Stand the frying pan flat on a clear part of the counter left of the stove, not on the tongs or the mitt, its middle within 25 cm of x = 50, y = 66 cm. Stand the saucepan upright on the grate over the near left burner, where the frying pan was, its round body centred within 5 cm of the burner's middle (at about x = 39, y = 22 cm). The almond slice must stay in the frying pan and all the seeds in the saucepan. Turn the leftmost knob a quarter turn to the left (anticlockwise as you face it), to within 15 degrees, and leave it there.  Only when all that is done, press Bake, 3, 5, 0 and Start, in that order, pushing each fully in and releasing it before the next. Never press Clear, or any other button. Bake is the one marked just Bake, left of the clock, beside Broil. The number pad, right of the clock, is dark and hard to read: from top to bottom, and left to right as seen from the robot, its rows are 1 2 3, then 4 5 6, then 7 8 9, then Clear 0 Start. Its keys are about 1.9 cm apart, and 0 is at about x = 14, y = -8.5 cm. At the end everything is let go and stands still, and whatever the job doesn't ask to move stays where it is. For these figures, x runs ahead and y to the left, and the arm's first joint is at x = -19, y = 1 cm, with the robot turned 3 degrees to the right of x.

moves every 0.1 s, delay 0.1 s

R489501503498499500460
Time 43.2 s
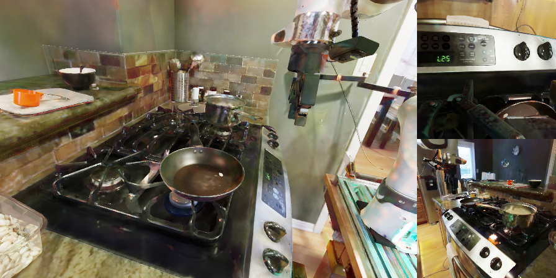C526 R555543358499598481476481405088e673457351

R479503506497497501460
R465504509495496501460
R454505512493494502461
R447505512491494501471
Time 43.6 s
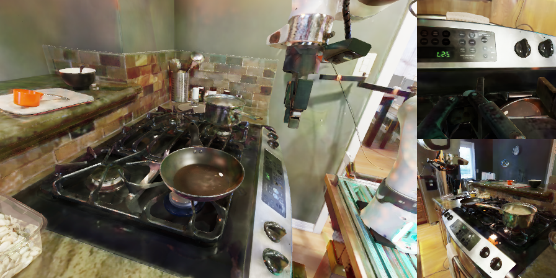C526 R552543359498598479478480405060e669456352

R444505512491494501481
R443505512491493501491
R442505512491493502500
R442505512491493502500
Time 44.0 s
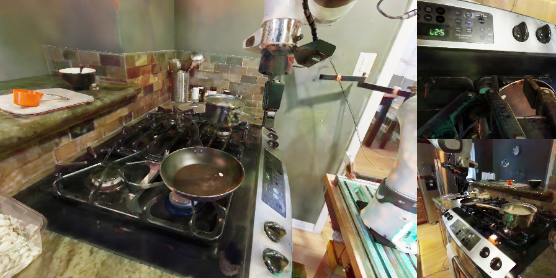C526 R538546364499596471484471406035e652453357

R442504512491493502500
R442504512491493502500
R443504512491493501500
R445504512491493501500
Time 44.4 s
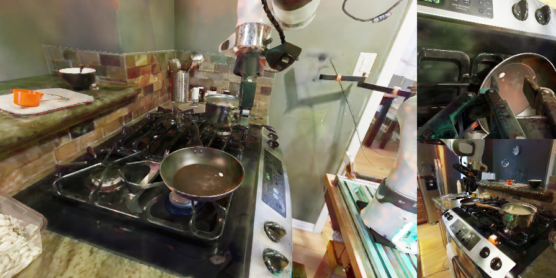C526 R525547367498594465489465407035e639453360

R447503512491492500500
R447503512491493500500
R447503513492493500500
R447505514493494500500
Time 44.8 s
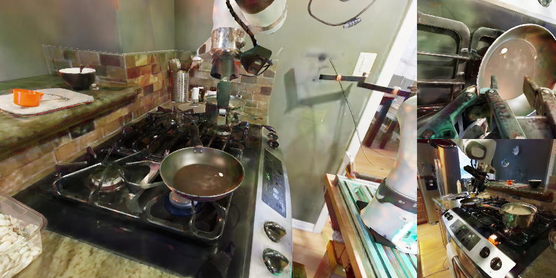C526 R511550371498591458495458409035e623456364

R450506514493494500500
R461504511494495500500
R466504510495496500500
R471503508496497500500
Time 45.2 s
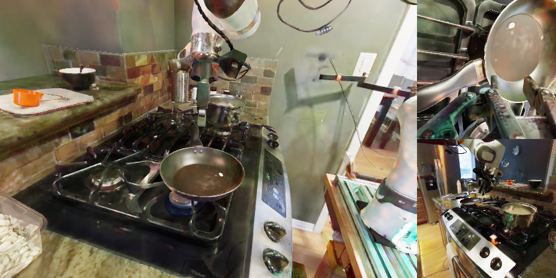C526 R499553374500589455498455411035e610462367

R474501507497497500500
R477500506497497500500
R482499504497498500500
R484499504497498500500
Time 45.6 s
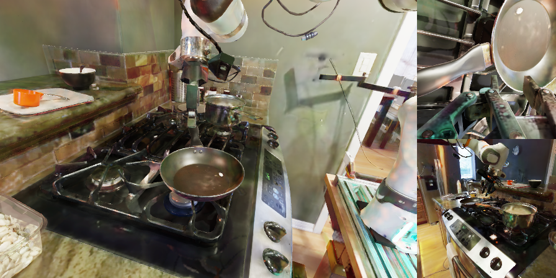C526 R493555376500589454499454411035e603466368

R486498504497498500500
R487498503497498501500
R487498503497499501500
R488499503497499500500
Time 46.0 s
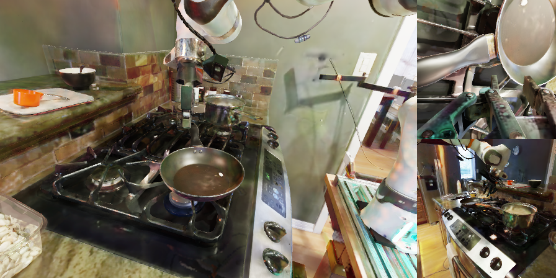C526 R490556377500589454500454411035e600468369

R489498502497499500500
R492497502497499500500
R494496501497499500500
R496495500497499500500
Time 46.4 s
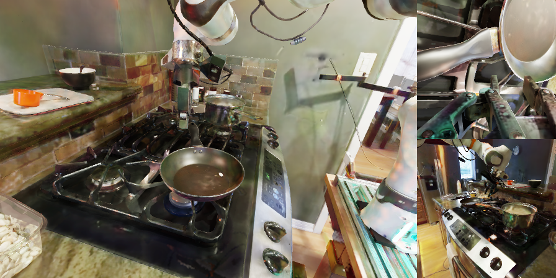C526 R488557378500589454500454411035e598470370

R497494500497499500500
R497494499497499500500
R497495500
R498498500
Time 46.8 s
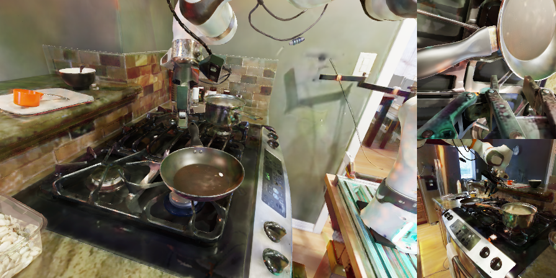C526 R487556378501588452500452412035e597470370

hold
hold
hold
hold
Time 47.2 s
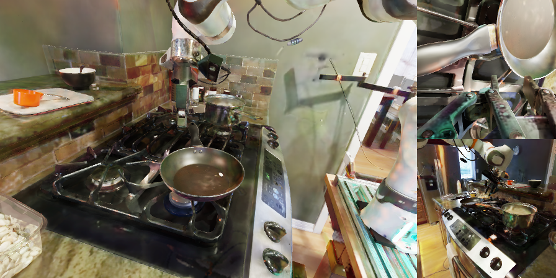C526 R487556378501587451500451413035e596471371

hold
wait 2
R500501498499494503500
R498503495498488505500
R497506493496482508500
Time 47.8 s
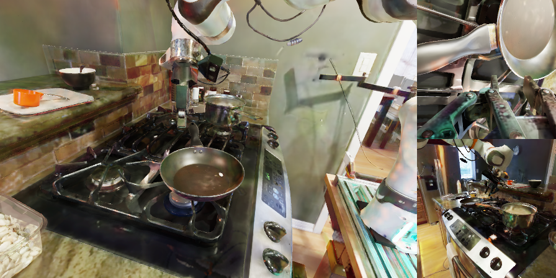C526 R487556378501587451504451413035e596471371

R495508491495478509500
R494510491495476510500
R492511491495475510500
R492510491494475510500
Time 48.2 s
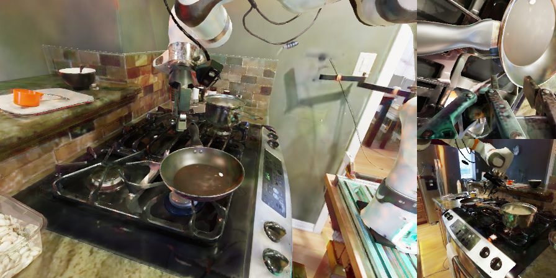C526 R486558375504585448527449419035e594473372

R492510491494475510500
R491510492494475510500
R491510492495475511500
R492515489495476510500
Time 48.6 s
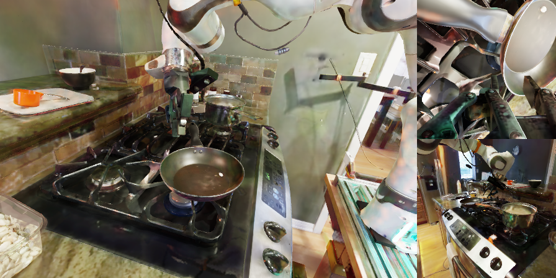C526 R485560372509582444552448432035e590477374

R494521485496477509500
R498529481498484506500
R502535479500490504500
R502528486501495502500
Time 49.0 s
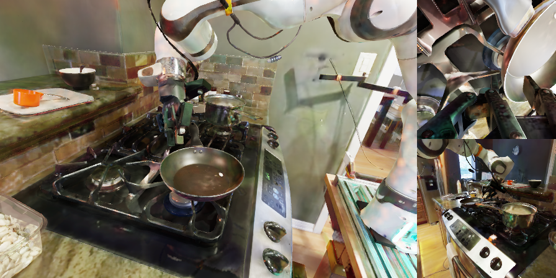C526 R484566366514580441568449447035e586481375

R502524490503498502500
R502519492503500502500
R502517494504500502500
R502515494504500502500
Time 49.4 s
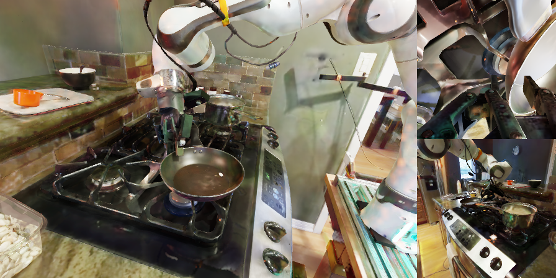C526 R485572363516579441570449450035e585483375

R501512495504500502464
R501509497504500502464
R501507499503501502467
R501506500503501502478
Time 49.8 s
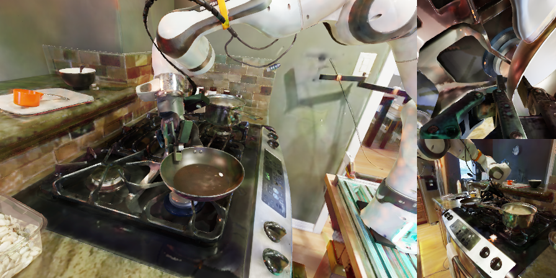C526 R485573361516579441570449450017e585483374

R501506501503501502488
R501505500503501502495
R501504500503501502495
R501504500503501502500
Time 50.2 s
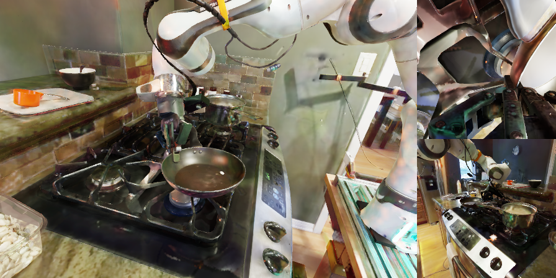C526 R485574361515579441570449450004e585483374

R501504500503500501496
R501504500
R501504500
R501504500
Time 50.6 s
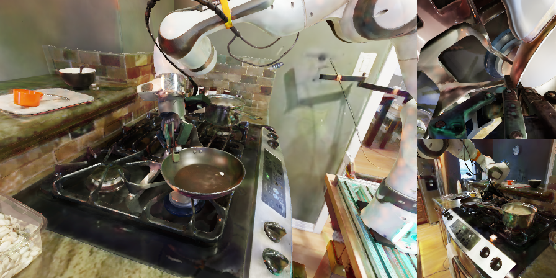C526 R485574361514581442571451449004e586481373

R501494501
R501483502
R501475503
R501468503
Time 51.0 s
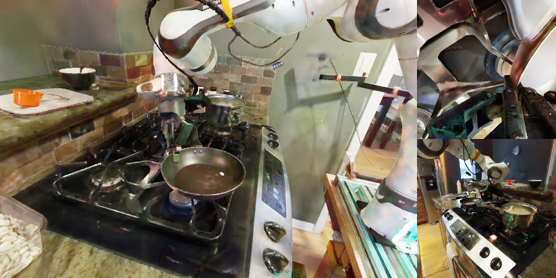C526 R485574361514581444571452449004e586481373

R500468503
R500470503
R501473502
R502477502
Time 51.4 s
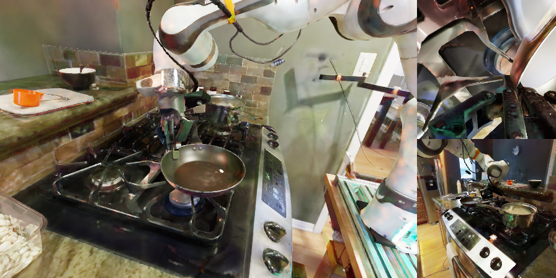C526 R484571362513582444572454448004e587480373

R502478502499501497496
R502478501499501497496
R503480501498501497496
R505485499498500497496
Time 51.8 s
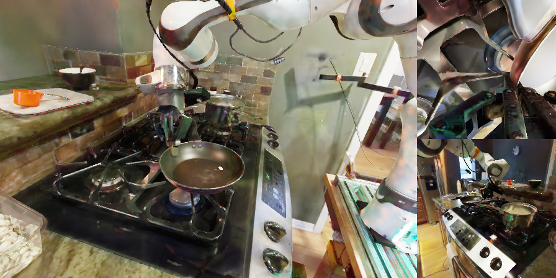C526 R484568362512582445572454448002e587480373

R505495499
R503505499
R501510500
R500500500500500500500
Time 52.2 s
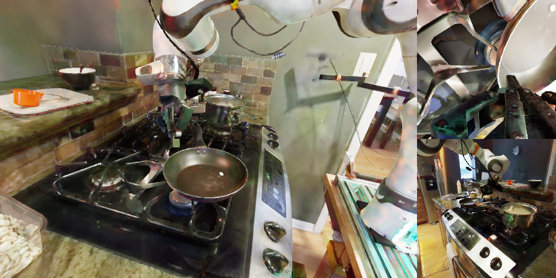C526 R485563362514582444571452448000e588479373

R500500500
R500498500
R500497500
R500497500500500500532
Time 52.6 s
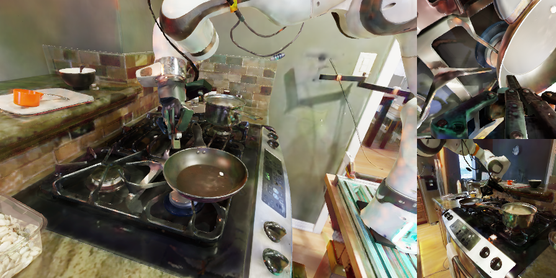C526 R485564362515581444570451448000e588479373

R500497500500500500532
R499497500500500501529
R499497500500500501519
R499498500500500501510
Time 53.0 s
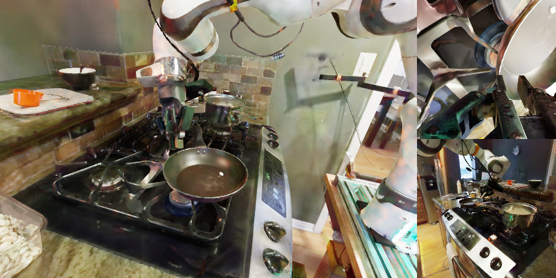C526 R485564362515581444570451448027e588479373

R499498499
R499498499
hold
hold
hold
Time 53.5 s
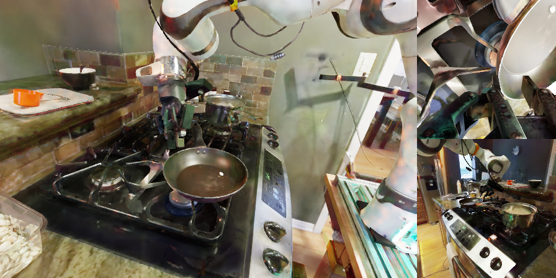C526 R485564362514581444570452448032e588479373

hold
hold
R499503504504498497500
R497506508508496495500
R498514508510495492500
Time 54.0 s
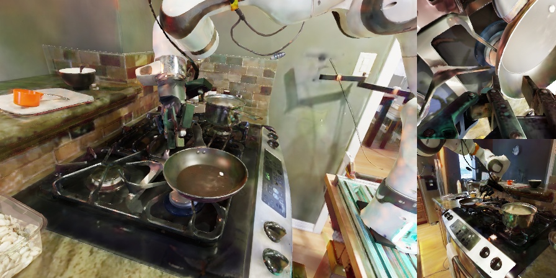C526 R485563362515582445571452448032e588479373

R497522504511494491500
R496524501508495493500
R497525498506497495500
R499522497504499497500
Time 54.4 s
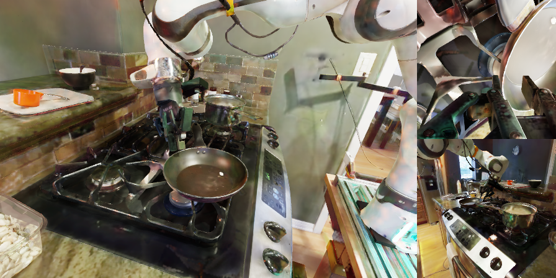C526 R486567363522585452570452448032e585482372

R500518498503499497500
R500515499
R499514499
R500514499
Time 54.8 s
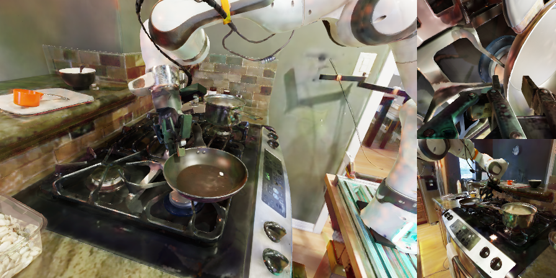C526 R486570362525585453570451448032e584484371

R500515498
R500516498
R500517498
R499515499503501501468
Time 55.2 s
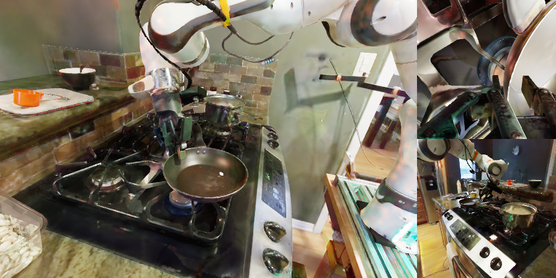C526 R487572361526584453570450448032e583484371

R498513500503501501468
R499510501502501501471
R499508501502500500481
R499507501502500500491
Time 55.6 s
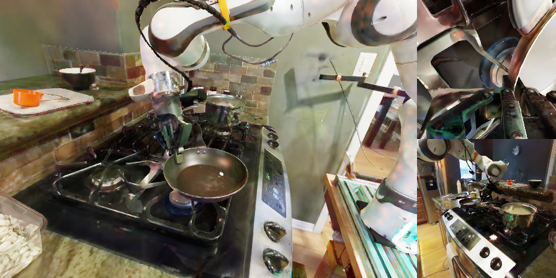C526 R487574360525585453570450448006e583484371

R499505501
R499505501
R499505501
R499505501
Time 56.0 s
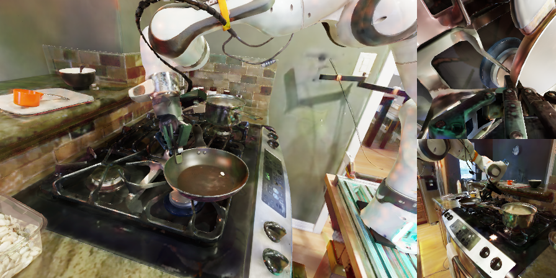C526 R487574360525585453570451448004e583484371

R499505501
R499505501
R499505501
R499505501
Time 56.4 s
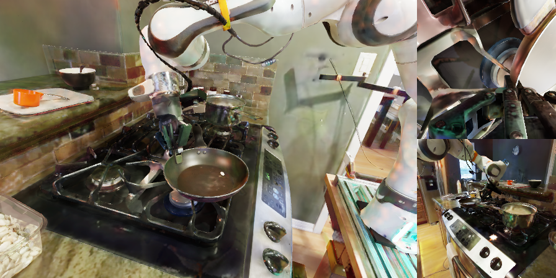C526 R487574360525585454570451448004e583484370

R499505501
R499505501
R499505501
R499505501
R499505501
R499505501
R499505501
R499505501
R499505501
R499505501
R499505501
R499505501
R499499501
R499492502
R499485502
R499479502
R499474503
R499469502
R500470501
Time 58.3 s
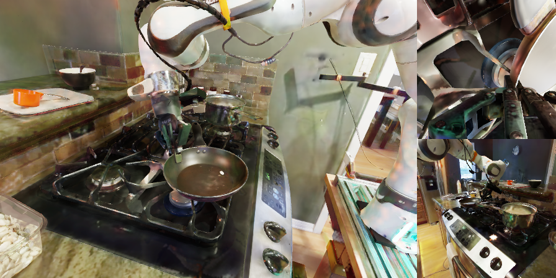C526 R486573361525586456570452447004e583484370

R502472500
R505475499
R506477499
R507478499
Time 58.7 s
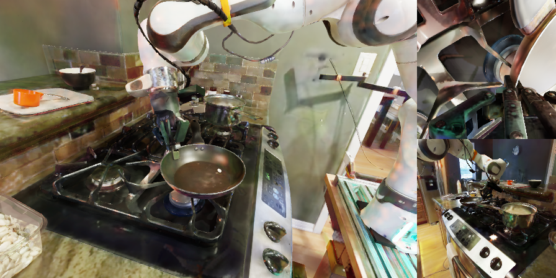C526 R485572361524587456570454446004e583484370

R507477499
R507479499
R506484499
R504492499
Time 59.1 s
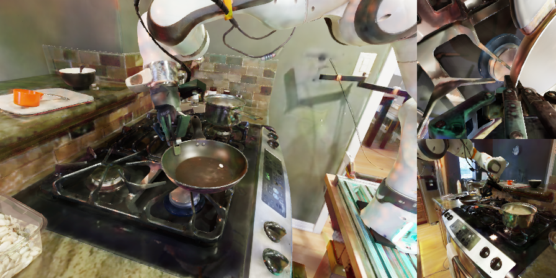C526 R486567361525586456570453446004e584483370

R502499499
R500503498
R499504498
R499504497
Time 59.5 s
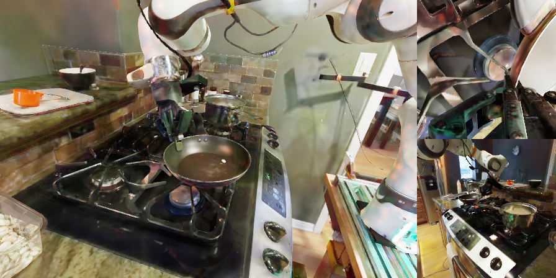C526 R487565362525586456570452447004e585482370

R498504497
R498503497
R498502498
R498501499
R498500500
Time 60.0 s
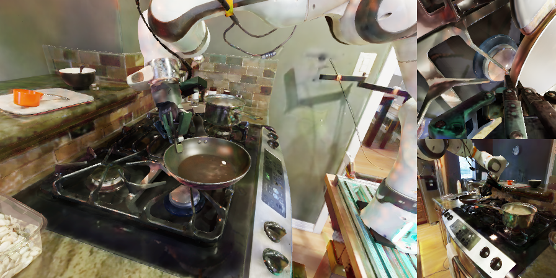C526 R487566361526585455569451447004e584483370

R498499500
R498499500
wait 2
R497500490500507501496
R495499480500513501496
R494500469501521501496
R498500462502525500496
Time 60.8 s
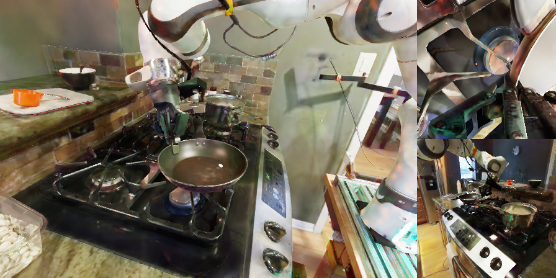C526 R484566358522585452566451443004e585482370

R502498458502527500496
R505497457502528499496
R507496458502529499496
R508497460502529499496
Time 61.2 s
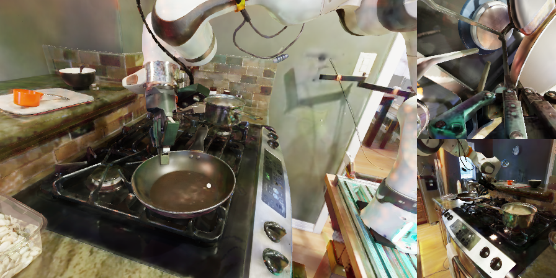C526 R480567346509585448549451428004e589477366

R508497461502530500496
R508498462502530500496
R508498462502530500496
R508497463502529500496
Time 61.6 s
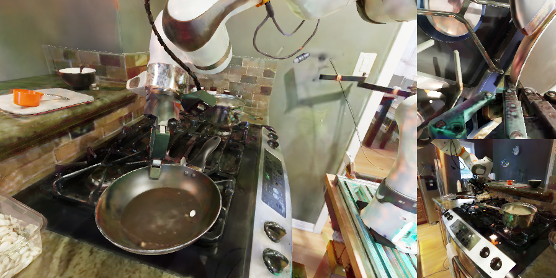C526 R477566333494585448526451417004e595471360

R507497463501529500496
R506497464501530500496
R505497464501530500496
R505497465502530501496
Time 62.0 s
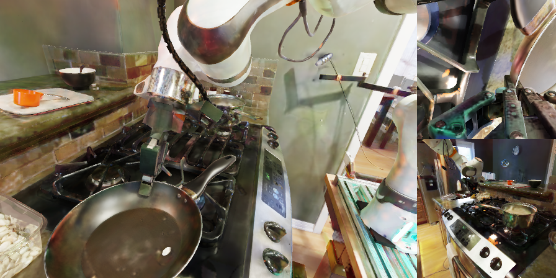C526 R476566320480585452500451413004e599467355

R504496465502529501496
R504496465502529501496
R503501467502528501496
R501506469503528501496
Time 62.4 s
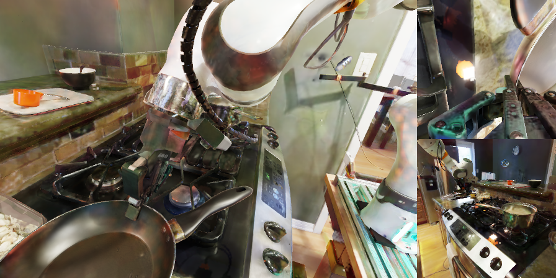C526 R474567306468585459474450417004e602466349

R500517475503525501496
R498527479503522502496
R496524489503514503496
R495528497503509503496
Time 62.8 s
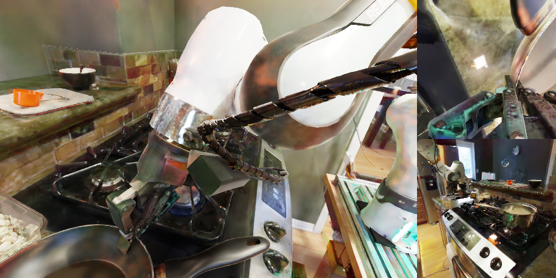C526 R475571296460586468453451426004e602467343

R495526502503505503496
R494524505503504503496
R495516504503502504496
R496513502503501504496
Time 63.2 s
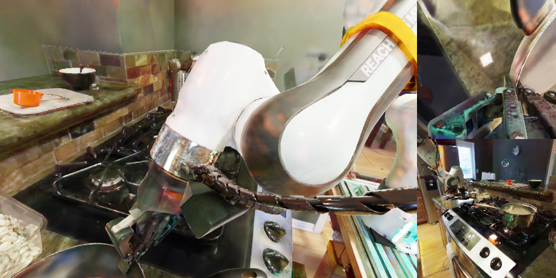C526 R474580295459587471448452429004e598470340

R497510501503500504496
R497509500502500504496
R497508500502500504496
R497507499502499504496
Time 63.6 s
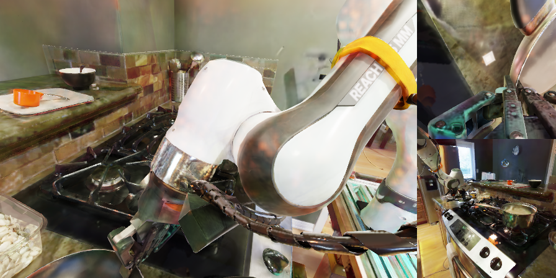C526 R474585296458587473447453429004e596472339

R498506499501499503496
R497505499501499503496
R497505500501499504496
R496502500501499504520
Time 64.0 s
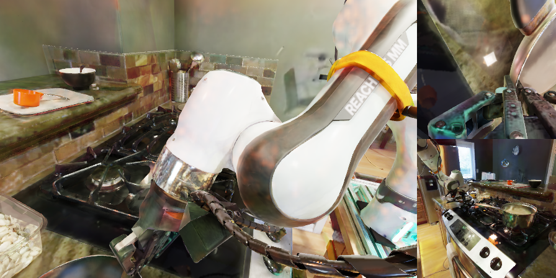C526 R474588296459587473447453429004e595473338

R496500500501499504520
R497500501501499503519
R499502501502498503509
R500504502502498502500
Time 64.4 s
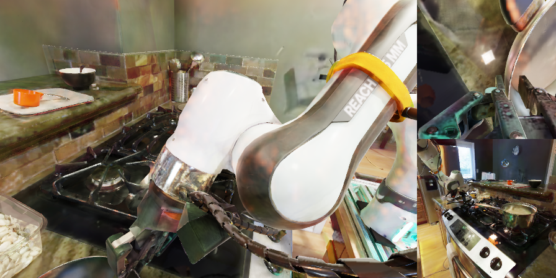C526 R473587295457586473447452430024e595473338

R501505502502498502500
R502505502502498502500
R502505502
R503505502
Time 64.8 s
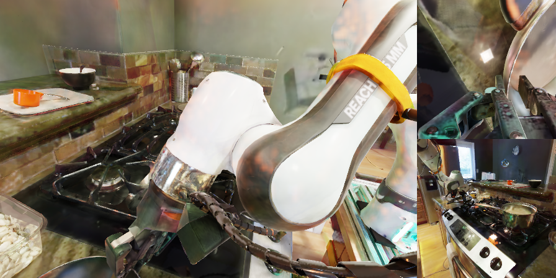C526 R473587295456586473449451429024e594474338

R502503502
hold
hold
hold
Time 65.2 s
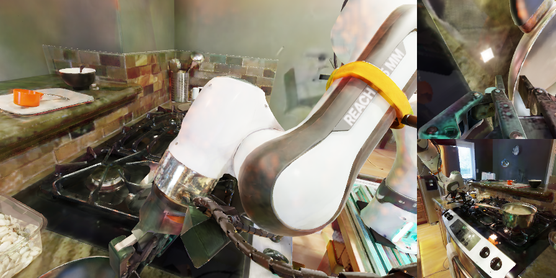C526 R473589296456586474449452428024e594474338

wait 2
R505489503500500499513
R510480505500500499513
R516468509500500499511
R523460513
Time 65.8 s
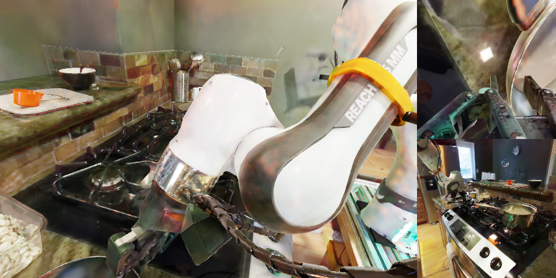C526 R473587296455585474450451428037e595473338

R528457519
R532458523502499496500
R532463531503497495500
R531469537505497493500
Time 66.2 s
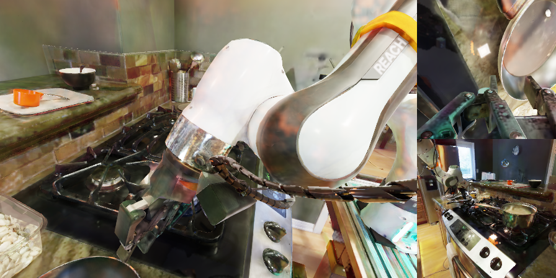C526 R477575300454585473451450429038e603466342

R529474542506496493500
R526478545506496492500
R524480546506496492500
R523481546507495492500
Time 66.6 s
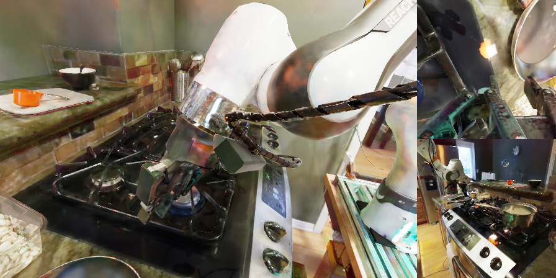C526 R482567311458587476451455425038e611461347

R523480546507495493500
R523480546507495493500
R523480546507495493500
R522480546507495493500
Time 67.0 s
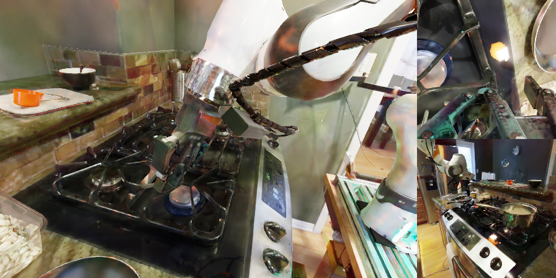C526 R486562324463590479452462421038e617458351

R522480546507495493500
R522481546507496493500
R522482547507496492500
R521482547507496492500
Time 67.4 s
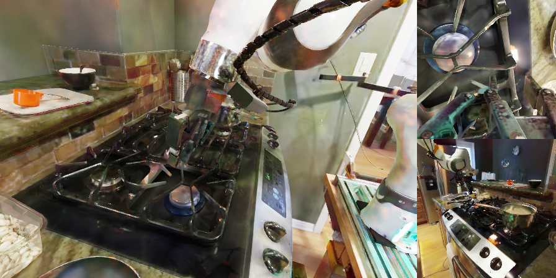C526 R490557336468593483454469417038e622456354

R520483548507496492500
R518482549507496493500
R517483549508495493500
R517483550508495493500
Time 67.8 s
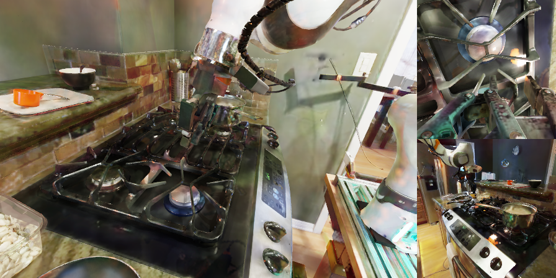C526 R494553349473595486456475414038e626455357

R517484550508496492500
R517485550508496492500
R517486551508496492500
R516487551508496493500
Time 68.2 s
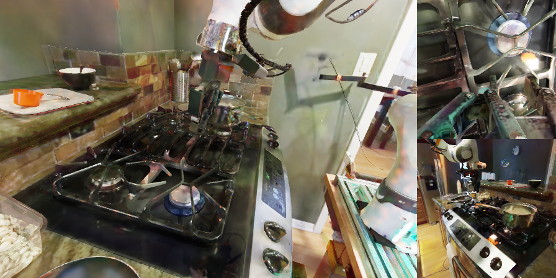C526 R498549362478597491460483410038e628454359

R517487552508496493500
R517488552508496492500
R518489552508496492500
R517489552508497492500
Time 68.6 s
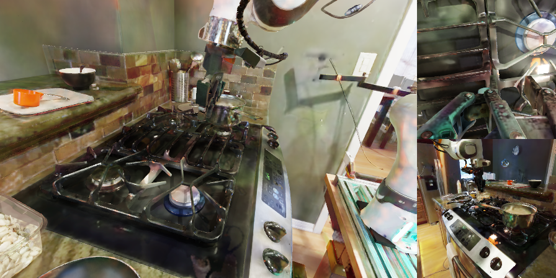C526 R502547376483598496463490408038e629454361

R517490552508497492500
R517491553508497492500
R517493553508496492500
R516494554508496492500
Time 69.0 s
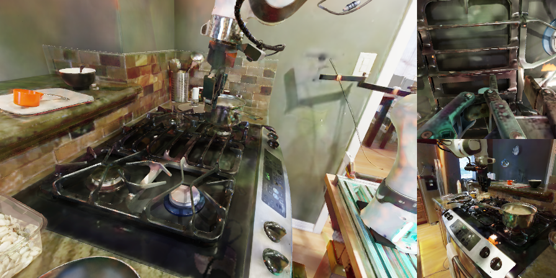C526 R506545389488599501467497406038e629454362

R515496554509497492500
R515497554509497491500
R514498554509497491500
R513498555509497491500
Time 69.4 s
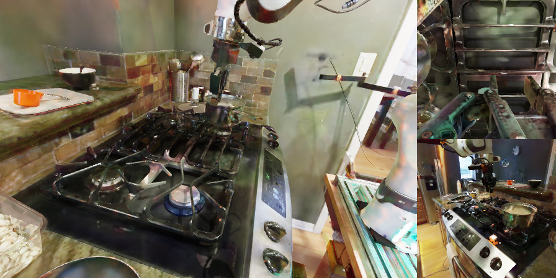C526 R511544403492599506472504404038e629454364

R513498556509497491500
R513498554508497491500
R510498542507499493500
R509497537506499493500
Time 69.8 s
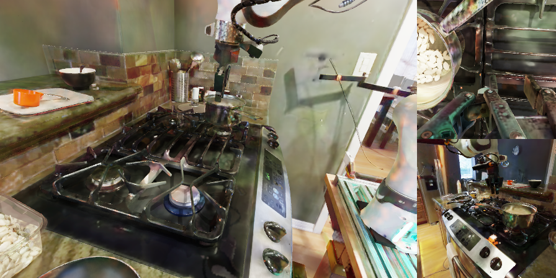C526 R514545416496599512476510403038e627455365

R509497533506499493500
R509496532506499493500
R508496530506500494500
R507496526505500494500
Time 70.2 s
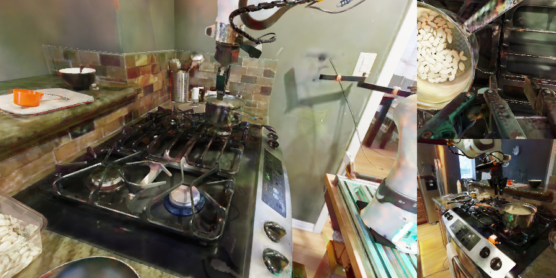C526 R516545423498599515479514403038e625455366

R507496523505501495500
R507496521505501495500
R507496521505501495500
R506496521504501495500
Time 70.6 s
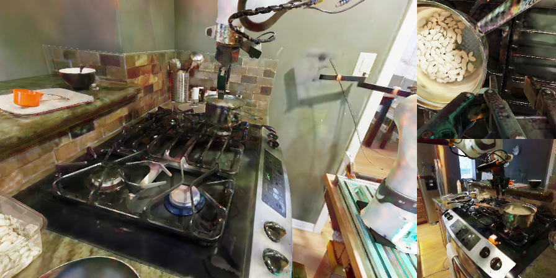C526 R517545426499599517480516403038e625456366

R506496522504501495500
R506496521504501495500
R505496517504501495500
R505496514504501495500
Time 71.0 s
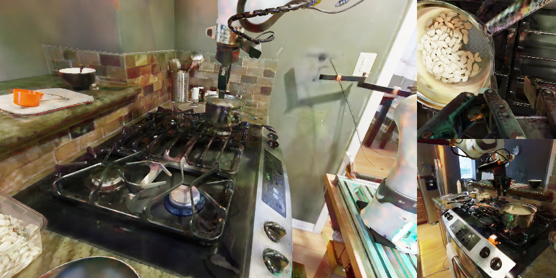C526 R517545429500598518481517403038e624456366

R504495512503502496500
R504495512503502496500
R504495512503502496500
R503496510503502497500
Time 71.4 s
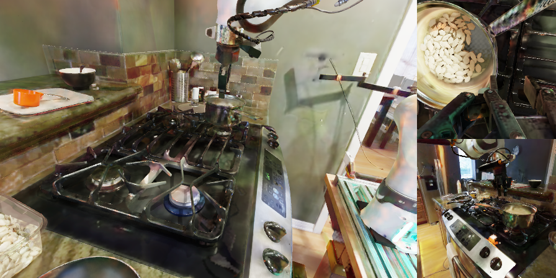C526 R518545430501598519482518403038e623456367

R502498506502502498500
R501499502
R500500500
hold
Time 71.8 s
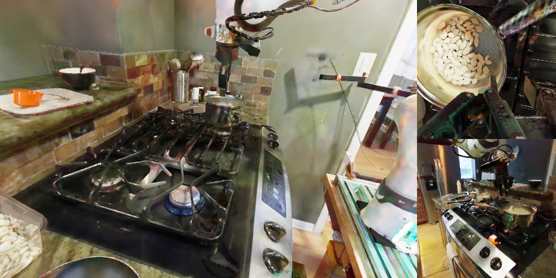C526 R519544433504598520481521404038e622456367

hold
hold
hold
hold
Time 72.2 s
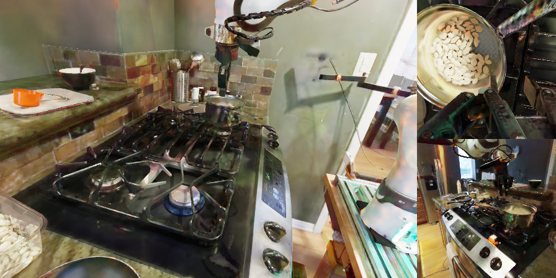C526 R518544432504598521480521404038e622457367

hold
R501510502
R501520504
R501532507
R500541509
R499545510
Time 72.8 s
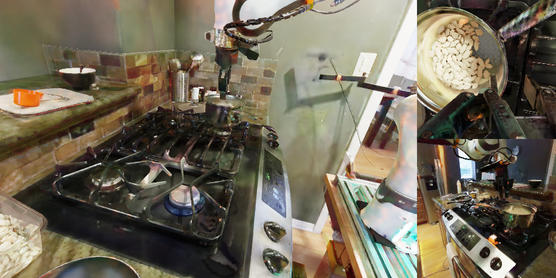C526 R519548433506598521480521404038e620457367

R498545510
R498536507499499503500
R498526505498499503500
R497518503498499503500
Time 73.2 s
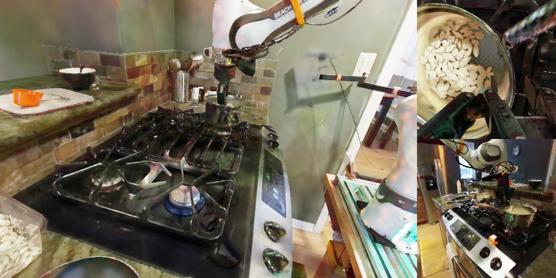C526 R520560436507597522480523405038e616459368

R496513502498499504500
R496510501498499504462
R496508500498499504462
R496506499498499504465
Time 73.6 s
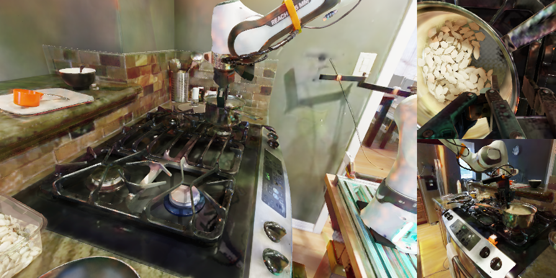C526 R520563437508597522480523405029e615459368

R496506499498499504476
R496505499498499504486
R497505499498499504493
R497505499498498504493
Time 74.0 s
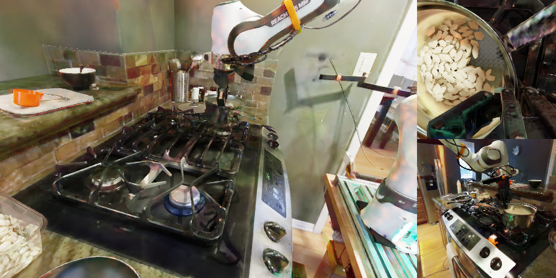C526 R520563437507597522480523405007e615459368

R498505498498498503493
R499505498498498503493
R500505497
R500505497
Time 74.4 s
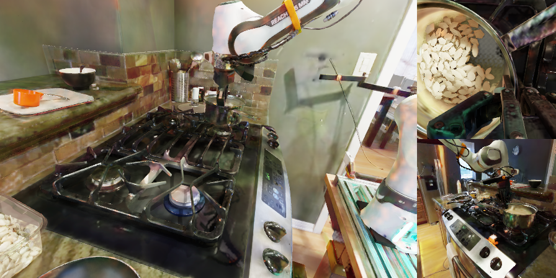C526 R519563437505598521480522405007e615459368

R500505497
R500498497
R500491498500499500493
R500482497
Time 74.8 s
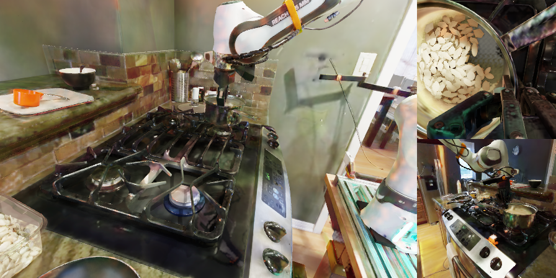C526 R519563437504598521480521404007e616459368

R501473497501499500493
R501469497
R501465497502499499493
R502467498
R503469500
R503471502
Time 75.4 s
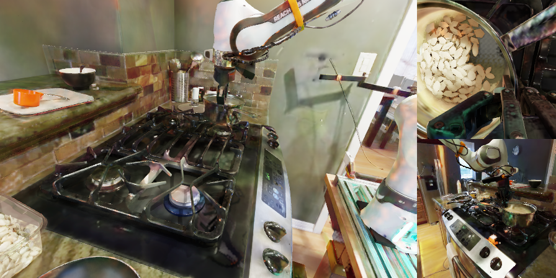C526 R519561436503598520480521404007e617459368

R502472503
R503475503
R503483502
R503493501
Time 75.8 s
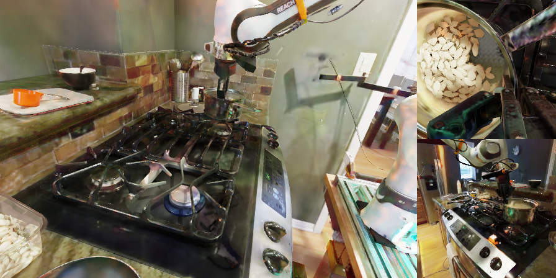C526 R519554437503598522481522404007e618458368

R502501500
R500506499
R499506499
R498506500
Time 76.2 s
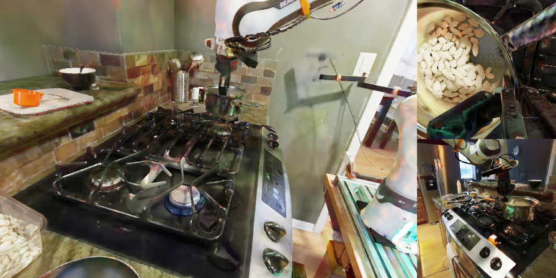C526 R520552437504597522481523404007e620457368

R499505500
R499504501
R499502501
hold
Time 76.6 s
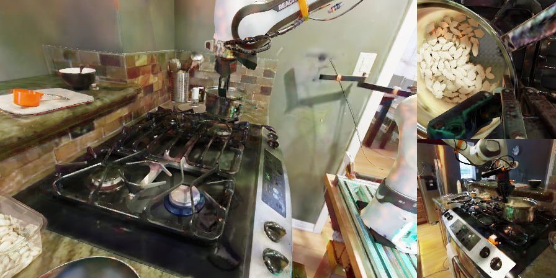C526 R520554436505597522481523405007e619458368

R498499501
R498499501
R495499491
R491499480500501501493
R488499467500503501493
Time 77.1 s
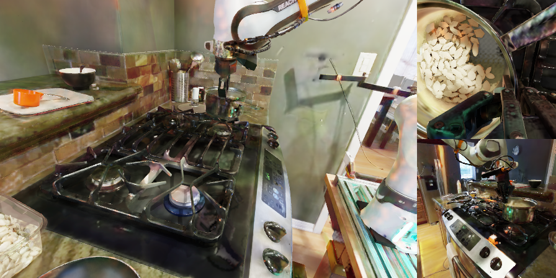C526 R519554436505597522480523405007e619458367

R487499458500503501493
R488499454500504500493
R491498453500504499493
R494498454499504499493
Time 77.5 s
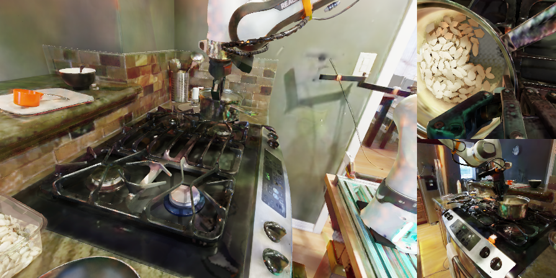C526 R513554424504597523477523405007e618458365

R495497455499505498493
R495496456499505498493
R495495456499505498493
R494495456499504498493
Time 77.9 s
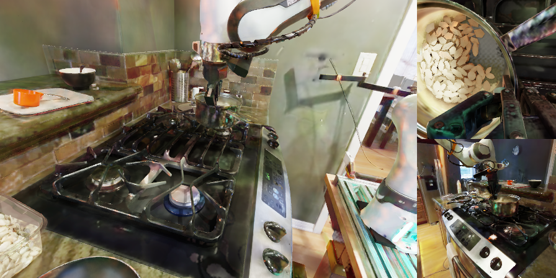C526 R509555410505597523473523406007e617458363

R493495456499504498493
R492496456499505498493
R491497456499505498493
R490498456499505497493
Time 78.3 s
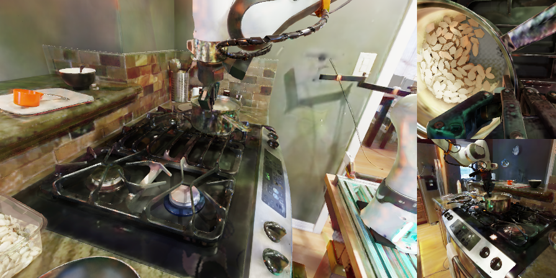C526 R505554397504597522470523407007e616458360

R490499456499505497493
R489500456499505497493
R489500456499505497493
R489500455499505496493
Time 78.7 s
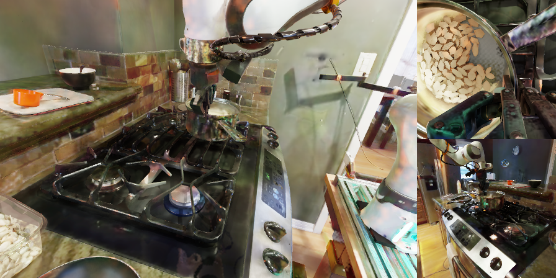C526 R501553384505597523466523409007e614459358

R489500454498505496493
R488500454498505496493
R488501453497506496493
R488501453497506496493
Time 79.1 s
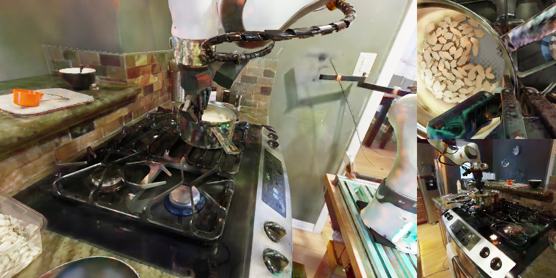C526 R497553371505597524462524410007e610461355

R489502452497506496493
R489501452497505496493
R489501452497505496493
R489501452497505496493
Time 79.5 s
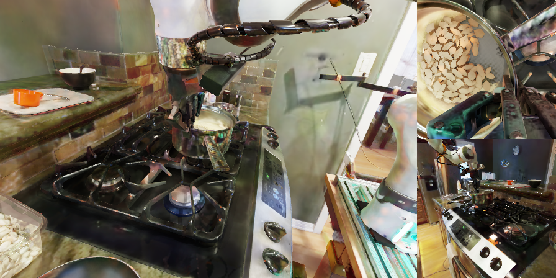C526 R492553357506597523458523412007e606463351

R489501452498505496493
R489502451498505495493
R490502451498505495493
R490505452497505495493
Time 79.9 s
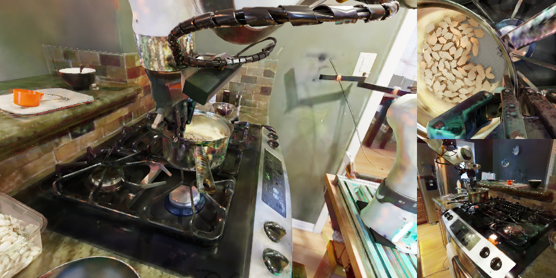C526 R487553342507597523454523414007e600468347

R491507457497505495493
R493507466497504495493
R497513477497503495493
R500516484497503495493
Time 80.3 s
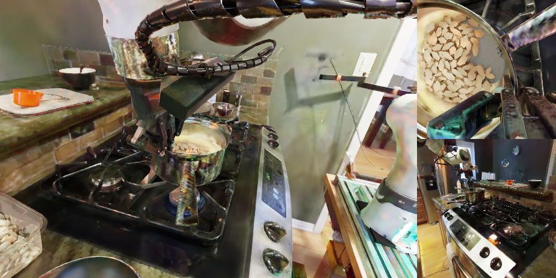C526 R484554332507597522452523415007e595472343

R503518489497502495493
R504516491497502495493
R504513491497501496493
R504511491497501497493
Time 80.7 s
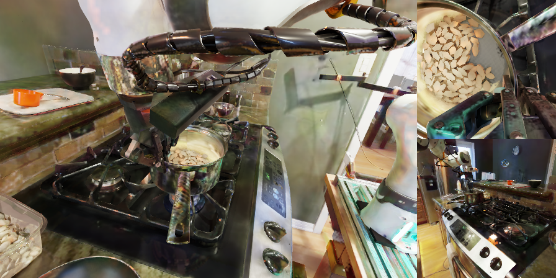C526 R483559331509597522451524416007e593474342

R504511492497501497493
R504510493497500497493
R503511493497500497493
R503512493497500498493
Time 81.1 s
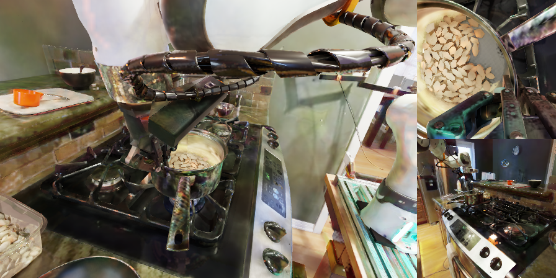C526 R483561330510597523451525417007e592475341

R503510493497500498527
R504508494496500498527
R505506494497500498526
R506508495497501497516
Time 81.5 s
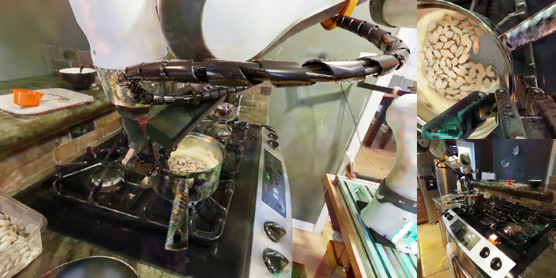C526 R482561330509597523451524416023e591475341

R508511495497501496506
R509513496497501496500
R509513496497501496500
R508512497498500496500
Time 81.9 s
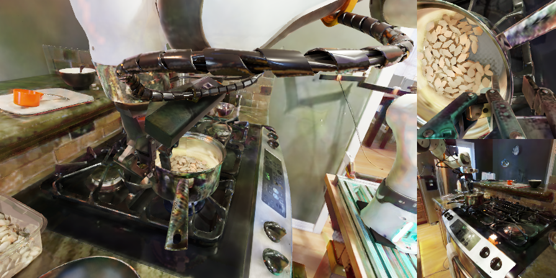C526 R482561329509597522450523416034e591475341

R505508498498500497500
R503504500
hold
R500498502
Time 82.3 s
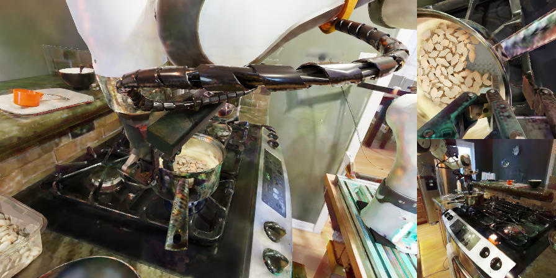C526 R484564328512597520450523417034e591476341

R500498501
R500498500
R500498500
R500498500
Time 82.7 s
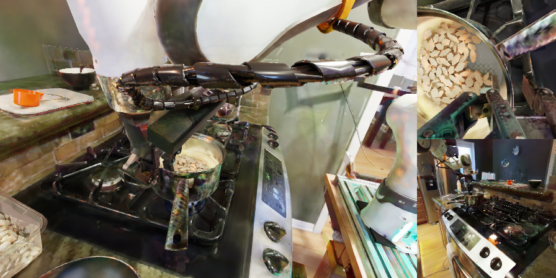C526 R484564329512597520451523416034e591476341

R500498500
R500498500
R500498500
R500498500
R500498500
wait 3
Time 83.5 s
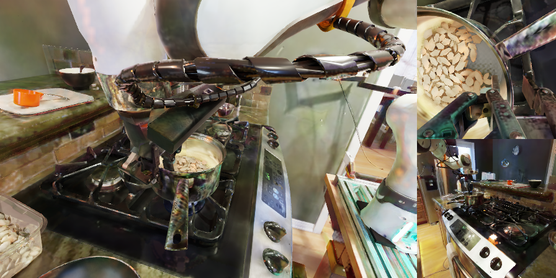C526 R484564329512597520451523416034e591476341

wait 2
R499489497
R498478495
R496465492
R495457490
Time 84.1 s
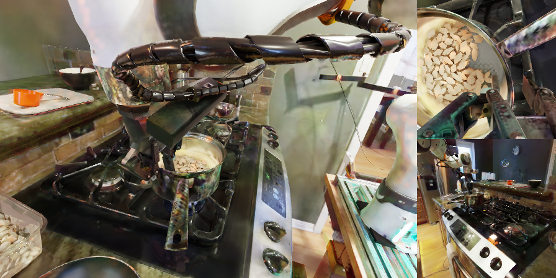C526 R484560328512597520451523416034e591476341

R504459488499498501500
R513464486497497501500
R528478487496495501500
R540489488495494500500
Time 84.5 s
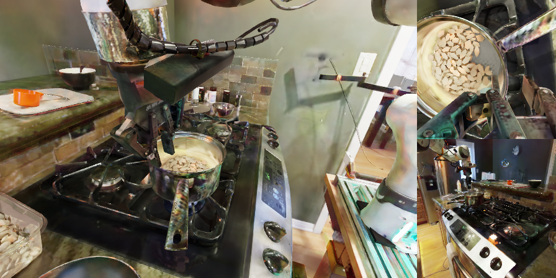C526 R485548325511598518452521415034e593474342

R550499491494494500500
R553504492493494501500
R554507493492493502500
R555508494492493503500
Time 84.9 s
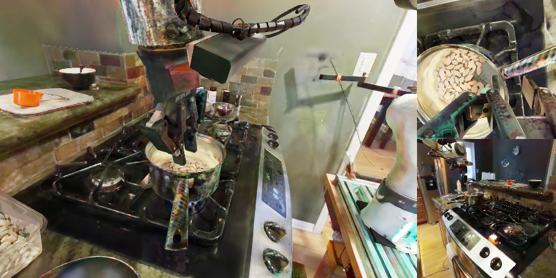C526 R496545322512598513458517411034e603466344

R555509494492493503500
R555510494492493504500
R554514493492494504500
R553517493493494504500
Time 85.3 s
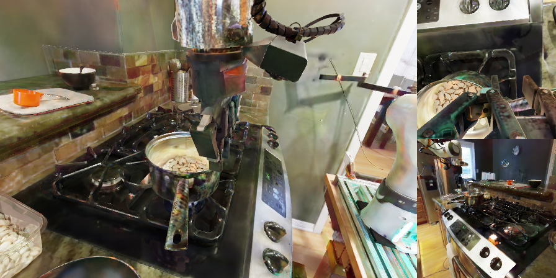C526 R511546319512599507464510407034e616459348

R550523494493495504500
R548527494494495504500
R543532494495496504500
R540536494495497504500
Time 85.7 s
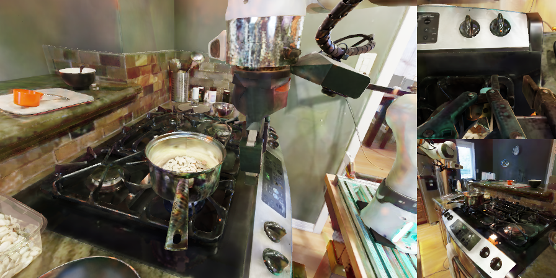C526 R526552316511599501470504405034e628454352

R534540493496498504500
R530543494497498504500
R525545494497499503500
R521544494498499503500
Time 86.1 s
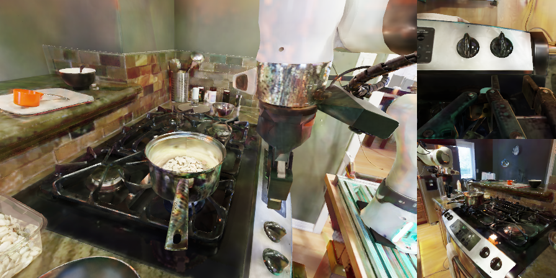C526 R535562315511599499471502404034e633453353

R514534496498500503500
R511529496498500503500
R508526496498500503500
R506524495499500503500
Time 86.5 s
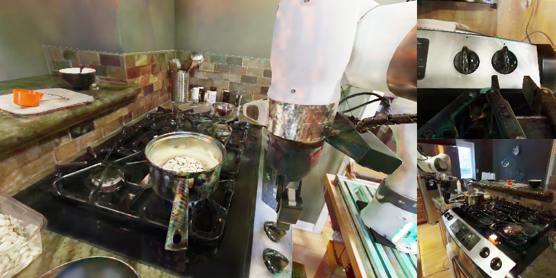C526 R540572314511599498472502404034e634453353

R505523495499500503500
R502519495499500503500
R501518495499501503500
R500516495499501503500
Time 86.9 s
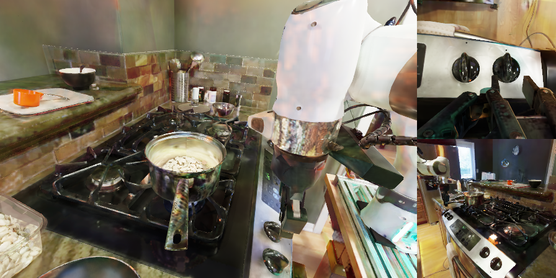C526 R542576314511599498473501404034e634453353

R500516495499501503500
R500516494
R500517494
R500515494
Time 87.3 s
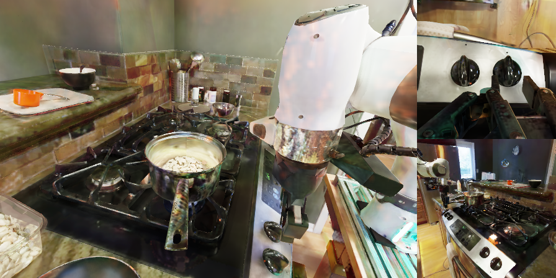C526 R543579313510599498473501404034e633453352

R499513495
R498510495
R497508495
R497507495
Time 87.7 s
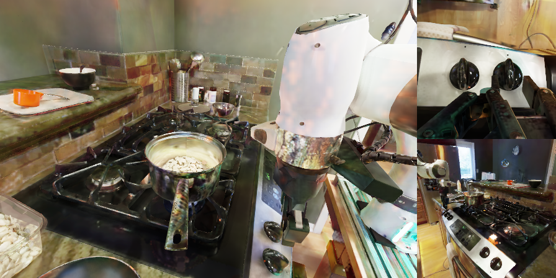C526 R544581313510599498473501404034e633453352

R497507495
R498506496
R499505498
R499502499
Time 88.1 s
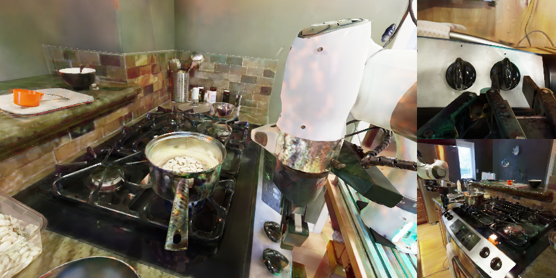C526 R543582312508600497473500404034e632454352

hold
hold
hold
R500508500500500500494
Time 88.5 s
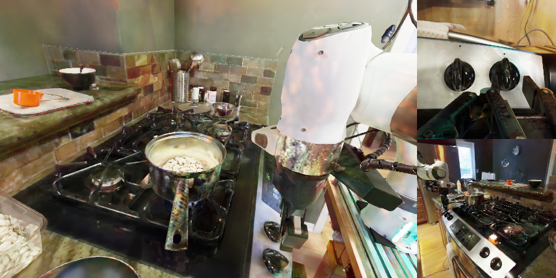C526 R543583312508600497472500404034e632454352

R501515500500500500494
R501518500
R502520499
R501518499
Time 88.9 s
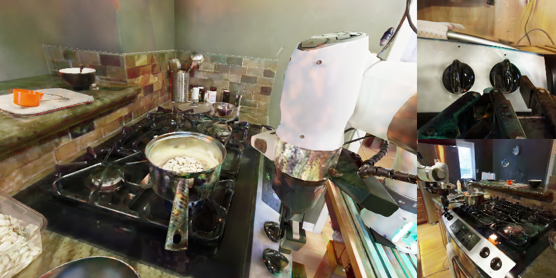C526 R543586312508600497472500404027e630454351

R501515498
R501513498
R501510498
R501509499
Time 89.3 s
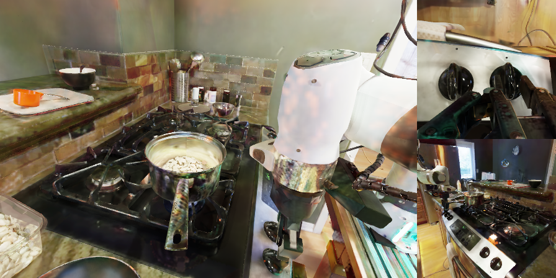C526 R544590312508600497472500404027e627455350

R501509499
R501508499
R501508499
R501506499500500499484
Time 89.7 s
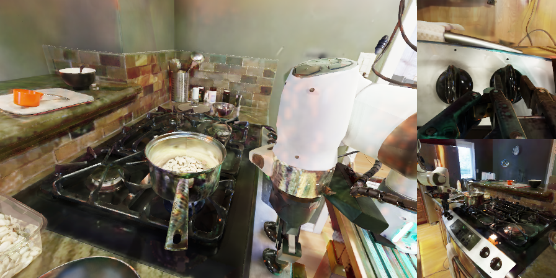C526 R544593312508600497472500404027e626455349

R501504499500500499484
R501502499500500499487
hold
R501501502
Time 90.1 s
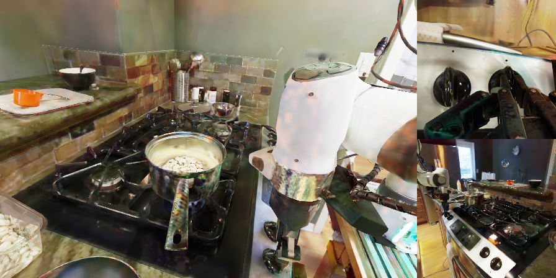C526 R544593311508600497471499404013e625455349

R501501502
R501501502
R501501502
R501501502
R501501502
R501501502
R501501502504494498500
R501501503507488498500
R501501503511481497500
R501500503513477496500
R501500504515475495500
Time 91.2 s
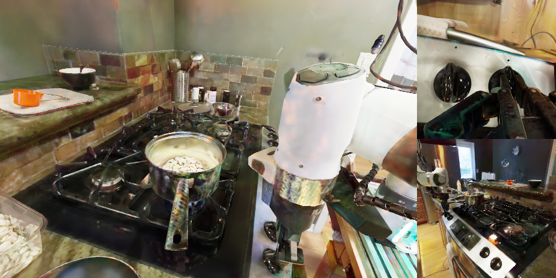C526 R544593311508600503480504402013e624456348

R501500504515474494500
R501500504516473494500
R501500504516473494500
R501500505516473494500
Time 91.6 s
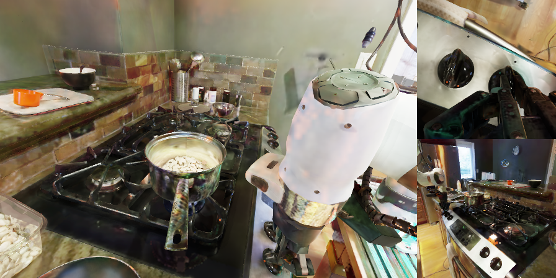C526 R544593311509598518504517402013e621457346

R501500505516473494500
R501500505516473494500
R501500505517473494500
R500500505517473494500
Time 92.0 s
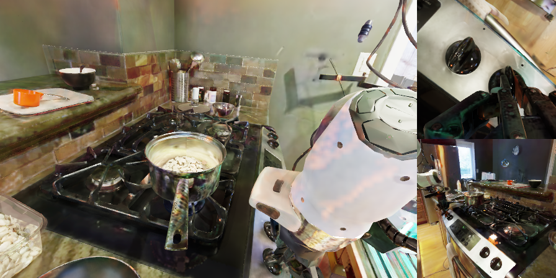C526 R544593311506594533529530409013e619458343

R500500506517474494500
R500499506517474494500
R500499506517474494500
R500499506517474494500
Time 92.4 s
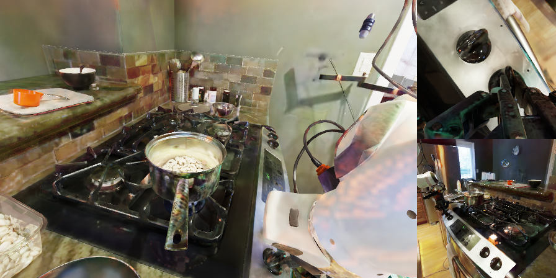C526 R544593312500589546551540424013e617460339

R500499506517474495500
R499499506517475495500
R499499506517475495500
R499499506517475495500
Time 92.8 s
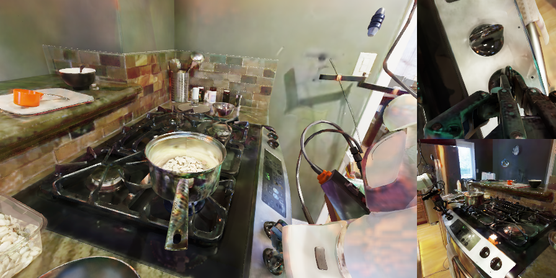C526 R544593312490582557570546445013e616461337

R499499506517474495500
R499499506515477496500
R499499506514480497500
R499499506510487498515
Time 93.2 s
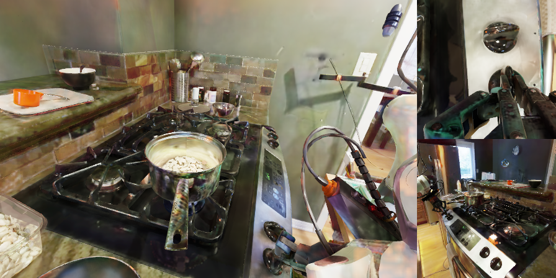C526 R543593312479574564581549469013e616461334

R499499506507492499515
R498498506505495499513
R496495505504496500500
R495493503503497500500
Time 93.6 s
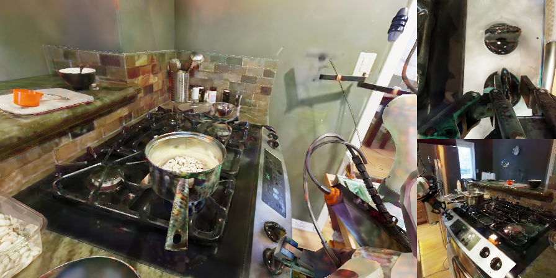C526 R544595313477572566584549477028e615462333

R495492503503497501500
R495493503503498501500
R497494502
R498495500
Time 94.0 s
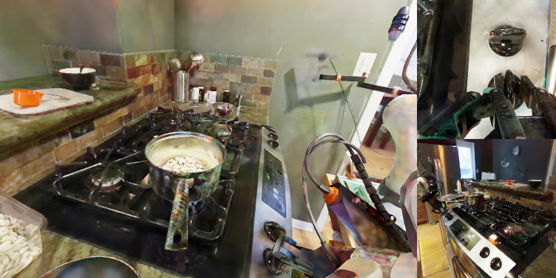C526 R544594314475570567585549480028e615462333

R499496499
R499497499
R499498499
hold
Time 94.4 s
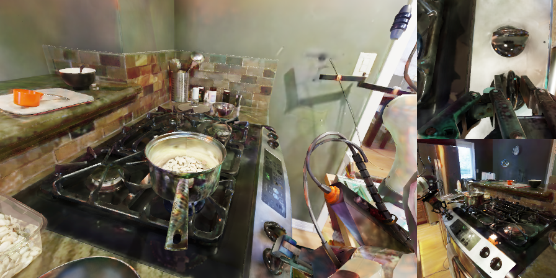C526 R543593313474569567585550481028e615462333

hold
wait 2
R506490499
R511481498
R515478505494505499500
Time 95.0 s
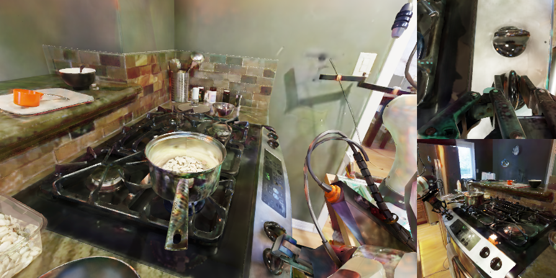C526 R543592313474569567584550481028e616461334

R518479512488511499500
R518485523484516498500
R516491529480518498500
R513498530478519498500
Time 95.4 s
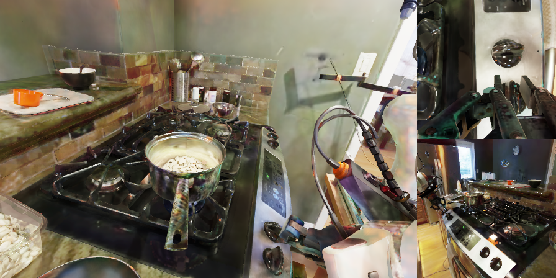C526 R546585316481574564582548469028e622458339

R513501530477520499500
R513502528476520499500
R513502527476520500500
R515503529476519500472
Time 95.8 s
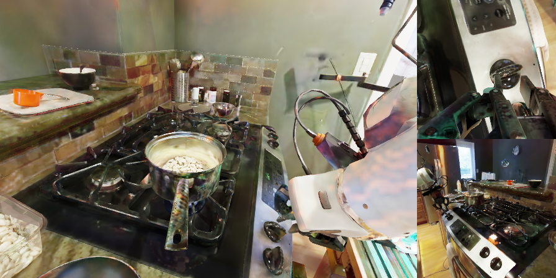C526 R549584325493585552574539445028e630455347

R516503531477520500472
R519505534477519501475
R520507535478519501486
R522509536479518502500
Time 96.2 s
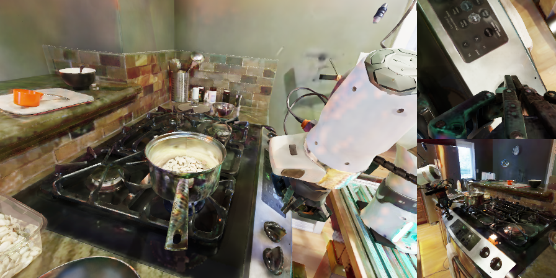C526 R552584335503594535561526425002e638453354

R523510537480517502500
R523511536481516503500
R523511536482515503500
R521512534483514503500
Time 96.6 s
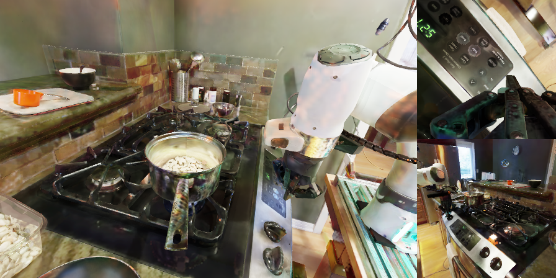C526 R560587349509598516547511412000e647452361

R518511530485513503500
R513509522487511503500
R506512515490509503500
R501514510492507503500
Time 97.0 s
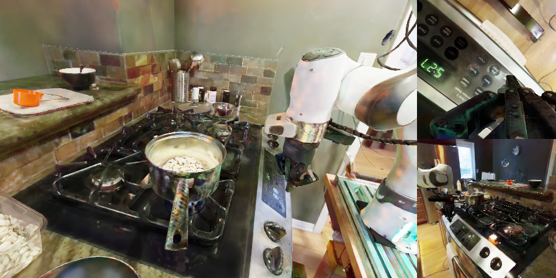C526 R565590358510599506538501408000e652453365

R498516508493506503500
R496516507494506503500
R495513506496505502500
R494513505497504502500
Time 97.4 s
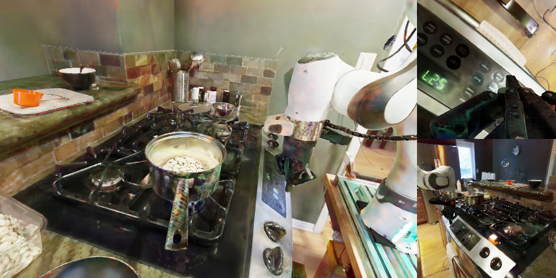C526 R566593360509600500534497406000e652453366

R492514503498503502500
R491515503498503502500
R490516504498503502500
R490516504498503502500
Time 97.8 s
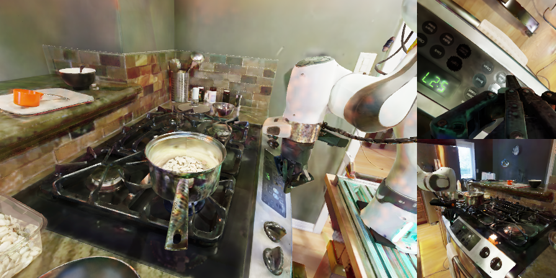C526 R565594361509600500534497406000e650453365

R491513504498503502500
R492510503498503501500
R492507502498503501500
R492505502498503502500
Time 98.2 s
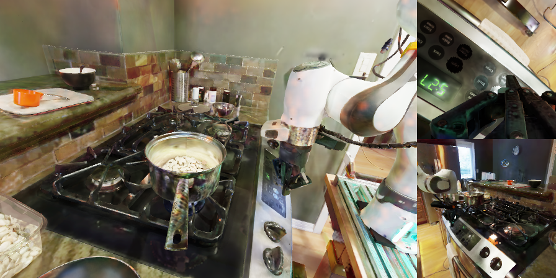C526 R565597361509600499534496406000e647453365

R492505502499503502500
R492505502499503502500
R494505502
R496504502
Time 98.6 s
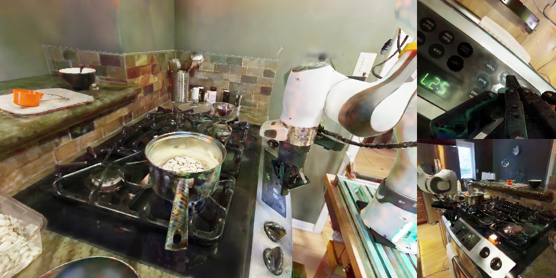C526 R564597361507600498532496406000e646453365

R497502501
hold
hold
hold
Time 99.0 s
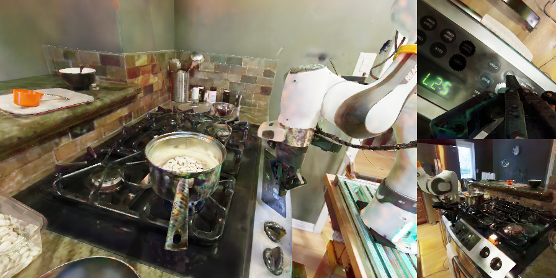C526 R563598362507600498531496405000e644453364

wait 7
R500500500
R499501500
R498503500
R497504500
R496505501
R496507501
R496508502
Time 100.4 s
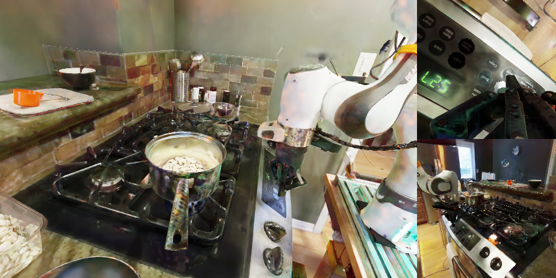C526 R562598361507600498531496405000e644453364

R496509502
R495509503
R495508503
R495507503
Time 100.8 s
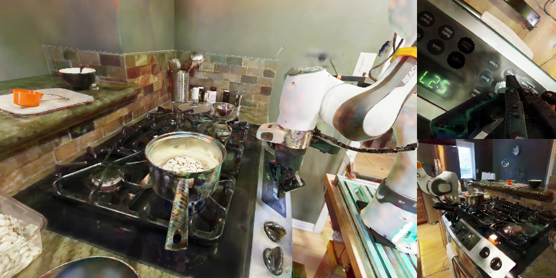C526 R562600361507600497532495405000e642453364

R496506502
R497505502
R497504502
R497504502
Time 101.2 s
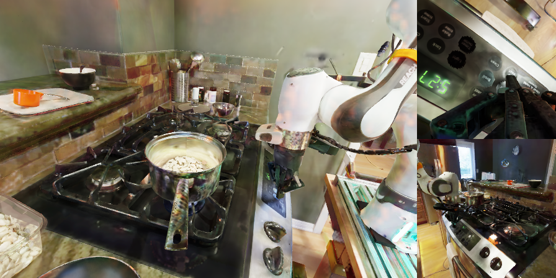C526 R561600361507600497531495405000e642453364

R497504502
R497504502
R497503502
R497503502
R497503502
R497504502
R497503502
R497503502
R502494501
R508484500
R512477510
R517471520
R518474535
R518479545
R518485550
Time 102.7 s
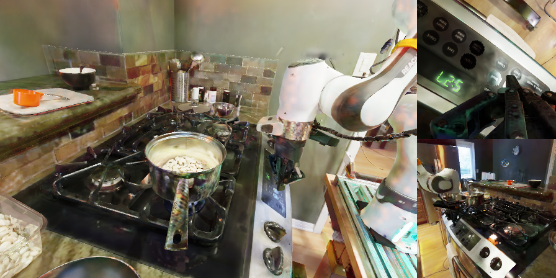C526 R562595366506600497531495405000e647453365

R518489551
R517490550
R516490550
R514489550
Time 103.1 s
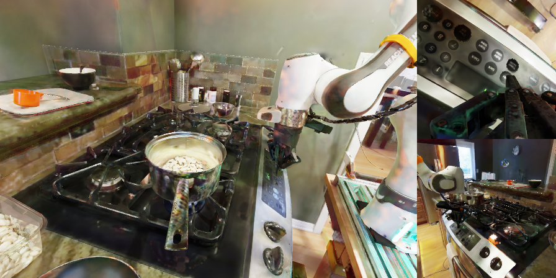C526 R565593381505600496531495405000e652453367

R513489551
R513489550502498498500
R512491547502498498500
R511492538502499497500
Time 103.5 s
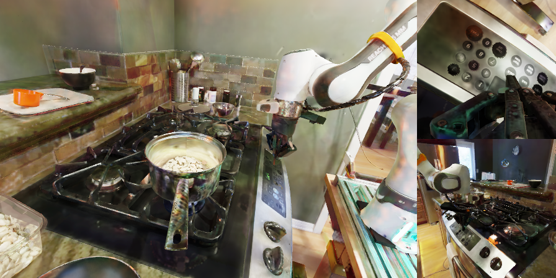C526 R567591394504600496531495405000e653453368

R509496532502499497500
R508499528502499496500
R507502526502499496500
R507503523502499496500
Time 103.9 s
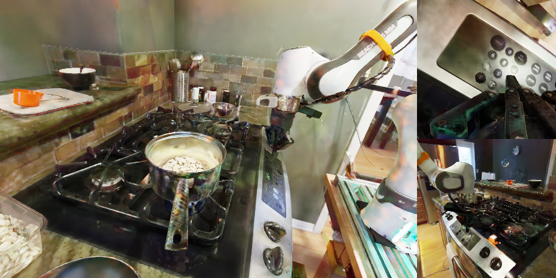C526 R567590403503600496531495405000e653453369

R506502519502499496500
R504503514501499497500
R503505511501499497500
R501507509
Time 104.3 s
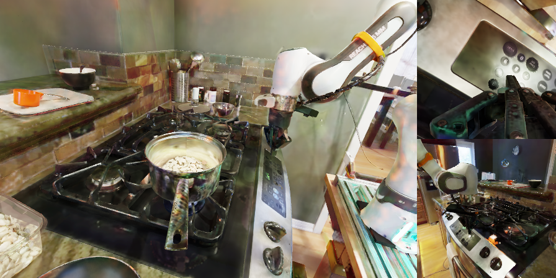C526 R568591407505600497532496405000e650453369

R500508507
R498508506
R498506504
R498504503
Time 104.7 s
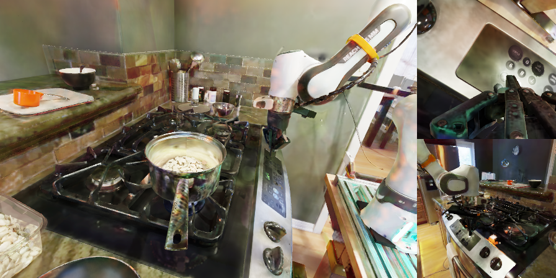C526 R568593408507600497532495405000e647453369

R499502502
hold
hold
hold
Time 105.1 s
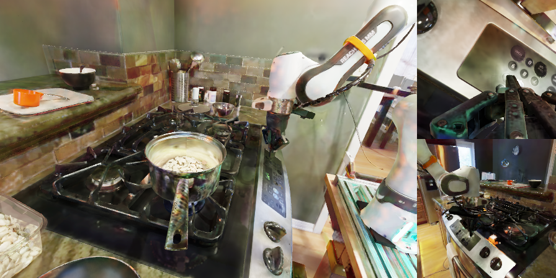C526 R568594409507600498532495405000e645453369

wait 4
R498501501
R497502502
R497503502
R497505501
R497505501
R497506501
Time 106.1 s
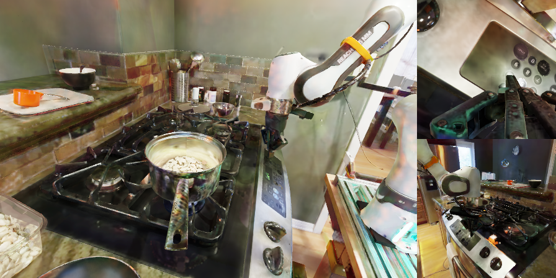C526 R567594409507600497532495405000e643453369

R497505502
R498505502
R498504502
R498504502
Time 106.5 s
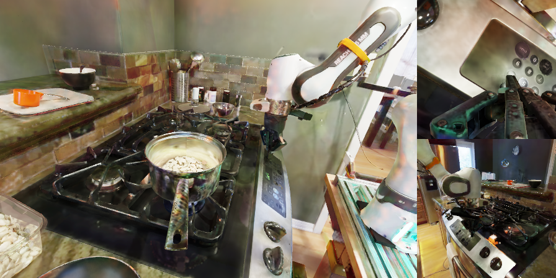C526 R566595409507600497532495405000e642453369

R498504502
R498504502
R498504502
R498504502
R498504502
R498504502
R498504502
R498504502
R498504502
R498504502
R498504502
R502498501
R505491500
R510491493
R513491488
R515491485
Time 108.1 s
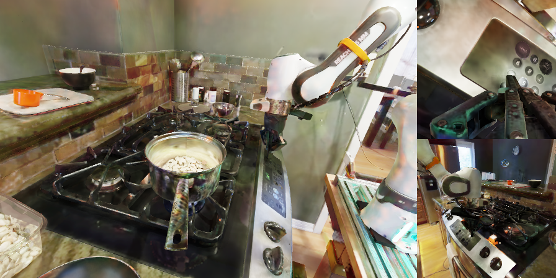C526 R566595409507600497532495406000e642453369

R516494482
R516496483
R515498485
R514498488
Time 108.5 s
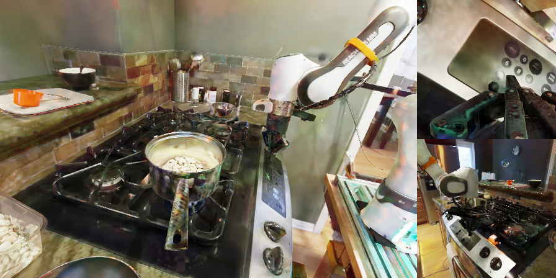C526 R568595406506600497533495406000e645453369

R511499492
R508500495
R505502497
R504503498
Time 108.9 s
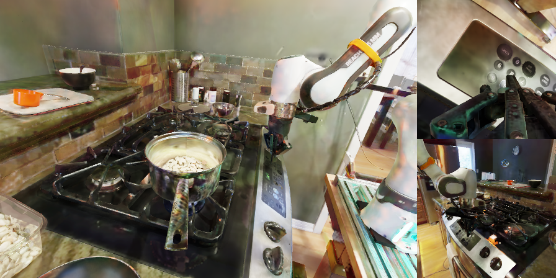C526 R569596404507600496533494406000e646453369

R503503498
R504503498
R504502498
R504502498
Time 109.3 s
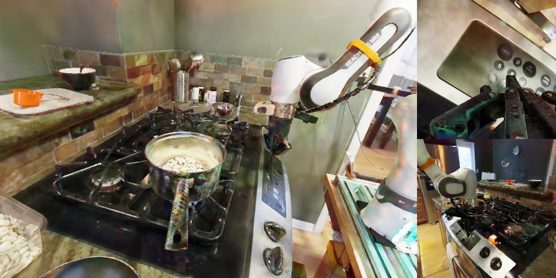C526 R569596404507600497533494406000e645453369

R504501497
R504501497
R503501498
R503500500
R502499501
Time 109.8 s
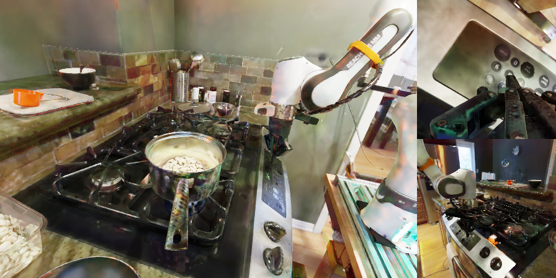C526 R569597403507600497532495405000e645453369

R502498501
R501498500
hold
R500498499
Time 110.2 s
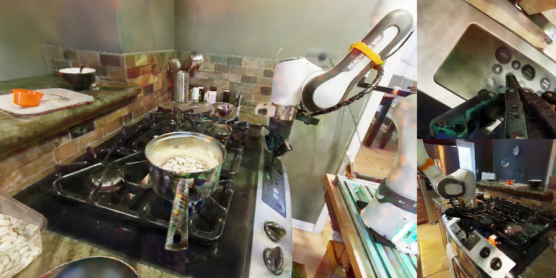C526 R570597404508600498532496405000e645453369

R500498499
hold
hold
R499501500
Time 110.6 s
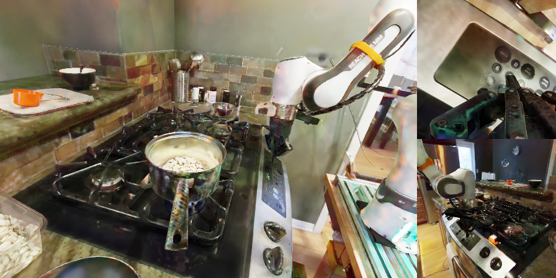C526 R569597403507600498532496405000e646453369

R497502501
R496503501
R495505501
R495506502
R495508502
R495508501
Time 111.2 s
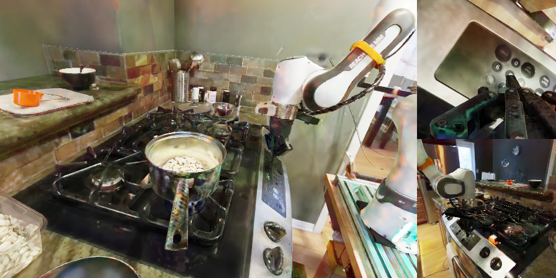C526 R569596403506600498532496405000e646453369

R496508501
R496507501
R496506500
R496506500
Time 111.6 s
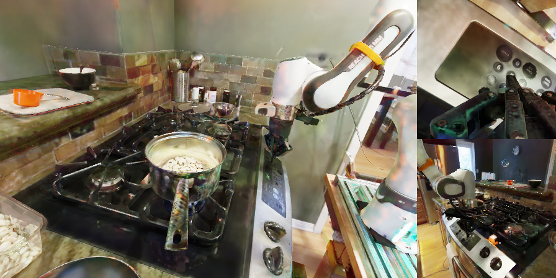C526 R569597404506600498532496405000e645453369

R496505500
R496504501
R497502502
R497502502
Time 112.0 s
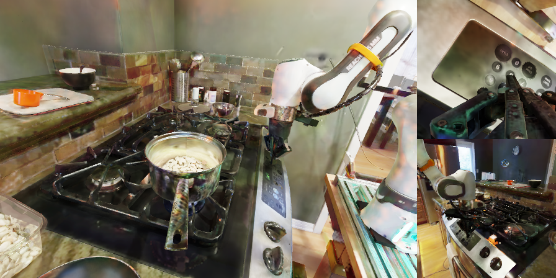C526 R569598403507600498531496405000e644453369

R497502502
R497502502
R497502502
R497502502
R497502502
R497502502
R497502502
R500496501
R504490500
R513492498
R521494496
R526495495
R527498494
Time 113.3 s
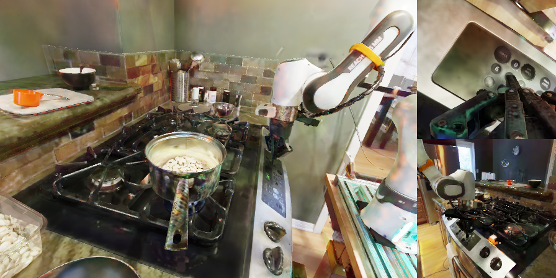C526 R570598403507600498532496405000e646453369

R524500493
R520500494
R516501495
R512500497
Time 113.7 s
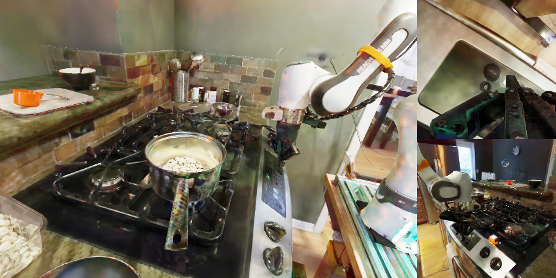C526 R577600401508600497532494406000e649453369

R507500498
R503501500
R501502501
R500503502
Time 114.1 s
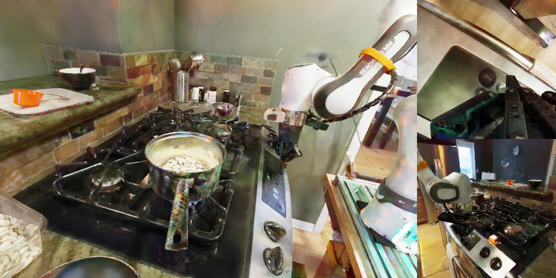C526 R577600401508600497532494406000e650453369

R501503502
R502503502
R502502501
R502501501
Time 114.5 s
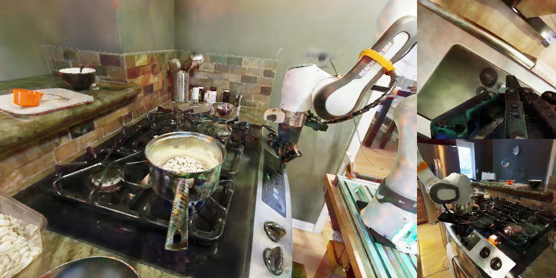C526 R577601401507600497532495406000e649453369

R502500501
R502500501
R502500501
R502500501
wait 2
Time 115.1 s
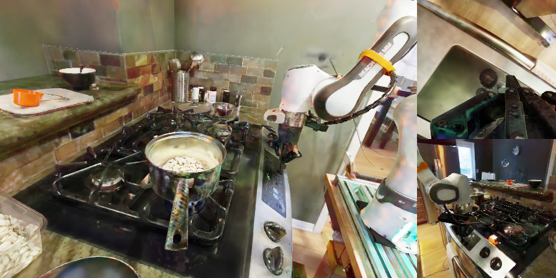C526 R577601401507600497532495405000e649453369

hold
hold
R499500501501500501500
R497501502
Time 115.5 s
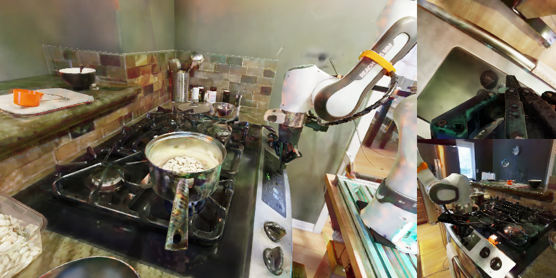C526 R577601401507600498532496405000e649453369

R497502501
R497503501
R497505501
R497506501
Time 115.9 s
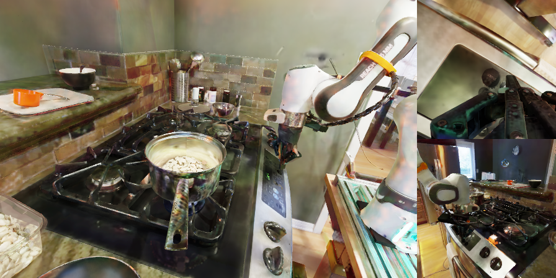C526 R577601401506600499532497405000e648453369

R498506501
R498505500
R498504500
R498503500
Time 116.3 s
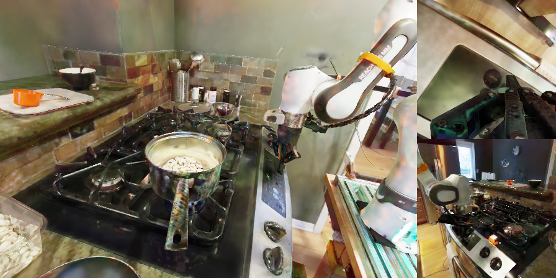C526 R577602402506600499532497405000e648453369

R498503499
R498503499
R498503499
R498503499
R498503499
R498503499
R498503499
R498503499
R498503499
R501497499
R504490498
R508488503
R512485507
R514487512
R513489514
R510493510
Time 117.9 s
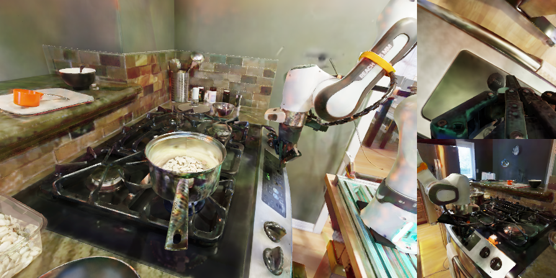C526 R578601404506600499531497405000e649453369

R507497506
R503497505
R500497505
R499498505
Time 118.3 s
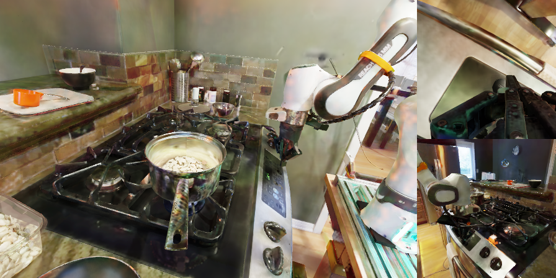C526 R579601406505600499530497405000e650453369

R498500504
R498501504
R497502503
R495502503
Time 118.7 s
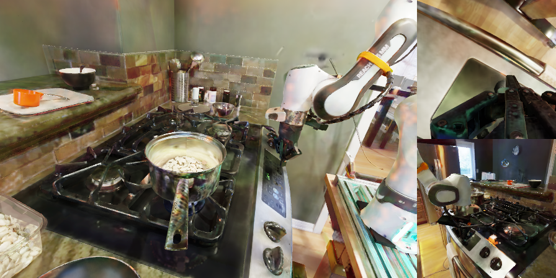C526 R579602406506600499531497405000e649453369

R494502503
R494502502
R495502502
R495501502
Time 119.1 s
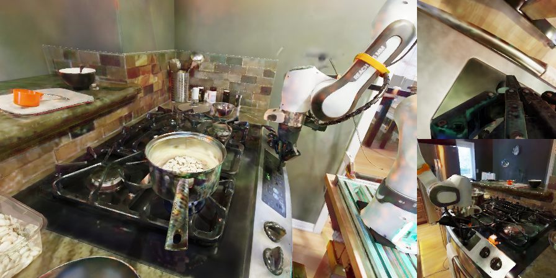C526 R579603406507600499531497405000e647453369

R495501502
R495501502
R495501502
R495501502
R495501502
R495501502
R495501502
R495501502
R495501502
R495501502
R495501502
R495501502
R500492501
R505483499
R506470499499499500540
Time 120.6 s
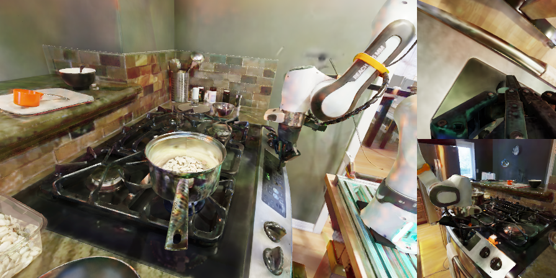C526 R579603406507600499531497405000e647453369

R508457499499499500540
R502447500500499501540
R497442501500500501540
R494442502501500500540
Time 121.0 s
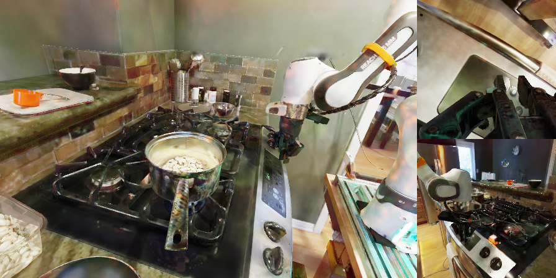C526 R579595407506600498532496405027e656454368

R493443503501500500540
R494451503501500499540
R496457502500500499537
R500470500500501498528
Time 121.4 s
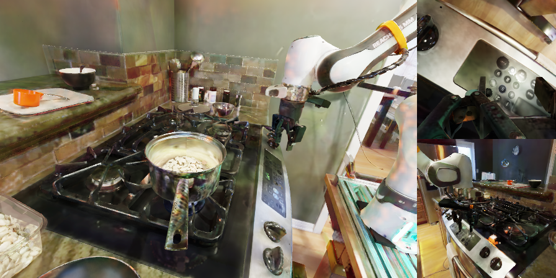C526 R575581408505600499532497405065e665455366

R503480498499501498518
R505487497499501498509
R506490496
R505490496
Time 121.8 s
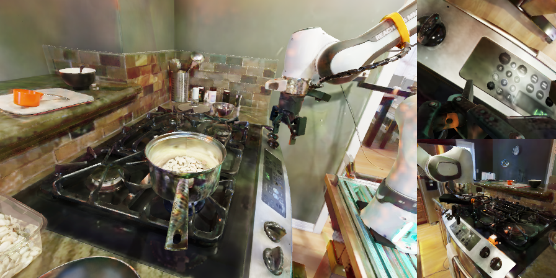C526 R574578409505600499532498405088e668455366

R505490496
R504491497
R503493499
R503496500
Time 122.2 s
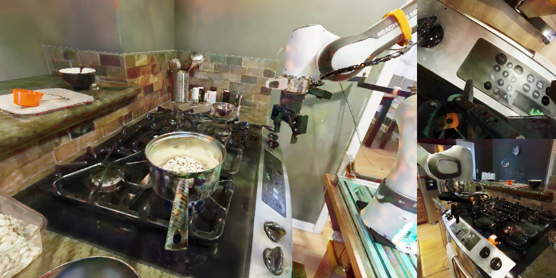C526 R575576408506600499532497405088e669456365

R502499500
hold
hold
R500502500
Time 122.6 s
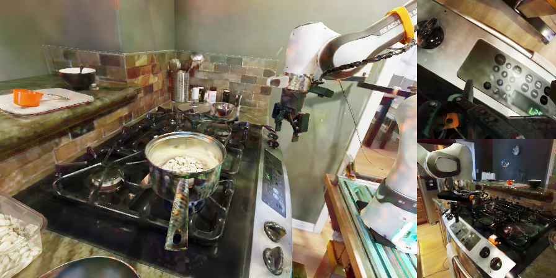C526 R575575408506600498531496405088e670456365

R500502500
R500502500
R500502500
R500502500
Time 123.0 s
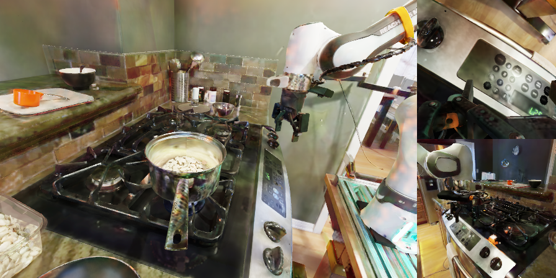C526 R575575408506600498531497405088e670456365

R500502500
R500502500
hold
hold
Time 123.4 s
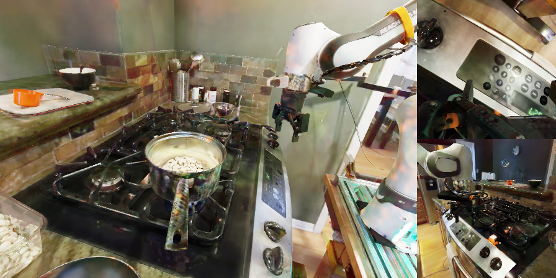C526 R575575408506600498531496405088e670456365

hold
hold
hold
hold
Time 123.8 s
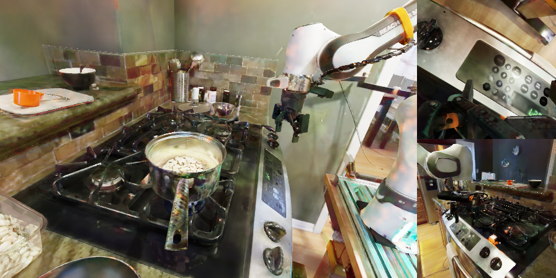C526 R576575408507600498531496405088e670456365

done
